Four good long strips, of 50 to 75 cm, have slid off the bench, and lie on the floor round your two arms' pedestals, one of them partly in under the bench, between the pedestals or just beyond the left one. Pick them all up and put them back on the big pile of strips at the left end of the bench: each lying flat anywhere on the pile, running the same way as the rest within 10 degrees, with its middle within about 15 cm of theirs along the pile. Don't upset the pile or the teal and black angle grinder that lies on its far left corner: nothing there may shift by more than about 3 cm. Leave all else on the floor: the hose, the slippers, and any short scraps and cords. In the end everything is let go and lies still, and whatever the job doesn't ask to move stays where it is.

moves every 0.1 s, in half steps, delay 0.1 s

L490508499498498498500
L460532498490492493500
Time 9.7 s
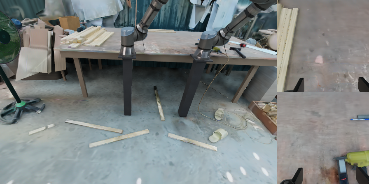C536 R667509657498588547600502501088 L462508657500588547600501498088

L414568491479482485500
L363614479465472474500
L316658454452460461500
L344636456460466466500
L324664424452460455500
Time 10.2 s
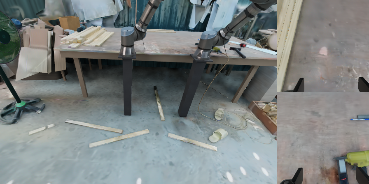C536 R667509657498588547600502501088 L447519655504593536599493509088

L316688388449454443500
L353654402459464452500
L347678362455458438500
L394630390469468452500
L392654352465462436500
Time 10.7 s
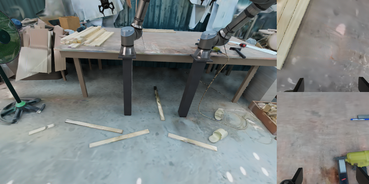C536 R667509657498588547600502501088 L422544641523596516590473533088

L400672314466456422500
L424640344473462434500
L440650315476458423500
L465646300483456413500
L481614339490464429500
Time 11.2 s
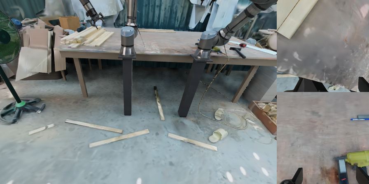C536 R667509657498588547600502501088 L408567617553585509568452556088

L499612330496462424500
L517602333502462422500
L531596335508462420500
L538584348512464425500
L541566374516470435500
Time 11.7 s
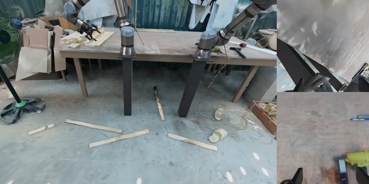C536 R667509657498588547600502501088 L407584591579557520531433568088

L535546408513476451500
L525528441510484468500
L516516467507490482500
L509508482505496490500
L504504492
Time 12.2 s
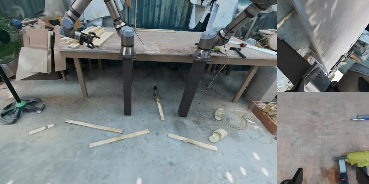C536 R667509657498588547600502501088 L412591578587536533506425566088

L504502496
hold
hold
L496504498
L484520493498498504500
L467542482498496508500
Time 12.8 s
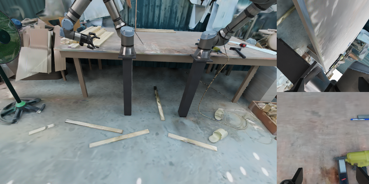C536 R667509657498588547600502501088 L412591577588534533504424565088

L444574469495494514500
L420606454495492518500
L399640439493492524500
L380674421491490528500
L367706405488488533500
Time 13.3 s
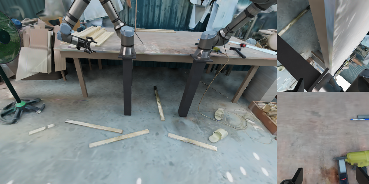C536 R667509657498588547600502501088 L404603572585540535508426566088

L394668422491490528500
L389690412490490530500
L383716400488488533500
L406676417491490526500
L399710400486488531500
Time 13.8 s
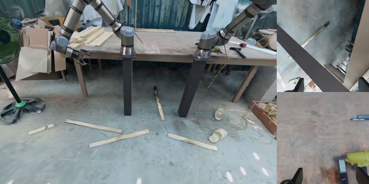C536 R667509657498588547600502501088 L387632559575554537515431571088

L396740386484488535500
L417696407486490529500
L414730391484488533500
L416758379482486535500
L433710402484490529500
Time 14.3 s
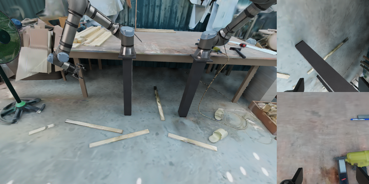C536 R667509657498588547600502501088 L373664544563568537521439576088

L436742390482488533500
L446766383480486537500
L459714406482488529500
L467740398480488533500
L480756395476486535500
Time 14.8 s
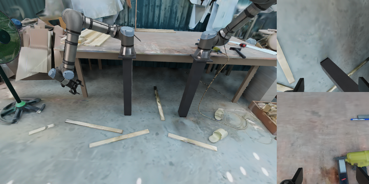C536 R667509657498588547600502501088 L364701527548581534525450583088

L486704417480490529500
L499724414478488531500
L510732416474488533500
L525750415472486535500
L524696435476488529500
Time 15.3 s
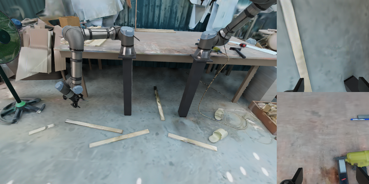C536 R667509657498588547600502501088 L363735514532591527526464589088

L535694442476488529500
L547686450474488529500
L556688457472488529500
L566684465472486529500
L571668476473488527500
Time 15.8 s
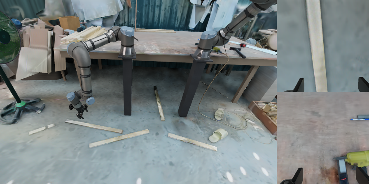C536 R667509657498588547600502501088 L369766505517597517525480595088

L571646486475488525500
L566622494477490523500
L558598499479492519500
L548574501483492515500
L534552502487494511500
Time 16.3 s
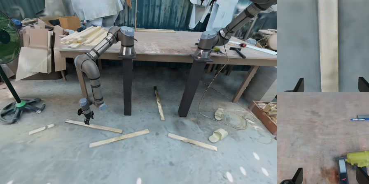C536 R667509657498588547600502501088 L380788503504600505521495598088

L520530501492496508500
L510516499494498504500
L502508498
hold
hold
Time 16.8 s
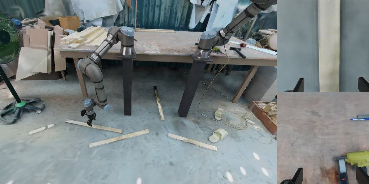C536 R667509657498588547600502501088 L383793504501600500519499598088

L496498498
L496498498
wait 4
L500510500
L500524500
L500534500
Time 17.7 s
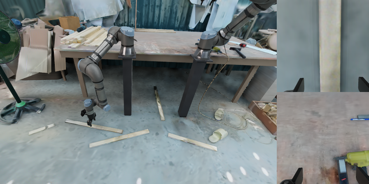C536 R667509657498588547600502501088 L383793503500600500519500598088

L504546504
L504548506
L504550506
L504548506
L504540504
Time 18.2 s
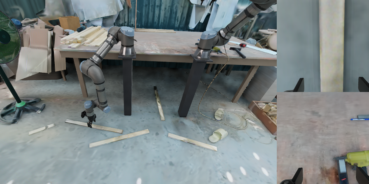C536 R667509657498588547600502501088 L383799503500600499519501598088

L504532504
L504526504
L502518504502500500460
L502512504502500500460
L502508504502500500460
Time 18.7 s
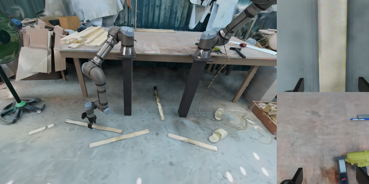C536 R667509657498588547600502501088 L383804503500600499519501598087

L504506504
L504504502500500500460
L504502502500500500460
L502502502500500500460
L502500500500500500460
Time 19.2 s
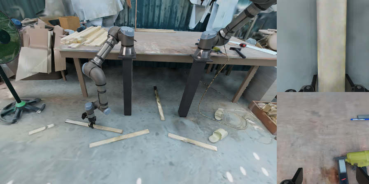C536 R667509657498588547600502501088 L383805504500600500519500598045

L500500500500500500460
L500500500500500500460
L500500500500500500460
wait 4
L500488500
L500476500
L500464500
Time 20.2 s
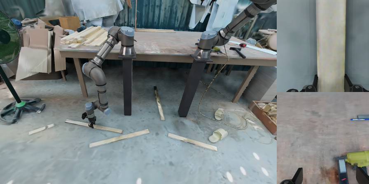C536 R667509657498588547600502501088 L383804504500600500519500598043

L496454496
L496448494
L496448496
L496450496
L496462496
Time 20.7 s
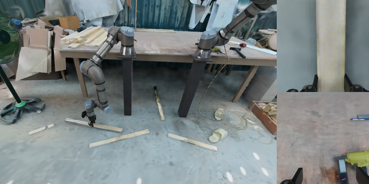C536 R667509657498588547600502501088 L384799504500600500519500598043

L496474496
L496484496
L496490496
L496494496
L496496496
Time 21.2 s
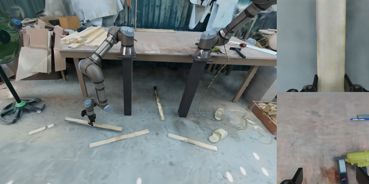C536 R667509657498588547600502501088 L383795504500600500519500598043

hold
hold
hold
hold
L494498496
L479482485500498498490
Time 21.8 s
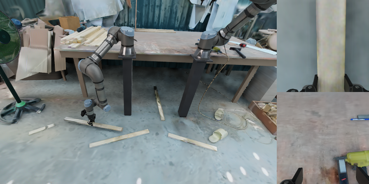C536 R667509657498588547600502501088 L383794503500600500519500598043

L452456469500494498490
L417422445500490500490
L382382428500484500490
L350342416500480500490
L323298408502476500490
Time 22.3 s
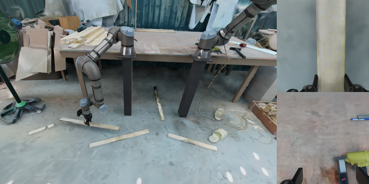C536 R667509657498588547600502501088 L374786497500600500515500599043

L358332430502480500490
L343300436502478500490
L331264445502474500490
L364304461500480500490
L347258470500476500490
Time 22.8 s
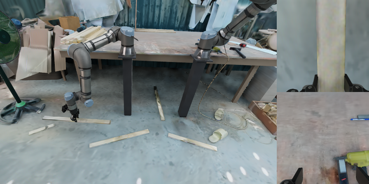C536 R667509657498588547600502501088 L350757486500600500503500600043

L391318484500482500490
L376266493500478500490
L408320499500482500490
L391260512500478500490
L419314514500482500490
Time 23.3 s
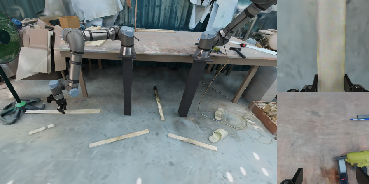C536 R667509657498588547600502501088 L330726483500600500493500600043

L406254531502476500490
L432308528502482500490
L425250548502476500490
L446306541500482500490
L444252565500478500490
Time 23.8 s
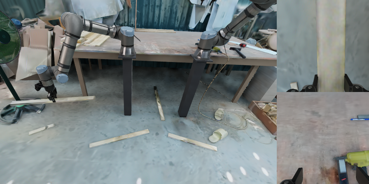C536 R667509657498588547600502501088 L318693486500600501482499598043

L461310554500484500490
L466260576500478498490
L477224599500474498490
L486272583500478498490
L499248602500476500490
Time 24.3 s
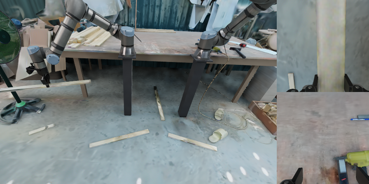C536 R667509657498588547600502501088 L311658496500600500471500596043

L516242615502476500490
L517298593502480500490
L530290604502480500490
L540298606500480500490
L550302609500480500490
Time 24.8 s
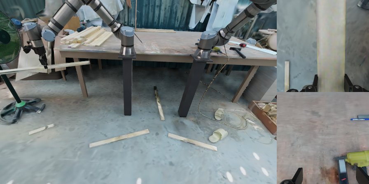C536 R667509657498588547600502501088 L312623511500600501460499592043

L554318605500480500490
L553350591500482500490
L544390568500486500490
L532430546500492500490
L519462527
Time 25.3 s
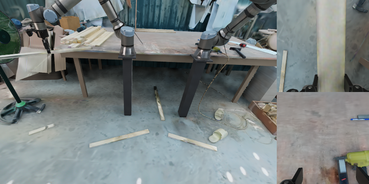C536 R667509657498588547600502501088 L318598525500600501452499588043

L511482515
L506492506
L504496504
L504498502
hold
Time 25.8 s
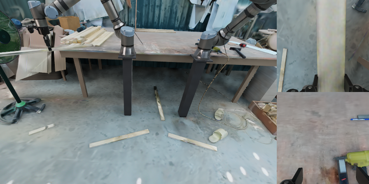C536 R667509657498588547600502501088 L320595527500600501451499587043

hold
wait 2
L498500506
L491492526500496500490
L481482555500490498490
L473470593500484498490
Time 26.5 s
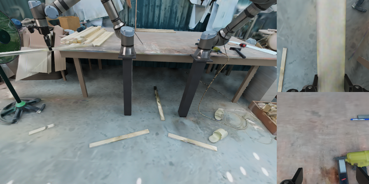C536 R667509657498588547600502501088 L320594528500600501450499587043

L463454632500480500490
L461442670500474500490
L463430706500470500490
L469420737500466500490
L478436689500472500490
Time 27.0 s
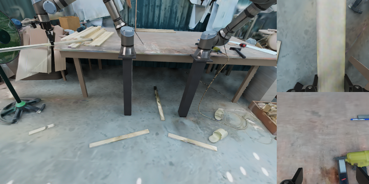C536 R667509657498588547600502501088 L316588549501600501441500581043

L487432706500470500490
L500426720500468500490
L513416747500464498490
L515432699500472500490
L527428710500470500490
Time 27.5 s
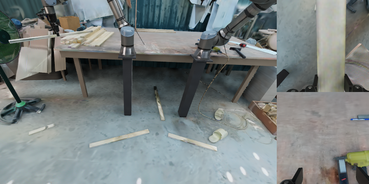C536 R667509657498588547600502501088 L314577582501600501428500570043

L541426712500470500490
L554420725500468500490
L566418726500466500490
L571422712498468500490
L570430686498472500490
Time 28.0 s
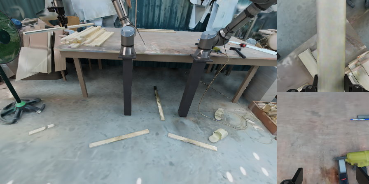C536 R667509657498588547600502501088 L321566614501600501418501557043

L562442652498476500490
L548458611500482500490
L532472570500488500490
L518482541500494500490
L509490523
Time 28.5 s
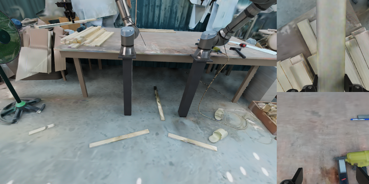C536 R667509657498588547600502501088 L329559636502600500412502547044

L503494512
L500496506
L498496502
hold
hold
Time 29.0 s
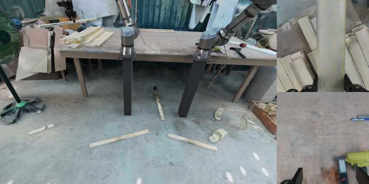C536 R667509657498588547600502501088 L330558638502600500411502546044

hold
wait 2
L498506508500498500490
L488514533500492500490
L474526573500486500490
L462542618500476500490
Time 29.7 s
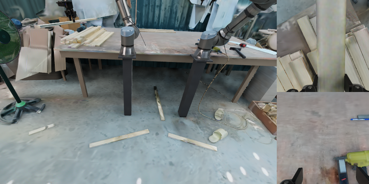C536 R667509657498588547600502501088 L330558639502600500411501545044

L455560662500468502490
L457580700500462502490
L466596726500456502490
L476580683500466502490
L488586688500464502490
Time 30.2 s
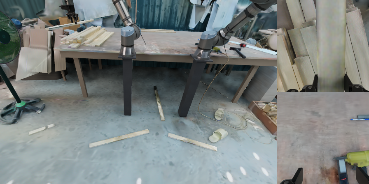C536 R667509657498588547600502501088 L323567663501600500405501530043

L498592686500466502490
L508596689500466500490
L515592675500468500490
L517574637500474500490
L515552593498482500490
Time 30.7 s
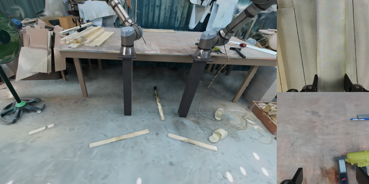C536 R667509657498588547600502501088 L323580690500600500401500513043

L511532555498490500490
L506518528
L503510512
L502506506
L502504502
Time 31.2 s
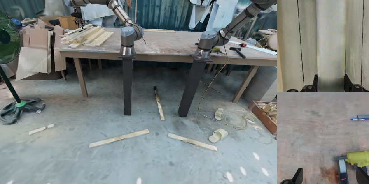C536 R667509657498588547600502501088 L324585699500600500400500507044

hold
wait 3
L504512500
L506524498
L510534499
L512540499
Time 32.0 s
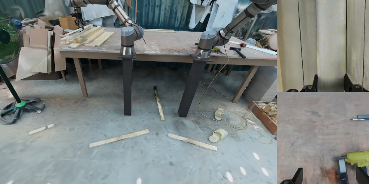C536 R667509657498588547600502501088 L325586700500600499400500507044

L512538501
L508530500
L506524500
L502516500
L502512500
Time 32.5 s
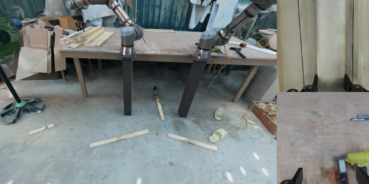C536 R667509657498588547600502501088 L326592699500600499400501507044

L500508500502500500514
L500504500502500500513
L500504500502500500513
L500502500500500500513
L500502500500500500510
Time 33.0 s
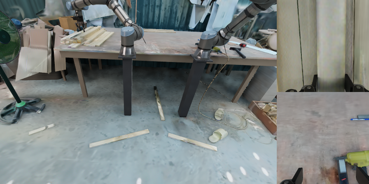C536 R667509657498588547600502501088 L326593700500600500400500507051

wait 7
L500488500
L500476500
L500464500
L500454500
L500446500
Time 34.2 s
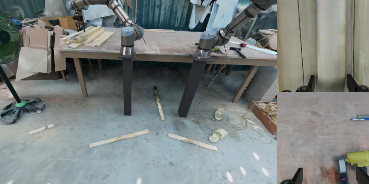C536 R667509657498588547600502501088 L326592699500600500400501507056

L500444500
L500446500
L500458500
L500470500
L500480500
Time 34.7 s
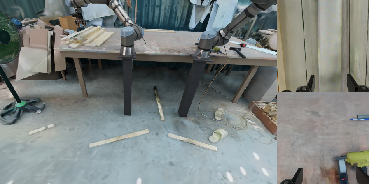C536 R667509657498588547600502501088 L326585700500600500400500507056

L500486500
L500490500
L500494500
hold
hold
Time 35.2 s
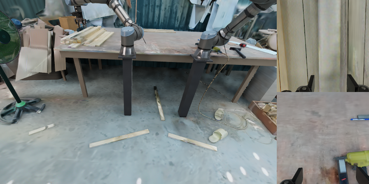C536 R667509657498588547600502501088 L326583700500600500400500507056

hold
L500504500
L500504500
L500504500
L500504500
L502504500
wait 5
L497498488
L490494453500498498500
L481486401498494498500
L475474336498490496500
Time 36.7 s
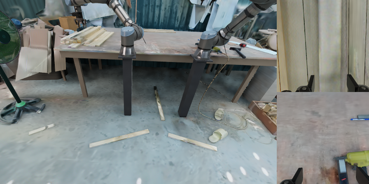C536 R667509657498588547600502501088 L326584698501600500400501507056

L478468275498484494500
L491466221496480492500
L498474272498484494500
L522478247498482492500
L547482228498482492500
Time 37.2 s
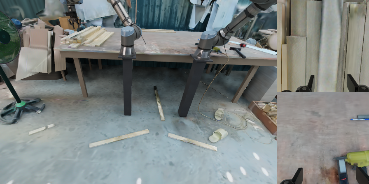C536 R667509657498588547600502501088 L323580666504600498400504499056

L544488282498484492500
L569492261498482492500
L595500255500482492500
L583500306500486494500
L603506301500484492500
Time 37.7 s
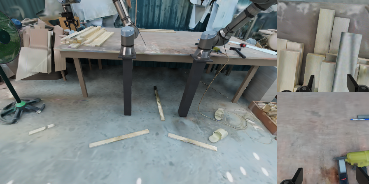C536 R667509657498588547600502501088 L331578630509600498401508490056

L616512314500484492500
L624518322502484492500
L620520346502484494500
L598516385502488494500
L566512425502492496500
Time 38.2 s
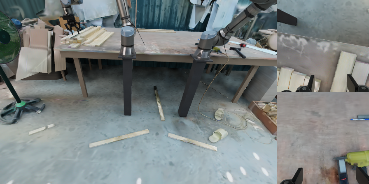C536 R667509657498588547600502501088 L348580602513599500402513482056

L540506458
L519502479
L509500490
L504498494
hold
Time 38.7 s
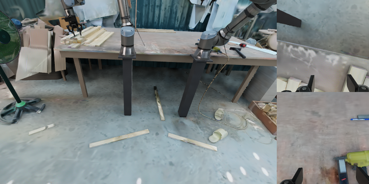C536 R667509657498588547600502501088 L354582595514599501403514479056

hold
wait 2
L492510492500498500500
L478538467500492498500
L458580426500484496500
L441634373500474492500
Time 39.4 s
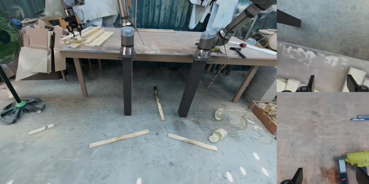C536 R667509657498588547600502501088 L354582593514599501403514478056

L434690316501464490500
L448664341500470492500
L458704303501462490500
L478654351500472492500
L494702307503462490500
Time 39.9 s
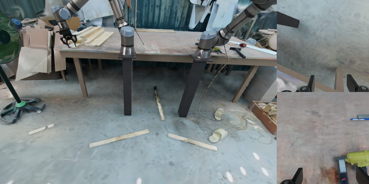C536 R667509657498588547600502501088 L345606571518598504409518463056

L502658352502472492500
L526712305505462488500
L528666349505470490500
L562718311505460488500
L556670357505468490500
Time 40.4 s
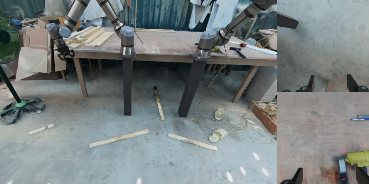C536 R667509657498588547600502501088 L345633545521597509417523449056

L595720327507458490500
L579670370504468492500
L622714350507460490500
L600666391504470492500
L641702381507460490500
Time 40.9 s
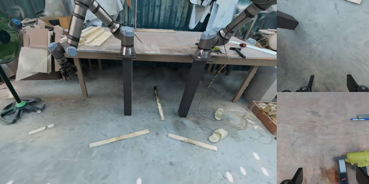C536 R667509657498588547600502501088 L357661521523596516430528434056

L613654414506470492500
L649684414508462492500
L676700425510458493500
L647662446508466494500
L658664462508464494500
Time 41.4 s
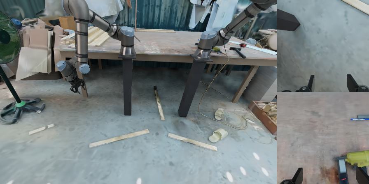C536 R667509657498588547600502501088 L377688506523594524444533424056

L651650482508466494500
L641636494508468494500
L614608502506474496500
L578574504504484496500
L548544507502490498500
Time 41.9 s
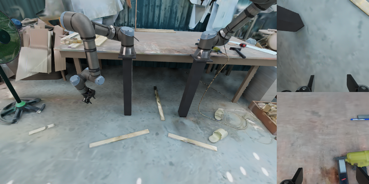C536 R667509657498588547600502501088 L398709502521593531459537417056

L526524505
L514512505
L508508504
L504504502
L502504502
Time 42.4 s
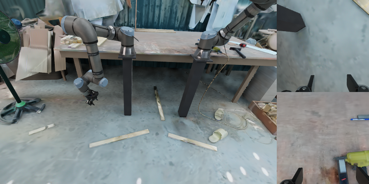C536 R667509657498588547600502501088 L403713503520593532462538416056

hold
hold
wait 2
L503510488500498500500
L514544455496490504500
L537592410490478505500
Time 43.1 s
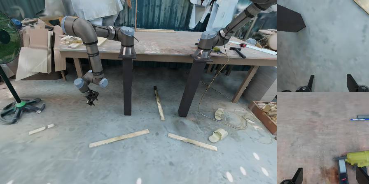C536 R667509657498588547600502501088 L403714502520592532462538416056

L570650360483462509500
L612706324475448511500
L600674355479456509500
L636704351473448511500
L608652398480462507500
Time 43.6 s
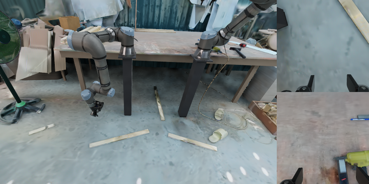C536 R667509657498588547600502501088 L413736483511596527477529407056

L646684396476452507500
L681710408472444506500
L654672430476454505500
L677688449472448502500
L684686476472446500500
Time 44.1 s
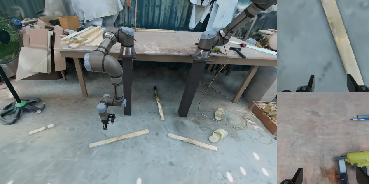C536 R667509657498588547600502501088 L435764467502599516501516401056

L645646490478458499500
L644640508478458499500
L625620519480462497500
L601596521484470497500
L571566518488478497500
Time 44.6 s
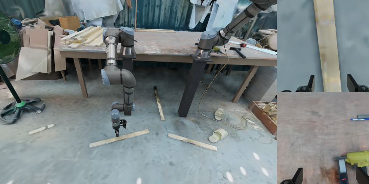C536 R667509657498588547600502501088 L458787466500600504524504403056

L541538512492488500500
L522520507496494500500
L510508503
L504504500
hold
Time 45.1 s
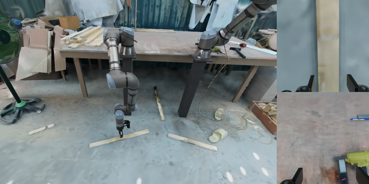C536 R667509657498588547600502501088 L465793468500600501531500405056

hold
hold
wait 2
L500510502500500500531
L500522502500500500531
L500534502500498500531
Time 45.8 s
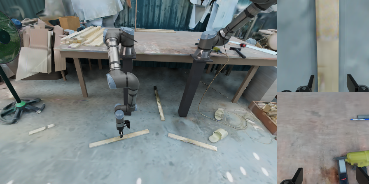C536 R667509657498588547600502501088 L465794468500600500531500405056

L500542504500498500531
L498548504500498500516
L498548504
L498548506
L498538504
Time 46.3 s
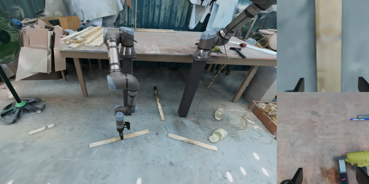C536 R667509657498588547600502501088 L465800468500600500532500405087

L500530504
L500524504
L500516502500500500460
L500510502500500500460
L500506502500500500460
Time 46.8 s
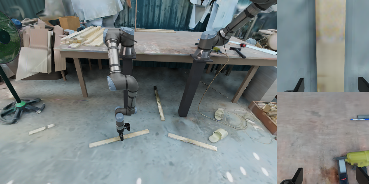C536 R667509657498588547600502501088 L465804468500600500532500405087

hold
L500502502502500500460
L500502502502500500460
L500502502502500500460
L500500500500500500460
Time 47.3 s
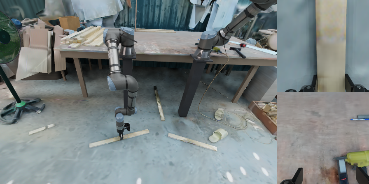C536 R667509657498588547600502501088 L465805468500600500532500405046

L498496500500500500460
L500496500500500500460
L500496500500500500460
hold
L500496498
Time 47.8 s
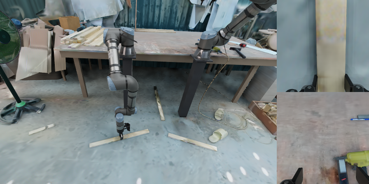C536 R667509657498588547600502501088 L465805469500600500532500405045

L500496496
L500498496
L500486496
L500476498
L500464500
L500458500
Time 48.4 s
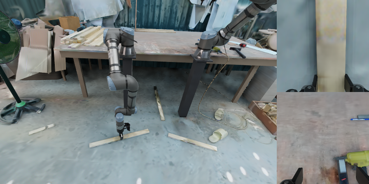C536 R667509657498588547600502501088 L465803468500600500532500405045

L500454500
L500452500
L500456502
L500468502
L500478502
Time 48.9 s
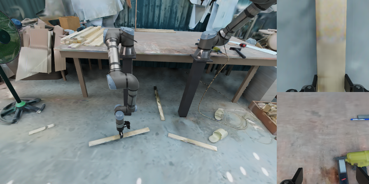C536 R667509657498588547600502501088 L465796468500600500532500405045

L500488502
L500494500
hold
hold
hold
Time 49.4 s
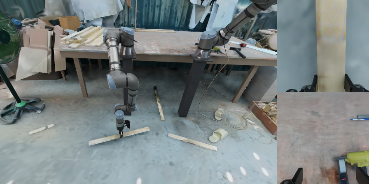C536 R667509657498588547600502501088 L465794468500600500532500405045

L494492496
L477468481
L452430459
L417382439
L378332429500502500490
L337284431
L362320451
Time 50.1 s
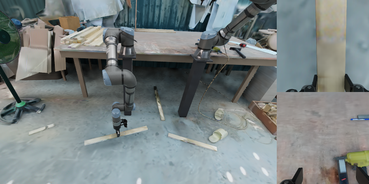C536 R667509657498588547600502501088 L456781462500600500532500405045

L335290469
L314262498500502500490
L347306508
L328278537
L376336537
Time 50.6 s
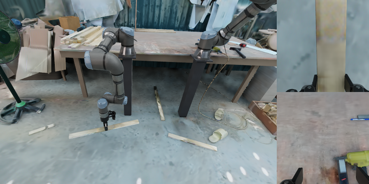C536 R667509657498588547600502501088 L431749457500600500531500405045

L358308565500502500490
L351288594
L381328582
L382318604500504500490
L396326615
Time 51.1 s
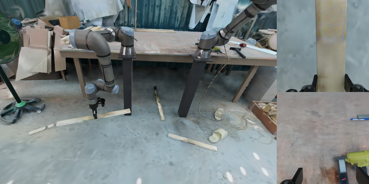C536 R667509657498588547600502501088 L410721466500600500530500405045

L410340615
L431370600
L454412572
L476448545
L487474523
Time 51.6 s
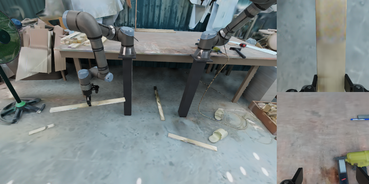C536 R667509657498588547600502501088 L398699481500600500528500404045

L495488512
L498496506
hold
hold
hold
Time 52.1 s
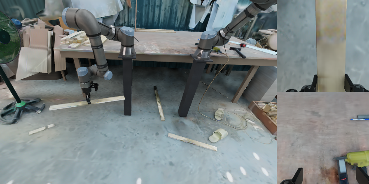C536 R667509657498588547600502501088 L397697483500600500528500404045

hold
L496496498
L480484499500504500490
L456464500500510500490
L426440502500518500490
L393410508500524500490
L365380523500532500490
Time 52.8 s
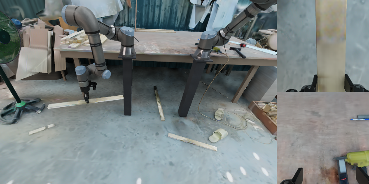C536 R667509657498588547600502501088 L392693483500600500525500403045

L340348541500538500490
L318316566500544500490
L357348560500536500490
L349324586500538500490
L346300616500542500490
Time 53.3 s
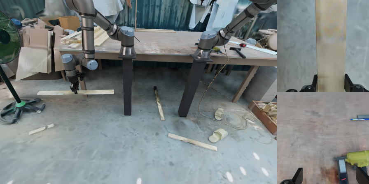C536 R667509657498588547600502501088 L370672490500600500507500400045

L378336600500534500490
L373302633500540500490
L410350603500530500490
L404312643500536502490
L410274683500544502490
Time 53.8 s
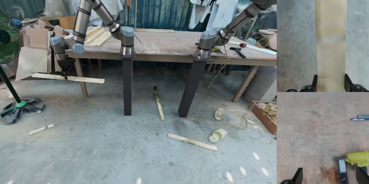C536 R667509657498588547600502501088 L351645506501600500487500401045

L430312656500536502490
L441278695500542502490
L464334648500532500490
L480302685500538500490
L490350642500528500490
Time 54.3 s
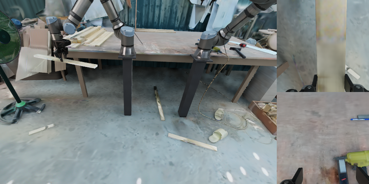C536 R667509657498588547600502501088 L340616531500600500468500405045

L510312679500536500490
L537284708500540500490
L537322672500534500490
L564302692500538502490
L553358637500528502490
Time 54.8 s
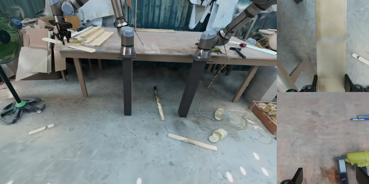C536 R667509657498588547600502501088 L342588558501600500451500413045

L578340652500532502490
L602332660500534500490
L587364629500528500490
L603360632500528500490
L612368620500528500490
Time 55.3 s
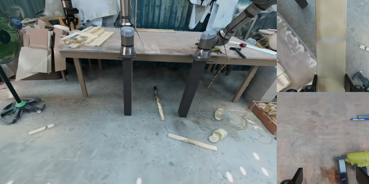C536 R667509657498588547600502501088 L354564581500600500438500422045

L616374612500526500490
L609388596500524500490
L586416571500518502490
L558444545500512502490
L533468526500508502490
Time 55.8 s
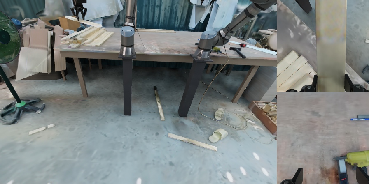C536 R667509657498588547600502501088 L370547597500600500428500430045

L515482513
L506490504
L502494502
hold
hold
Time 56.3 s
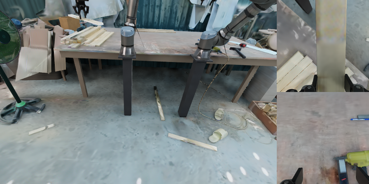C536 R667509657498588547600502501088 L373544599500600500427500432045

hold
L492500508
L471502526500508500490
L441504561500518498490
L406512603500530498490
L378522654500544500490
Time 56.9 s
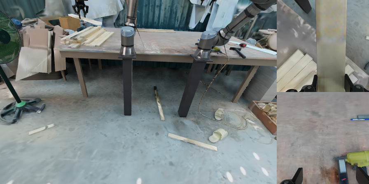C536 R667509657498588547600502501088 L370544602500600500424500435045

L359540707500554500490
L386538676500546500490
L386560714500550500490
L394584753500556500490
L419574708500546500490
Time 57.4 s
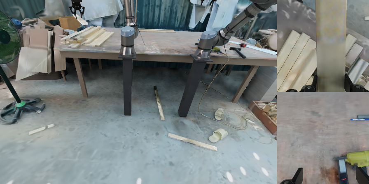C536 R667509657498588547600502501088 L352548628500600500411500455045

L429598749500552500490
L454578688500538500490
L464602726500544500490
L480624755500548500490
L489606710500540500490
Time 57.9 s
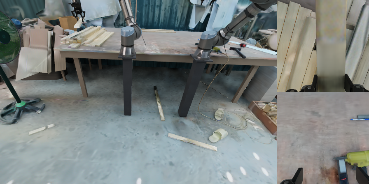C536 R667509657498588547600502501088 L341561662500600500402500478045

L506622725500542500490
L520626717500540498490
L529622704500538498490
L531604666500530498490
L524574613500520500490
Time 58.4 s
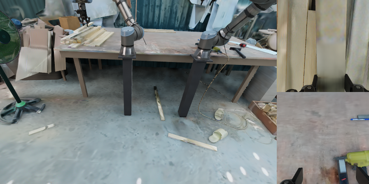C536 R667509657498588547600502501088 L342578695500600500400500500045

L516546567500512500490
L510526535500506500490
L505516516
L502510508
L500508504
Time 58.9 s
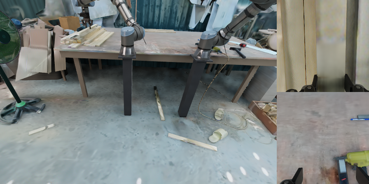C536 R667509657498588547600502501088 L345584706500600500400500507045

L500506502
hold
hold
hold
hold
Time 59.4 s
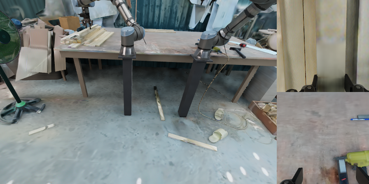C536 R667509657498588547600502501088 L345585706500600500400500507045

hold
L500510498
L500522498
L500534498
L500544498
L500540498
L500536498
L500530498
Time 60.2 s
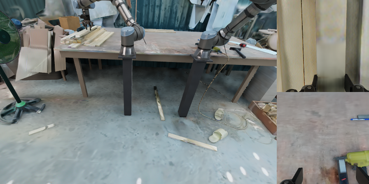C536 R667509657498588547600502501088 L345590706500600500400500507045

L500524498
L500518500
L500512500500500500514
L500508500500500500513
L500506500500500500513
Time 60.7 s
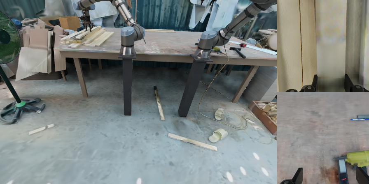C536 R667509657498588547600502501088 L345593706500600500400500507045

L500506498500500500513
L502504498500500500510
hold
hold
hold
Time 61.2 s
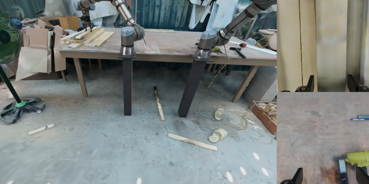C536 R667509657498588547600502501088 L345594706500600500400500507058

hold
hold
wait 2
L498486500
L498474500
L498464500
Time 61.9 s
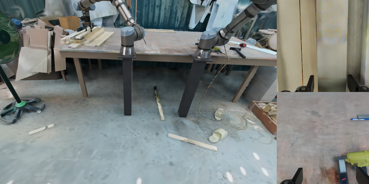C536 R667509657498588547600502501088 L345593706500600500400500507058

L498456502
L500452502
L500450502
L500452500
L500464500
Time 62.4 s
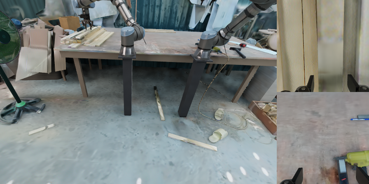C536 R667509657498588547600502501088 L345587706500600500400500507058

L500476500
L500486500
L500492502
hold
hold
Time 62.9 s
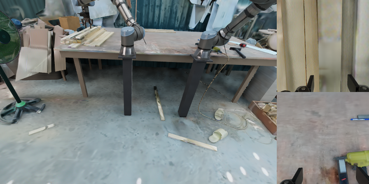C536 R667509657498588547600502501088 L345583706500600500400500507058

hold
hold
L500504500
L500504500
L500504500
L500504500
L500504500
L500504500
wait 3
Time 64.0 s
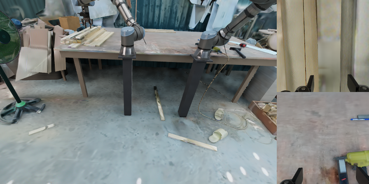C536 R667509657498588547600502501088 L345583706500600500400500507058

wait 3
R490508501496496500500
R460534504488484497500
R416574503474468495500
R362620497458446492500
R309670476441424489500
R337644475448436491500
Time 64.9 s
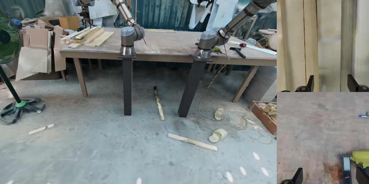C536 R659517658495592538599501512088 L345583706500600500400500507058

R309672444437420487500
R291694401425408484500
R331658409437424487500
R315680360423410482500
R368632387443434487500
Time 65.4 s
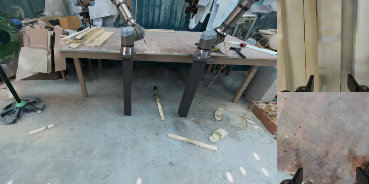C536 R630543649493600502586505551088 L345583706500600500400500507058

R359654336427418480500
R397614368445438485500
R392634314427424478500
R402642264412412469500
R427614300427428474500
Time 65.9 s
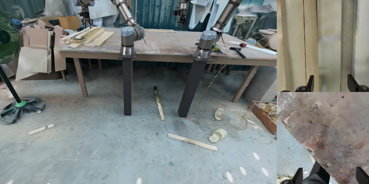C536 R610564627507594468562521576088 L345583706500600500400500507058

R445616261416422465500
R474604240412422459500
R487578291430440464500
R510570274426440458500
R534560276427442450500
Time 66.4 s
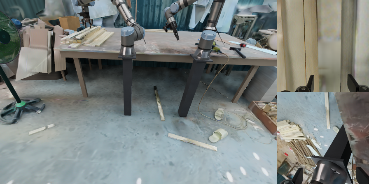C536 R601581592541570441535548581088 L345583706500600500400500507058

R552552270427444444500
R568542279431448440500
R577532302441458441500
R577522336453466445500
R567516371466474454500
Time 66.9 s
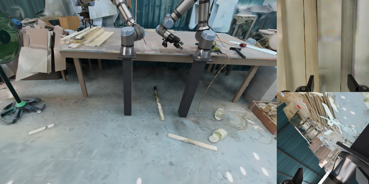C536 R608588559572531438530567568088 L345583706500600500400500507058

R551510411478482467500
R535506444487490477500
R520504469493494488500
R511502485496498494500
R506500492
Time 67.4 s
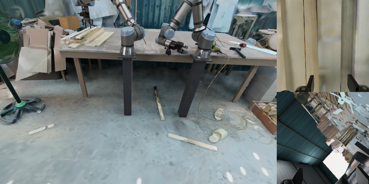C536 R615590546581511443535569563088 L345583706500600500400500507058

R504500496
hold
R500504498500498500500
R492518496500492504500
R481538489500484508500
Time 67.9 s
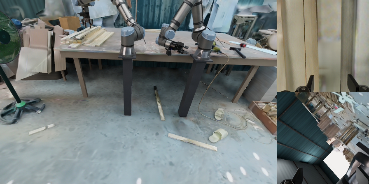C536 R616590545582510443536569563088 L345583706500600500400500507058

R465566480497474516500
R450596469497462522500
R438630455494450530500
R427662438492440536500
R420696418488430541500
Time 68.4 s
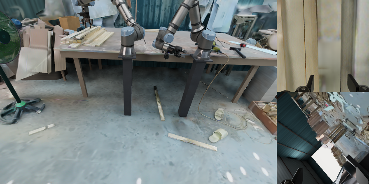C536 R611601542588516456520572566088 L345583706500600500400500507058

R417726395486422545500
R437684412488438537500
R442706395486432539500
R447732375482426543500
R460690396484440535500
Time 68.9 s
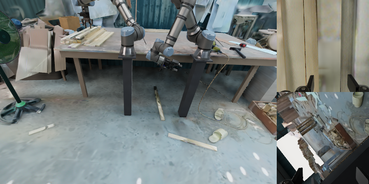C536 R600630528593533487481576562088 L345583706500600500400500507058

R465724370480430539500
R478756347476420543500
R487710373480436535500
R500746350474426539500
R506684388480446529500
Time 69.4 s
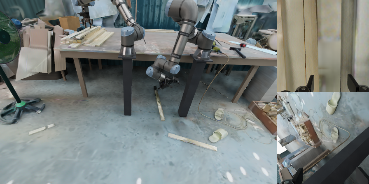C536 R596664509584552516446574540088 L345583706500600500400500507058

R521724363474434535500
R520670395481450525500
R541716368472436533500
R566754347466424536500
R559712373470436530500
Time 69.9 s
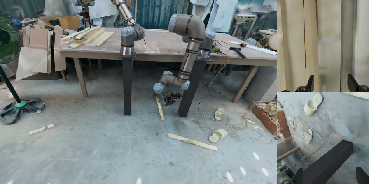C536 R599695491567567533427567511088 L345583706500600500400500507058

R586740360464428532500
R567676399473446525500
R594706391467438526500
R618728388460428528500
R601686409467442524500
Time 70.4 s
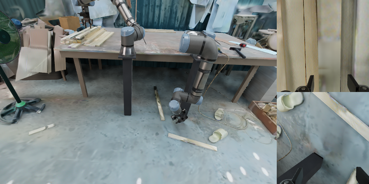C536 R610728472542581540420554474088 L345583706500600500400500507058

R623704412461434524500
R640706421457432524500
R613662442465446518500
R627668451461442518500
R634664463459440516500
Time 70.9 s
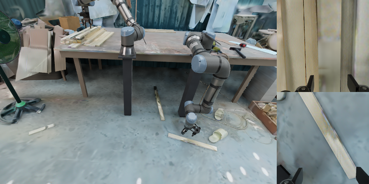C536 R629758460519593533429536439088 L345583706500600500400500507058

R644666474455438516500
R645660486453438514500
R636642497455442512500
R620620508460448508500
R601596513466456506500
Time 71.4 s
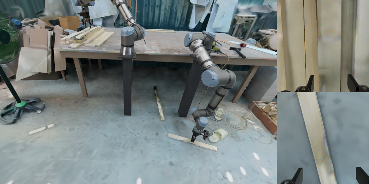C536 R649782456504599515451515414088 L345583706500600500400500507058

R579572514472466504500
R555550511478476503500
R534530506486484501500
R518516501492492502500
R508508498496496500500
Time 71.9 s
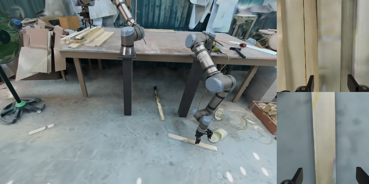C536 R661793459500600502466502406088 L345583706500600500400500507058

R504504496
R502502496
R500500496
hold
hold
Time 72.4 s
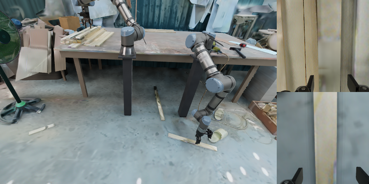C536 R662794459500600501468501405088 L345583706500600500400500507058

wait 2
R500512500
R500522502
R502534504
R502544508
R502548508
R502548508
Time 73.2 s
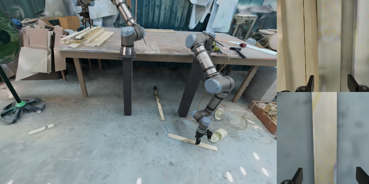C536 R662797458500600500467500405088 L345583706500600500400500507058

R504546508
R502536508
R502530506
R502524506
R502516504500498500460
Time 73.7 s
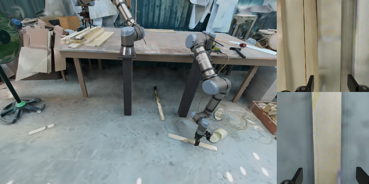C536 R662803459500600500467500405088 L345583706500600500400500507058

R502510504500498500460
R502506504500498500460
R500504502
R500502502500500500460
R500502502500500500460
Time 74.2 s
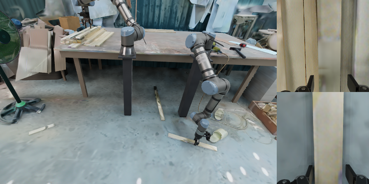C536 R662805459500600500468500405053 L345583706500600500400500507058

R500500502500500500460
R500500502500500500460
R500500502500500500460
R500500502500500500460
R500500502500500500460
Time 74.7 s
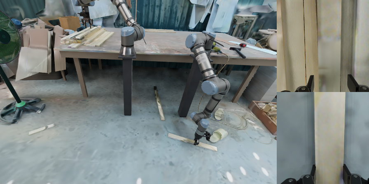C536 R662805459500600500468500405046 L345583706500600500400500507058

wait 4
R500488500
R500476500
R500464500
R502454494
R502450494
R502448496
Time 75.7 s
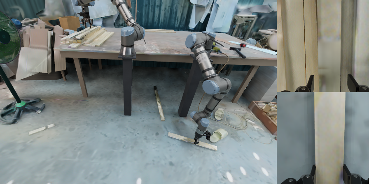C536 R662802460500600500468500405046 L345583706500600500400500507058

R502450496
R502462494
R502474494
R502484494
R502490494
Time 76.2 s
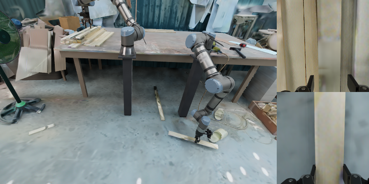C536 R662796460500600500468500405046 L345583706500600500400500507058

R502494494
R502496496
R502498496
hold
hold
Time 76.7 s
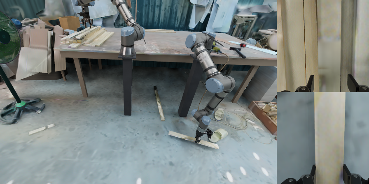C536 R662795460500600500468500405046 L345583706500600500400500507058

hold
R500496496
R499484482500504502490
R498462458500510502490
R496432432502516502490
R491400403502522502490
R482366379502528500490
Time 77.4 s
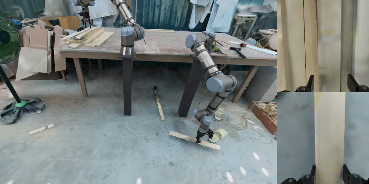C536 R662790455500600500465500406046 L345583706500600500400500507058

R471332360502534500490
R458296350502540500490
R462334384502532500490
R448308383502536500490
R432282388502540502490
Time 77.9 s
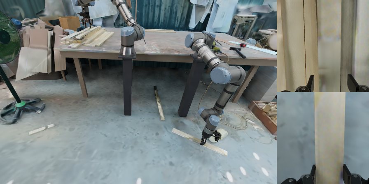C536 R659766435500600501450501414046 L345583706500600500400500507058

R443322413502532502490
R425286414502538502490
R404254423502542502490
R419298444502534500490
R400264455502540500490
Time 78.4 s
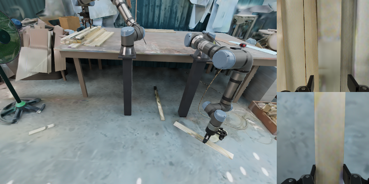C536 R649736420499600502434501425046 L345583706500600500400500507058

R383238474502546500490
R405288487502538500490
R388258506502542500490
R376240531502546500490
R400292533502536500490
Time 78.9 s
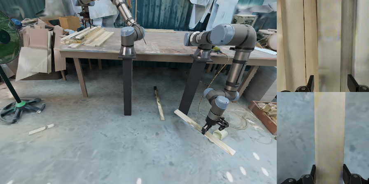C536 R634700415500600503420501440046 L345583706500600500400500507058

R389272556502542502490
R385264584502544502490
R408314573502536502490
R403300597502540502490
R403300619502542500490
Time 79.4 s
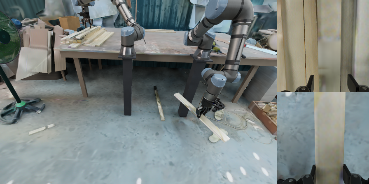C536 R618666423500600503409501459046 L345583706500600500400500507058

R425344600502534500490
R423340620502536500490
R429346634502536500490
R432348651502538500490
R437356659502538500490
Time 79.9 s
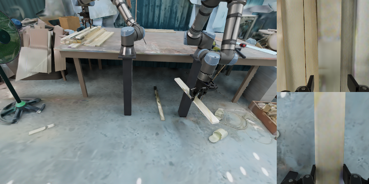C536 R606640440500600504403501477046 L345583706500600500400500507058

R448374653502536500490
R459396638502530500490
R470420615502526500490
R479446585502518500490
R489466557502512500490
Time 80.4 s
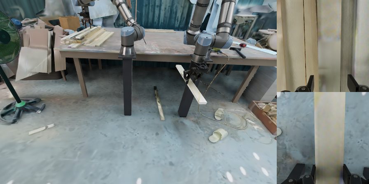C536 R598622461501600505400501494046 L345583706500600500400500507058

R494482534502506500490
R497492520
R497498510
R498500506
R498500504
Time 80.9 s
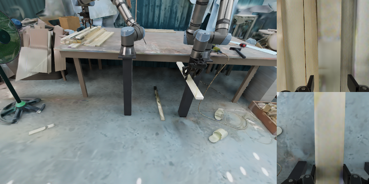C536 R597618466501600505400501498046 L345583706500600500400500507058

R498500504
hold
hold
hold
R498500502
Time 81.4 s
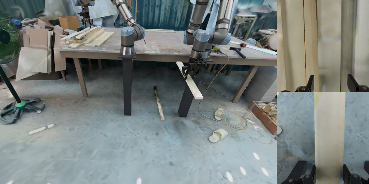C536 R597618466501600506400501498046 L345583706500600500400500507058

R488496507
R473492519500496500490
R454486532498494500490
R435480547498490498490
R418474564498488498490
R403468583498484498490
R392462602498482498490
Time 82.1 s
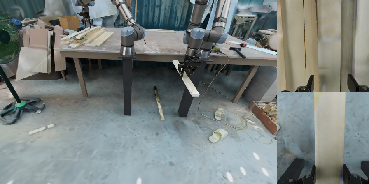C536 R589616472501600505400502494046 L345583706500600500400500507058

R383456620496478498490
R378452640496476498490
R377448658496474498490
R378446676496474498490
R386444692496472498490
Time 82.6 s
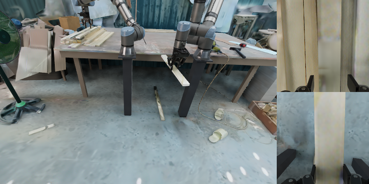C536 R572610490502600504402503483046 L345583706500600500400500507058

R395442707496472500490
R408442719496470500490
R422442730496470500490
R439442737496470500490
R457442740498470500490
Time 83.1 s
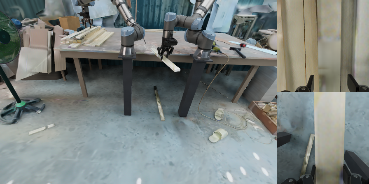C536 R556601522502600502405503468046 L345583706500600500400500507058

R475442741498470500490
R491444736498470502490
R508446731498470502490
R522448722498470502490
R537452708498472502490
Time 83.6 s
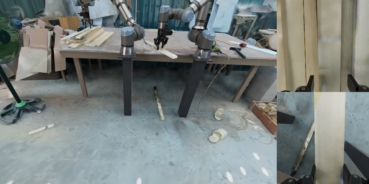C536 R552592557502600501411502454046 L345583706500600500400500507058

R546456693498474502490
R555458677498476502490
R558462657500478502490
R559466639500480502490
R556472617500482500490
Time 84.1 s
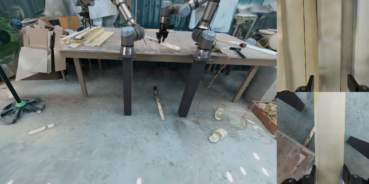C536 R558586586501600500419501442046 L345583706500600500400500507058

R551476599500486500490
R542482576500488500490
R531486554500492500490
R518490533
R511494519
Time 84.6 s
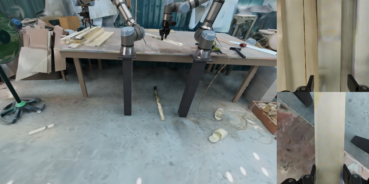C536 R565582600501600500423501436046 L345583706500600500400500507058

R504496508
R502498504
hold
hold
hold
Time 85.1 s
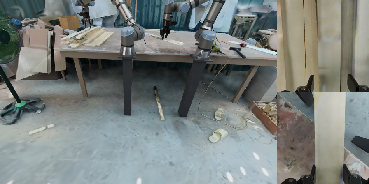C536 R567582602501600500424501436046 L345583706500600500400500507058

L512494499500504498500
L544478498500510496500
L592456497502520494500
L655430492504530492500
L715410480509542488500
L770398462511552487500
L724418466509542488500
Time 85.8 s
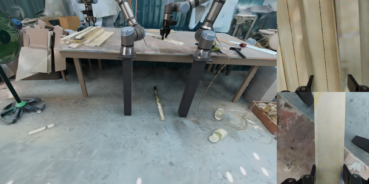C536 R567582602500600500424500436046 L361576705503600502402503518058

L755420448511548487500
L782428425511552487500
L730446434509542488500
L759452414511548487500
L690470432509536490500
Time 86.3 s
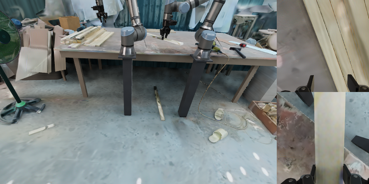C536 R566582602500600500424500436046 L399564697511599505410508542058

L721476412511542489500
L740486393511546489500
L695492410509538490500
L704502397511540489500
L692510396511538489500
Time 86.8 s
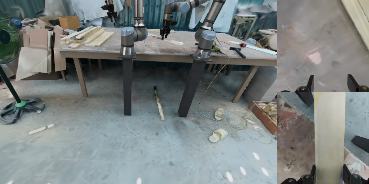C536 R566582602500600500424500436046 L432560684518598507422510561058

L678516399509534490500
L643516416506528492500
L597514441504518494500
L558510465502512496500
L531506482502506498500
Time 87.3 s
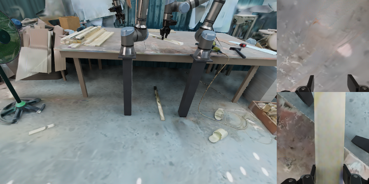C536 R566582602500600500424500436046 L455561671523597508433510573058

L517502491
L508502494
L504500498
hold
hold
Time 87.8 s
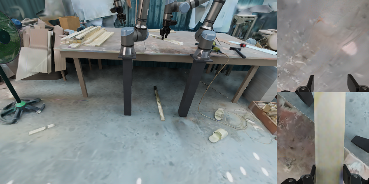C536 R566582602500600500424500436046 L458562669524597508434510575058

L510500501500504500500
L542502502500516500500
L588506501502534500500
L645510494502554500500
L697514481504576500500
L745518459506596500500
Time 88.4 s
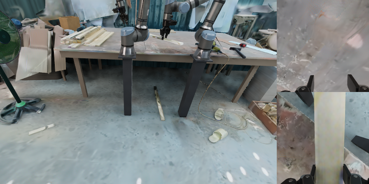C536 R566582602500600500424500436046 L468562670525597506444509582058

L700514461504578500500
L722516438506590498500
L737518411506600498500
L690514422504580498500
L708518393506594498500
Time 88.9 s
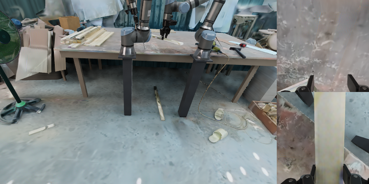C536 R566582602500600500424500436046 L502565663526597497487506599058

L714520365506602496500
L668516385504582496500
L674518361504590496500
L665518345504592496500
L659518328504596496500
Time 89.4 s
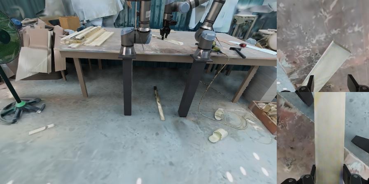C536 R566582602500600500424500436046 L531567645524596488534503594058

L642518325504594496500
L615516344504582496500
L581512378502562496500
L550508419502540498500
L527504453500524498500
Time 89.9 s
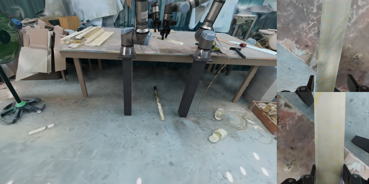C536 R566582602500600500424500436046 L551570622519596480571500570058

L513502477500512500500
L507500490
L502500494
hold
hold
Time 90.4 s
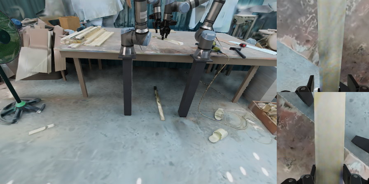C536 R566582602500600500424500436046 L553570617518596479576500564058

hold
hold
hold
L500512504500500500529
L500524504500500500529
L502536504500500500529
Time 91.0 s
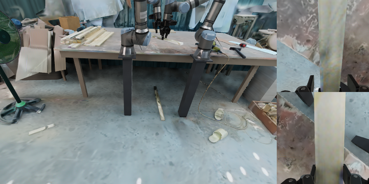C536 R566582602500600500424500436046 L553571617517596479577500564058

L500544502500500500529
L502548500500500500515
L502550500
L502548500
L500540498
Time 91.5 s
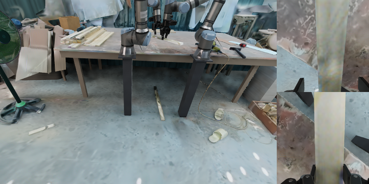C536 R566582602500600500424500436046 L554577618517596479577500564087

L500534498
L500522498500502500460
L500516498500502500460
L500508498500502498460
L500506498
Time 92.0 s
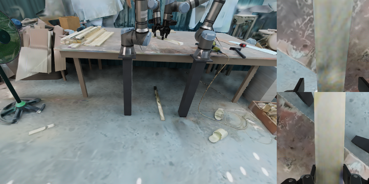C536 R566582602500600500424500436046 L554581618517596479577500564080

L500504498500500498460
L500502500500500500460
L500502500500500500460
L500500500500500500460
L500500500500500500460
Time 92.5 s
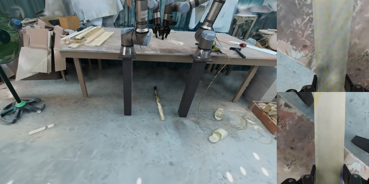C536 R566582602500600500424500436046 L554581617518596479577500564046

L500500500500500500460
L500500500500500500460
hold
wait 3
R500500500500500500516
R500500500500500500516
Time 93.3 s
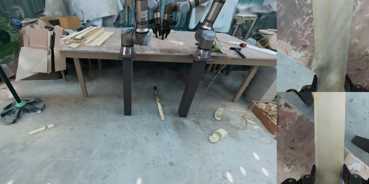C536 R567582602500600500424500436046 L554581617518596479577500564046

R500500500500500500516
R500500500500500500516
R500500500500500500513
hold
hold
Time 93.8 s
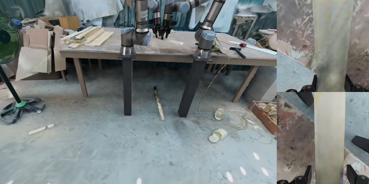C536 R567582602500600500424500436062 L554581617518596479577500564046

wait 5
R500490500500500500526
R500482500500500500526
R500474500500500500526 L500498500
R498468500500500502525
R498468500500500500512
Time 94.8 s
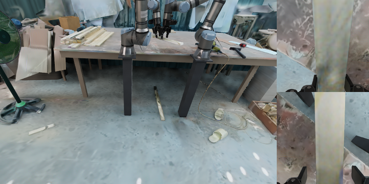C536 R567580602501600500424501436082 L554581617518596479577500564046

R498470500
R498472500 L500496502
R498474500
R500476500
R500478500
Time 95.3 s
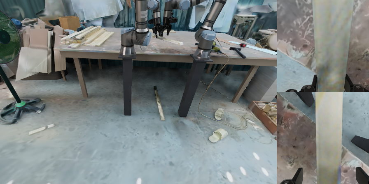C536 R566576602501600500424501436087 L554581617518596479577500564046

R500480500
R500482500
R498484500
R498484500
R498486500
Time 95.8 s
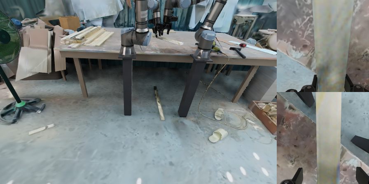C536 R567574602501600500424501436087 L554581618518596479577500564046

R498488500 L500500498
R500488500
R500488500
R500488500
R500490500
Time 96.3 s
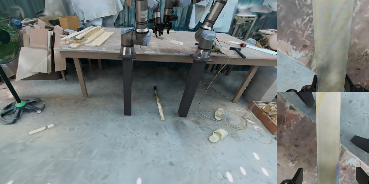C536 R567572602501600500424501436087 L554581618518596479577500564046

R500490500
R498490500
R498490500 L500500500
R498490500
R500490500
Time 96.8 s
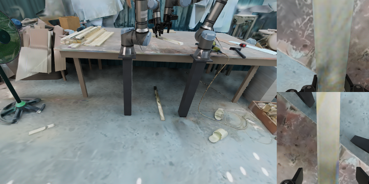C536 R567571602501600500424501436087 L554581617518596479577500564046

R500490500
R500492500
R500494500
hold
hold
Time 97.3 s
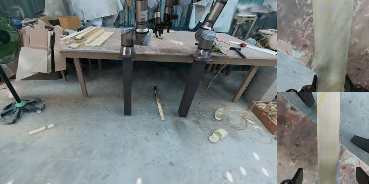C536 R567570602501600500424501436087 L554581617518596479577500564046

hold
L496500508500496500490
L480500529500482500490
L459504562502464500490
L427506598502440502490
L393510630502418502490
L354512654502396502490
L317514666500380502490
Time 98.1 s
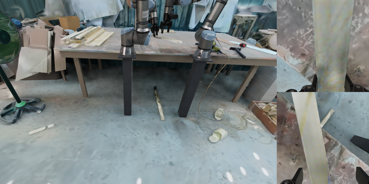C536 R566569602501600500424501436087 L546581628521596483561500579046

L281516668500366500490
L321512627500394500490
L300512615500390500490
L282512600500386500490
L257512591502376498490
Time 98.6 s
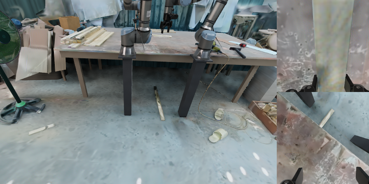C536 R566569602501600500424501436087 L518583651526597498505500600046

L302510566502402498490
L297510549502402498490
L302508533502406498490
L305508522500408498490
L325506511500418498490
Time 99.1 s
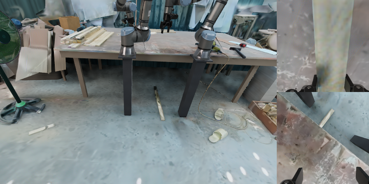C536 R566569602501600500424501436087 L486585662524596513452500588046

L364506503500436498490
L410504499500458498490
L448504497500476498490
L474502499500488500490
L488502499
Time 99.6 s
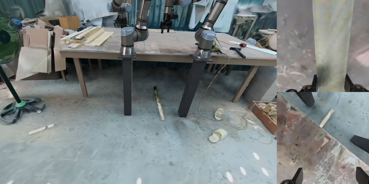C536 R566569602501600500424501436087 L467585663519596520428500569046

L496502500
hold
hold
hold
hold
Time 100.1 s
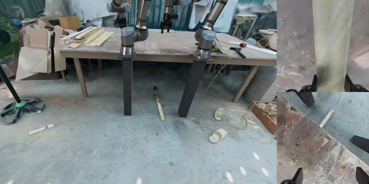C536 R566570602501600500424501436087 L466586663519596520426500568046

L488496507500496500490
L450488533500488500490
L392480566500476500490
L320470605500462500490
L251472633500448500490
L286478611500456500490
L241488616500450500490
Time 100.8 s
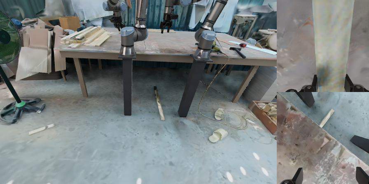C536 R566570602501600500424501436087 L448583673516596522417501556046

L305496582500462500490
L257506587500454502490
L215522583502448502490
L262520565502456502490
L237534558502452500490
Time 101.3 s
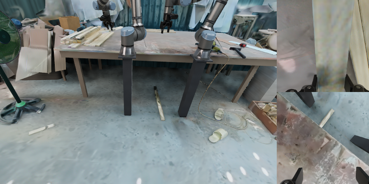C536 R566570602501600500424501436087 L412583688510596525406500535046

L237544544502452500490
L294536529500464500490
L309538520500466500490
L353532512500474500490
L398522507500482500490
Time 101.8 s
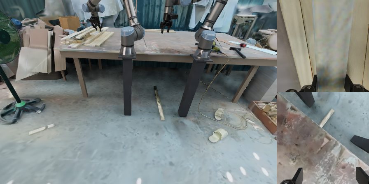C536 R566570602501600500424501436087 L377589694504596527401500514046

L436514505500488500490
L464506502500494500490
L482502501
L490500501
L494498502
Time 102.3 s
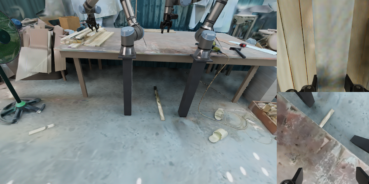C536 R566570602501600500424501436087 L367591695502596527400500507046

hold
hold
hold
hold
hold
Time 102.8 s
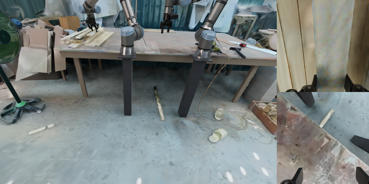C536 R566570602501600500424501436087 L367591695502596527400500507046

L502514500
L502524500
L500536500
L502546500
L500550500
L500552500
L500544500
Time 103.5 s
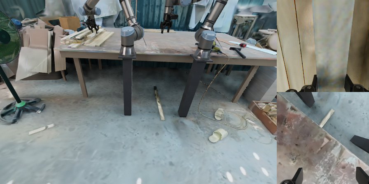C536 R567570602501600500424501436087 L366596695502596527400500507046

L502536498
L502530498
L502524498
L502518498
L500514498500500500514
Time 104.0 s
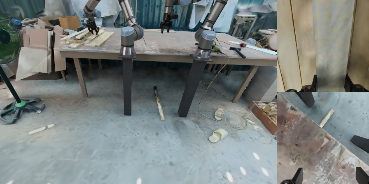C536 R567570602501600500424501436087 L367601695502596527400500507046

L502510500500500500513
L502506500500500500513
L502504500500500500513
L502504500500500500510
hold
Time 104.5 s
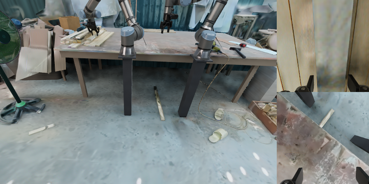C536 R567570602501600500424501436087 L366602695502596527400500507059

hold
hold
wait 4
L498486500
L498474500
L498462500
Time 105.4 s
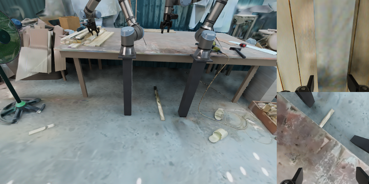C536 R567570602501600500424501436087 L367602695502596527400500507058

L498450500
L498446500
L498446500
L498444500
L498444500
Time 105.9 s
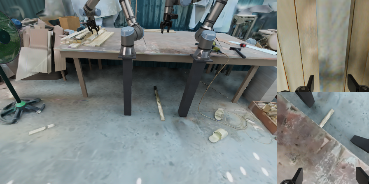C536 R567570602501600500424501436087 L367596695503596527400501507058

L498454500
L498466500
L496478500
L496486500
L496490500
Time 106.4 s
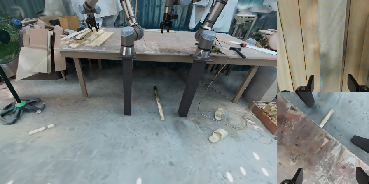C536 R567570602501600500424501436087 L367591695503596527400501507058

L498492500
L498496500
hold
hold
hold
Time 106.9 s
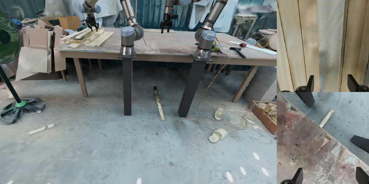C536 R567570602501600500424501436087 L367590695502596527400500507058

hold
L497498490
L488490457498502504500
L479480405498504506500
L472468342493506510500
L474458280491510512500
L485454225487512513500
L494466273489510509500
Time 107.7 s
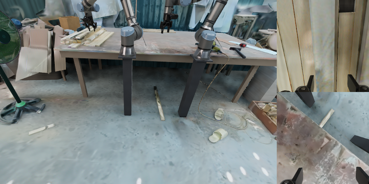C536 R567570602501600500424501436087 L363586678499597525401497510058

L514468246487512509500
L539476226485512509500
L540484278488510507500
L565492253484512507500
L596504243482514507500
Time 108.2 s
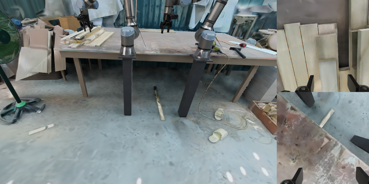C536 R567570602501600500424501436087 L364581639495598519402492516058

L583508296486512505500
L610520286484514503500
L633532293484516501500
L655548294482518499500
L629542343486514499500
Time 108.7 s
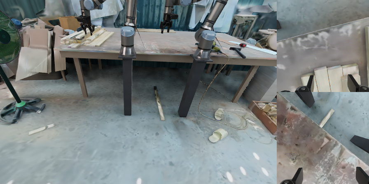C536 R567570602501600500424501436087 L378582606493599511403490524058

L634552361488514497500
L630558383488512495500
L628562397490512495500
L617560416490510495500
L591548441494508496500
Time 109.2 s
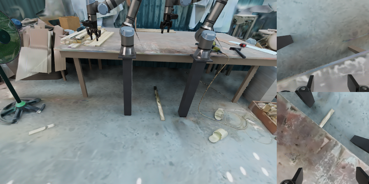C536 R567570602501600500424501436087 L398589584494600505405493531058

L562534463496506496500
L537522480
L521514491
L512508497
L506506498
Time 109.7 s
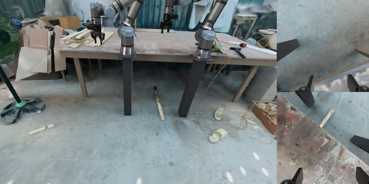C536 R567570602501600500424501436087 L407594578496600503406495534058

L506504500
L504502500
hold
hold
L498502496500498500500
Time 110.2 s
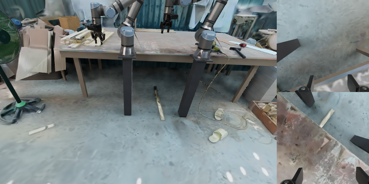C536 R567570602501600500424501436087 L408594578496600503406496534058

L491506481500492500500
L482514459498484498500
L474522430498472498500
L467532400498460496500
L467544368498448494500
L471556338498436492500
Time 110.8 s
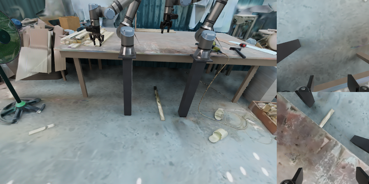C536 R566570602501600500424501436087 L405597570497600502403497525058

L482568309499426490500
L499578286499416488500
L523588265499408486500
L553600253499402486500
L550578308499422488500
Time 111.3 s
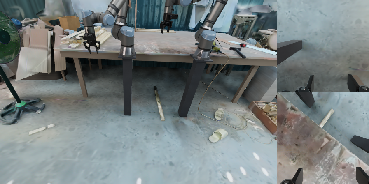C536 R566570602501600500424501436087 L404607542503600502401503486058

L576586308501420488500
L604596309503414488500
L641610301503404486500
L621590344503422490500
L646598354503418488500
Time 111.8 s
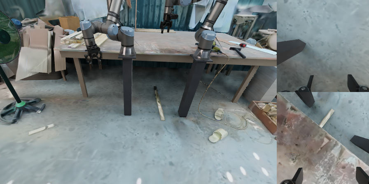C536 R566570602501600500424501436087 L416622512509600505418510444058

L669606369505414488500
L701618379507404486500
L665596409505424490500
L680602430507420490500
L687604452507418490500
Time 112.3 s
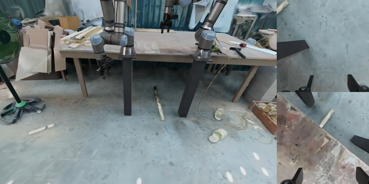C536 R566570602501600500424501436087 L441637493511599512451516415058

L702612471509412490500
L709616491509408488500
L702614513509410490500
L687608532509414490500
L664598545508422492500
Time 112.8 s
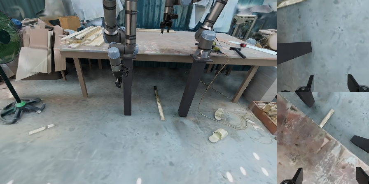C536 R566570602501600500424501436087 L470653489509597521493522403058

L637586551508432492500
L611572550508442494500
L586556545506454496500
L560540533504466496500
L537526522502478498500
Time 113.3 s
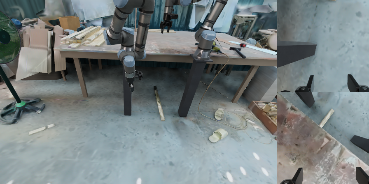C536 R566570602501600500424501436087 L490666496503596528527526407058

L521516511500488498500
L512508505500494500500
L506504500
L504502498
hold
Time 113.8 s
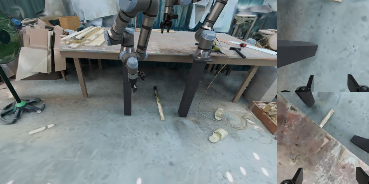C536 R566570602501600500424501436087 L494668498502596529534527410058

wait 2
L506506496
L525518487500494498500
L555538475498488496500
L594566461498480492500
L637594453499472490500
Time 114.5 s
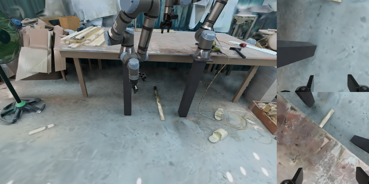C536 R566570602501600500424501436087 L497670496501596529536526410058

L679624452499466486500
L716654460499458484500
L676626473499466488500
L699646493499460486500
L717668516499456484500
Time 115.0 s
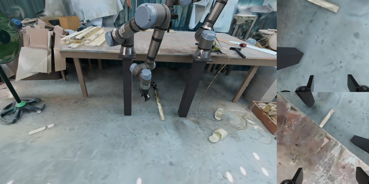C536 R566570602501600500424501436087 L522688490503596528552523418058

L677638520501464486500
L702666547501456484500
L716690580503450482500
L674654573503460486500
L687680606503454484500
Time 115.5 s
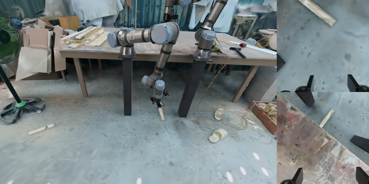C536 R566570602501600500424501436087 L552712494504596529570518431058

L632634587503466488500
L644662622503458486500
L648688658505452482500
L617654634505460486500
L613676668507454484500
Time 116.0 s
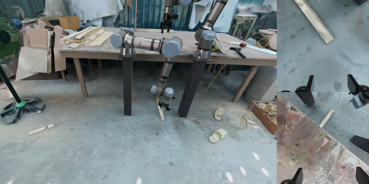C536 R566570602501600500424501436087 L576737510504595531585513449058

L596686693509450484500
L570648658507460486500
L554658681507456486500
L534660690509454486500
L517664705509450486500
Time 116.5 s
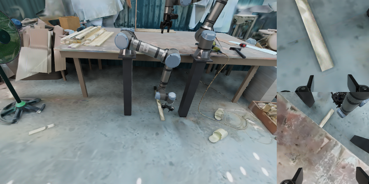C536 R566570602501600500424501436087 L590762535503594535595508470058

L507628663509460488500
L492620658509462488500
L478608643509466490500
L471600635509468490500
L468584616506472492500
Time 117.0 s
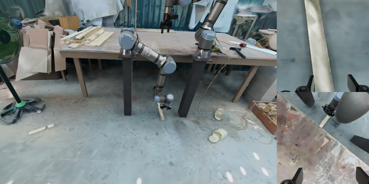C536 R566570602501600500424501436087 L591783561501592540600503491058

L473564587506478494500
L481540557504484496500
L488522533502490498500
L493512518
L496504508
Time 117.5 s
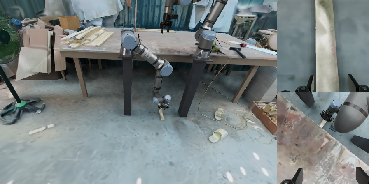C536 R566570602501600500424501436087 L587792573499591542600500502058

L498502504
hold
hold
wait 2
L500512500500500500529
L498524500500500500529
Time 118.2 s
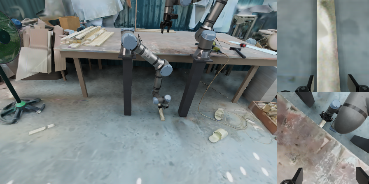C536 R566570602501600500424501436087 L587792574498591542600500503058

L498534500500500500529
L496542500500498500529
L496546500500498500515
L496548500
L496548500
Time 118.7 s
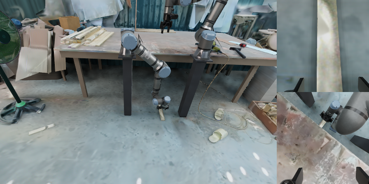C536 R566570602501600500424501436087 L587797574498591542600500503087

L498540500
L498532500
L500520500500500500460
L500512500500500500460
L500506500500500500460
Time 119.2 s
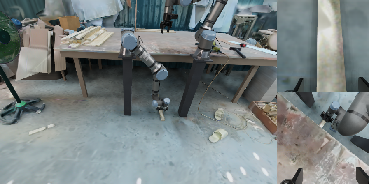C536 R566570602501600500424501436087 L586803574498591542600500504087

hold
L500502498500500500460
L500502498500500500460
L500500498500500500460
L500500498500500500460
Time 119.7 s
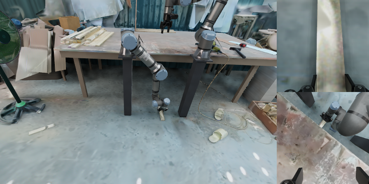C536 R566570602501600500424501436087 L586803574498591542600500504049

L500500498500500500460
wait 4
L500490498
L500480498
L501482486
L505482476
L506488464
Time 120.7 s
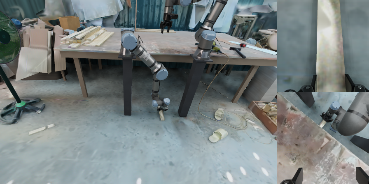C536 R566570602501600500424501436087 L585802573498591542600501504049

L506492456
L507494452
L507496450
L507496450
L506496454
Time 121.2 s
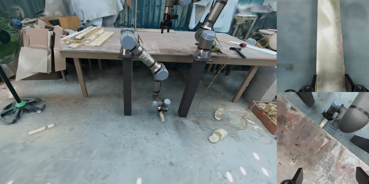C536 R566570602501600500424501436087 L586802567498591542600501504049

L506496454
L509496452
L509496452
L509496450
L509496450
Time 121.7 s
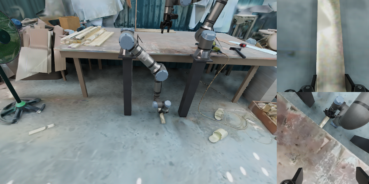C536 R566570602501600500424501436087 L586802560498591542600501504049

L509496448
L509496448
L509498452
L509498452
L509498452
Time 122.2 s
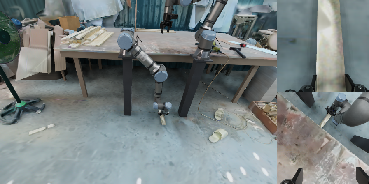C536 R566570602501600500424501436087 L586802553498591542600501504049

L509496450
L509496448
L509496448
L509496448
L509496448
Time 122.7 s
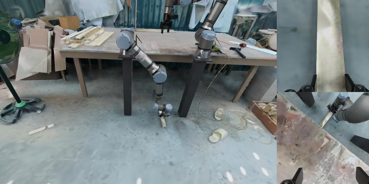C536 R566570602501600500424501436087 L586802546498590543600501504049

L509496452
L509496450
L509496450
L509496448
L509496448
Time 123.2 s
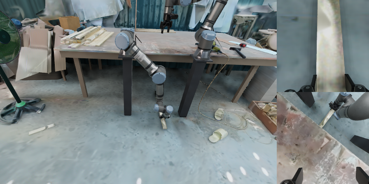C536 R566570602501600500424501436087 L587802539498590543600501504049

L507496448
L507496448
L507496446
L509498450
L509498450
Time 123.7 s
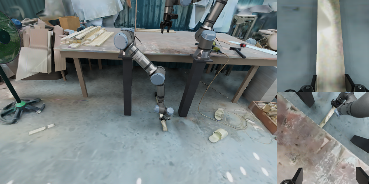C536 R566570602501600500424501436087 L587802532498590543600501504049

L509498450
L505498450
L503498450
L501498448
L503500450
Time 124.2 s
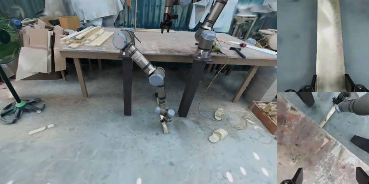C536 R566570602501600500424501436087 L588801525498590542600500504049

L503500450
L502500454
L502500464
L501506474
L501512484
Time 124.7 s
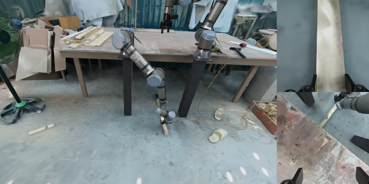C536 R566570602501600500424501436087 L588801518498590543600500504049

L501512490500500500515
L500510494500500500515
L498506496500500500515
L498502498500500500515
L498500498500500500513
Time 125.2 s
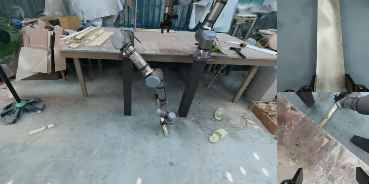C536 R566570602501600500424501436087 L589803517498590543600500504057

hold
hold
hold
hold
hold
L504498500
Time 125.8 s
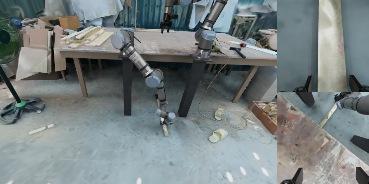C536 R566570602501600500424501436087 L588803517498590543600501504064

L506498498
L506486498498500498524
L504476500498500500524
L502464500500500500524
L500458502500500500523
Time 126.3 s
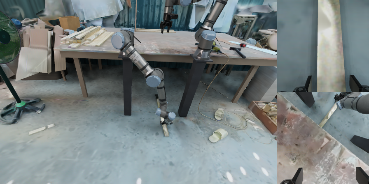C536 R566570602501600500424501436087 L588802516498591542600500504071

L500454502500500500509
L500456502
L500468502
L500480502
L498488502
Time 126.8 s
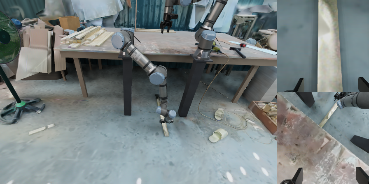C536 R566570602501600500424501436087 L589795516498591542600500504087

L498494500
L500498500
hold
L503502516
L511502561
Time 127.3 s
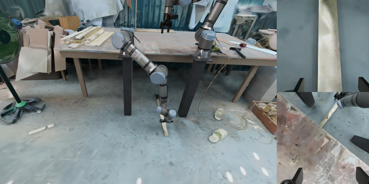C536 R566570602501600500424501436087 L588794516498591542600500504087

L519504623498500500500
L520502691
L511500745
L501500704
L484496721
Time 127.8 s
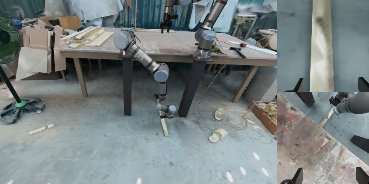C536 R566570602501600500424501436087 L592794536498591541600500504087

L468492719
L457488710
L457488674502500500500
L464492620
L474496573
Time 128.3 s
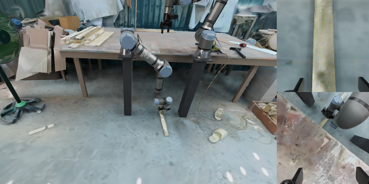C536 R566570602501600500424501436087 L589793567499591541600500504087

L482498537
L489502517
L492502508
L494502504
L496502500
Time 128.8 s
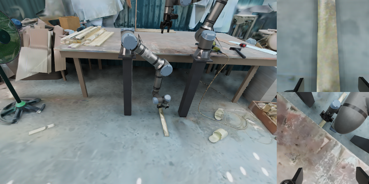C536 R566570602501600500424501436087 L587792574499591542600500504087

hold
hold
hold
hold
hold
hold
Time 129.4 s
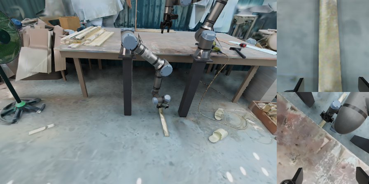C536 R566570602501600500424501436087 L586792574498591542600500504087

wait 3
L502512500
L502524500
L500536500
L496544500
L496548500
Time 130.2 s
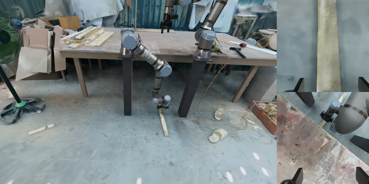C536 R566570602501600500424501436087 L587795574499591542600500504087

L496548500
L496548500
L496536500
L496530500
L496524500
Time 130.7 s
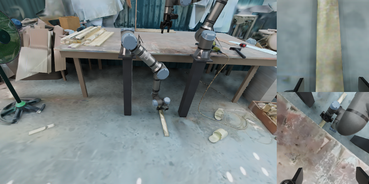C536 R566570602501600500424501436087 L587801574499591542600500504087

L496516500500500502460
L496510500500500502460
L496506500500500502460
L496504500
L496502500500500500460
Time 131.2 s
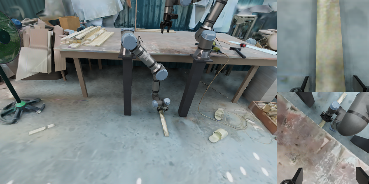C536 R566570602501600500424501436087 L587803574498591542600500504065

L498502500500500500460
L498502500500500500460
L498502500500500500460
L498502500500500500460
hold
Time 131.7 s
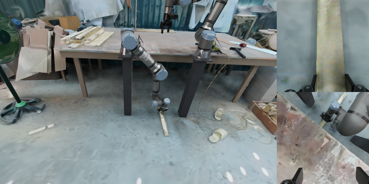C536 R566570602501600500424501436087 L586803574498591542600500504049

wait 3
L498490500
L498478500
L498466500
L504454502
L508448502
L506446502
L506450500
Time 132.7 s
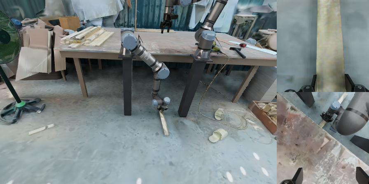C536 R566570602501600500424501436087 L585799574498591542600501504049

L506462500
L506474500
L506484500
L506490500
L504494500
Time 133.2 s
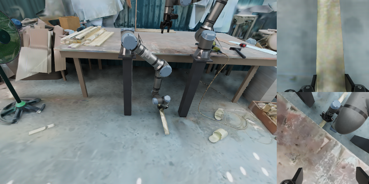C536 R566570602501600500424501436087 L586794574498591542600501504049

L504498500
hold
hold
hold
L502498494
L503488476500506500490
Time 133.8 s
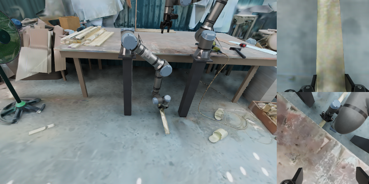C536 R566570602501600500424501436087 L587793574498591542600500504049

L507472448500510502490
L513448415498518504490
L515422377498524504490
L511396338498532506490
L497370302498538506490
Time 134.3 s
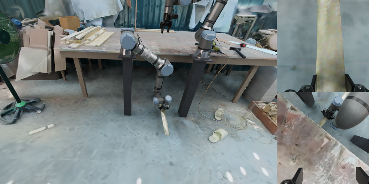C536 R566570602501600500424501436087 L588788564500591542600501498049

L474344272498544508490
L472374318498536506490
L446356305498540508490
L415336293500544508490
L423366336500534506490
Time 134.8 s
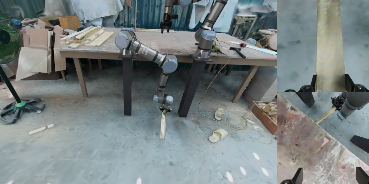C536 R566570602501600500424501436087 L586768535505592540597504478049

L389340320500540508490
L352316316502544508490
L372350355502536506490
L334324353502542508490
L371370399502532506490
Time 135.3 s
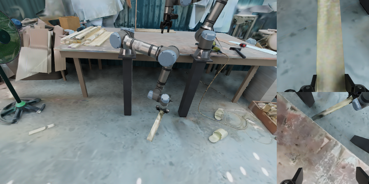C536 R566570602501600500424501436087 L569744508510592538590508458049

L331342397502538506490
L293316407504544508490
L325348431504536506490
L293326445504540506490
L345372470504530504490
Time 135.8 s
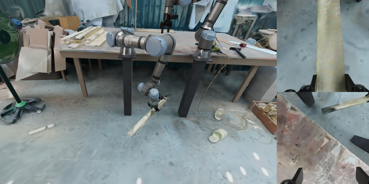C536 R566570602501600500424501436087 L544720492514592537580511441049

L316350486504534504490
L293334509506540506490
L331364513504532504490
L316354534506536504490
L317352556506536504490
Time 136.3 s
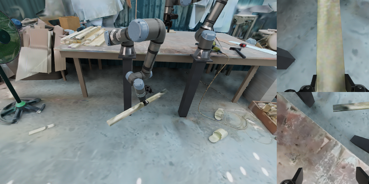C536 R566570602501600500424501436087 L516698489519591536567515427049

L316348576506536504490
L327352591506536502490
L351370594506532502490
L381394588506528502490
L416422570504520502490
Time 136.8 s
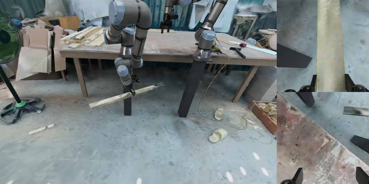C536 R566570602501600500424501436087 L491676499524591534553518417049

L447450547504512500490
L470470528502508500490
L485484517
L491492512
L496496508
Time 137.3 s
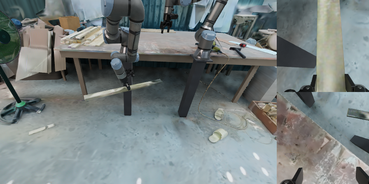C536 R566570602501600500424501436087 L482669506526591534547519414049

L498498504
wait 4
L498498498
L490494491500506500490
L477484479498514502490
L458474466498524502490
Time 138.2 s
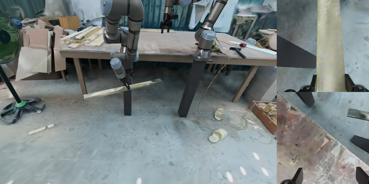C536 R566570602501600500424501436087 L482668506526590534545520413049

L436460453498534504490
L411446443496544504490
L385430440496554506490
L359414442496564508490
L334398453496572508490
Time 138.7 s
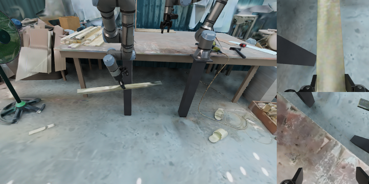C536 R566570602501600500424501436087 L471661499530591527528519406049

L311382470496578508490
L290366495497584510490
L276352526497590510490
L324382531498570508490
L323372561500572508490
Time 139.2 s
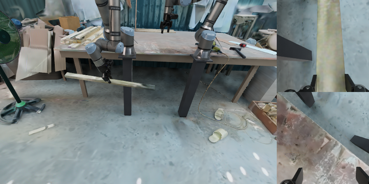C536 R566570602501600500424501436087 L443644496535593512488517402049

L323362593499576510490
L315342628499584510490
L356372612500568508490
L364360641500572508490
L383352668502576508490
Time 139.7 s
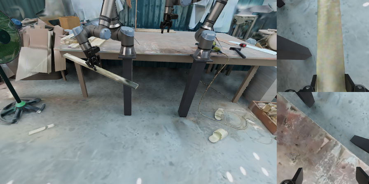C536 R566570602501600500424501436087 L417623509533595498450516415049

L412382640502560508490
L425370666504566508490
L444364687504570508490
L465352710504576508490
L479382671504562506490
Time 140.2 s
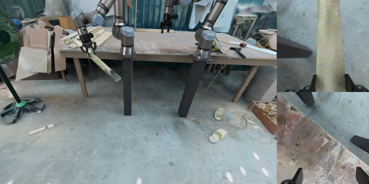C536 R566570602501600500424501436087 L404604533527596489423514437049

L503382674504562506490
L523386671504562506490
L543384675504564506490
L557388669504562506490
L568398652504558506490
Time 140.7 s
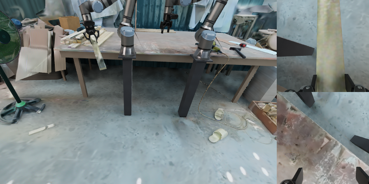C536 R566570602501600500424501436087 L404585560519597483406512467049

L569414626504550504490
L563432600504540504490
L548450569504530502490
L532468544502520502490
L519480525502512500490
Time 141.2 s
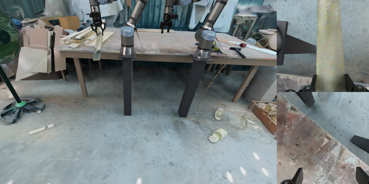C536 R566570602501600500424501436087 L414573578512597481401510491049

L507488512
L502494506
L500496504
hold
hold
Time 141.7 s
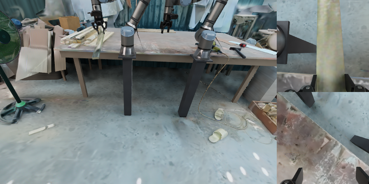C536 R566570602501600500424501436087 L416571581511597481401510495049

hold
L494496504
L479488513
L458478530496500500490
L431466552494502500490
L403458583492504500490
L380456618490504499490
L361462659488506499490
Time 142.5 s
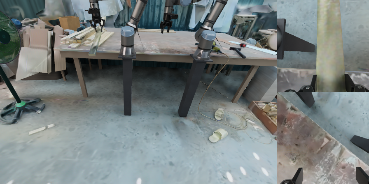C536 R566570602501600500424501436087 L408567586511597479401510496049

L351476700486506499490
L385488668488506499490
L391506700488506501490
L403528737486508503490
L427528694488506503490
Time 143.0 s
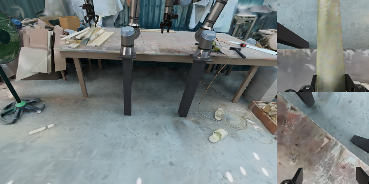C536 R566570602501600500424501436087 L388563612510596473401510498049

L437550735486508505490
L458574766486508507490
L472564717488506505490
L495586746488506507490
L520604759487508509490
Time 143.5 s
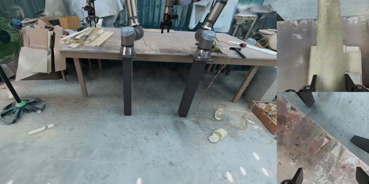C536 R566570602501600500424501436087 L379570647507594466400508502049

L523588708490506507490
L544604717489506509490
L561610710489506509490
L573616704489506509490
L574608680491506510490
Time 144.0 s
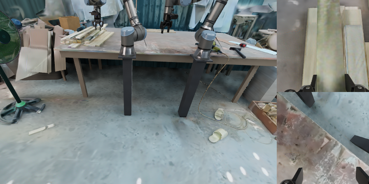C536 R566570602501600500424501436087 L383584681501592461400504505049

L565588638494504508490
L545560589496504506490
L527538550
L515520525
L505512510
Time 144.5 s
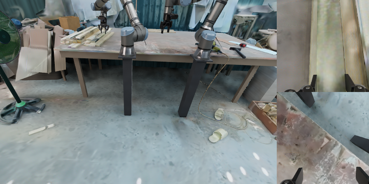C536 R566570602501600500424501436087 L392596701497591458400500507049

L502506504
L500504500
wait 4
L498514500
L498526500
L496536500
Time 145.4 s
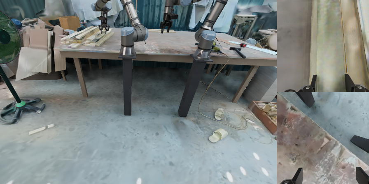C536 R566570602501600500424501436087 L392597702496591458400500508049

L496544500
L496542500
L496538500
L498532500
L498524500
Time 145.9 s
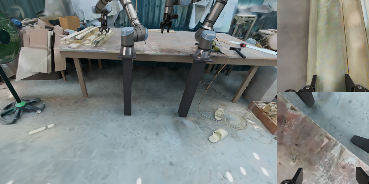C536 R566570602501600500424501436087 L392603702496591458400500507049

L500518500
L500512498500498498514
L500506498500498498513
L500504498500498498513
L500502498500500498513
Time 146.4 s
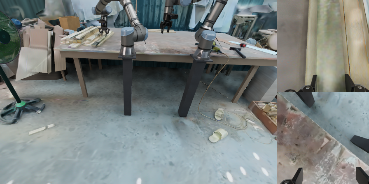C536 R566570602501600500424501436087 L391606702497591458400500507050

L500502500500500500510
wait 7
L500488498
L500476498
L500464498
L500452500
L498446502
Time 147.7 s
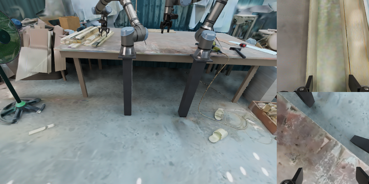C536 R566570602501600500424501436087 L392605702497591458400500507062

L498444502
L498444502
L498452502
L498464502
L498476502
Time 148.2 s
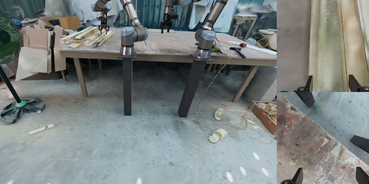C536 R566570602501600500424501436087 L392598702497591458400500507062

L500484502
L500490500
L500492500
L500496500
hold
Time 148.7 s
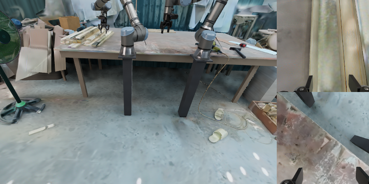C536 R566570602501600500424501436087 L392595702497591458400500507062

hold
hold
L495448486
L487330449
L487216403
L489240411
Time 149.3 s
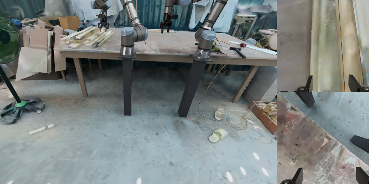C536 R566570602501600500424501436087 L391588700497591458400500507062

L496302428
L504330430
L505390452
L502424466
L501456480
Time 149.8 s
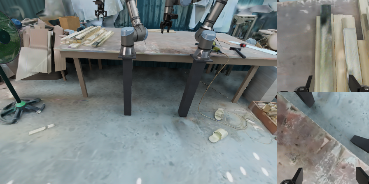C536 R566570602501600500424501436087 L390557689497591458400500507062

L501478490
L498490494
L498496496
hold
hold
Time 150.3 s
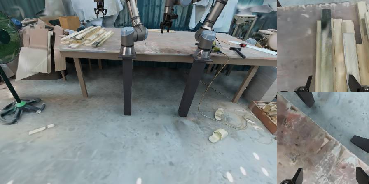C536 R566570602501600500424501436087 L390553687497591458400500507062

hold
hold
hold
hold
hold
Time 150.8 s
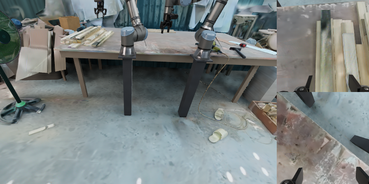C536 R566570602501600500424501436087 L390552687497591458400500507062

hold
hold
hold
hold
hold
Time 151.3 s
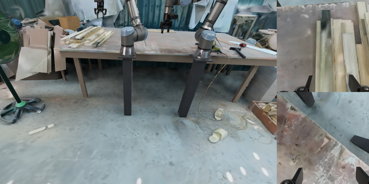C536 R566570602501600500424501436087 L390553687497591458400500507062

hold
hold
hold
hold
hold
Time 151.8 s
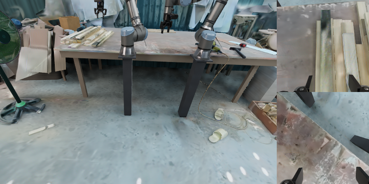C536 R566570602501600500424501436087 L390553687497591458400500507062

done
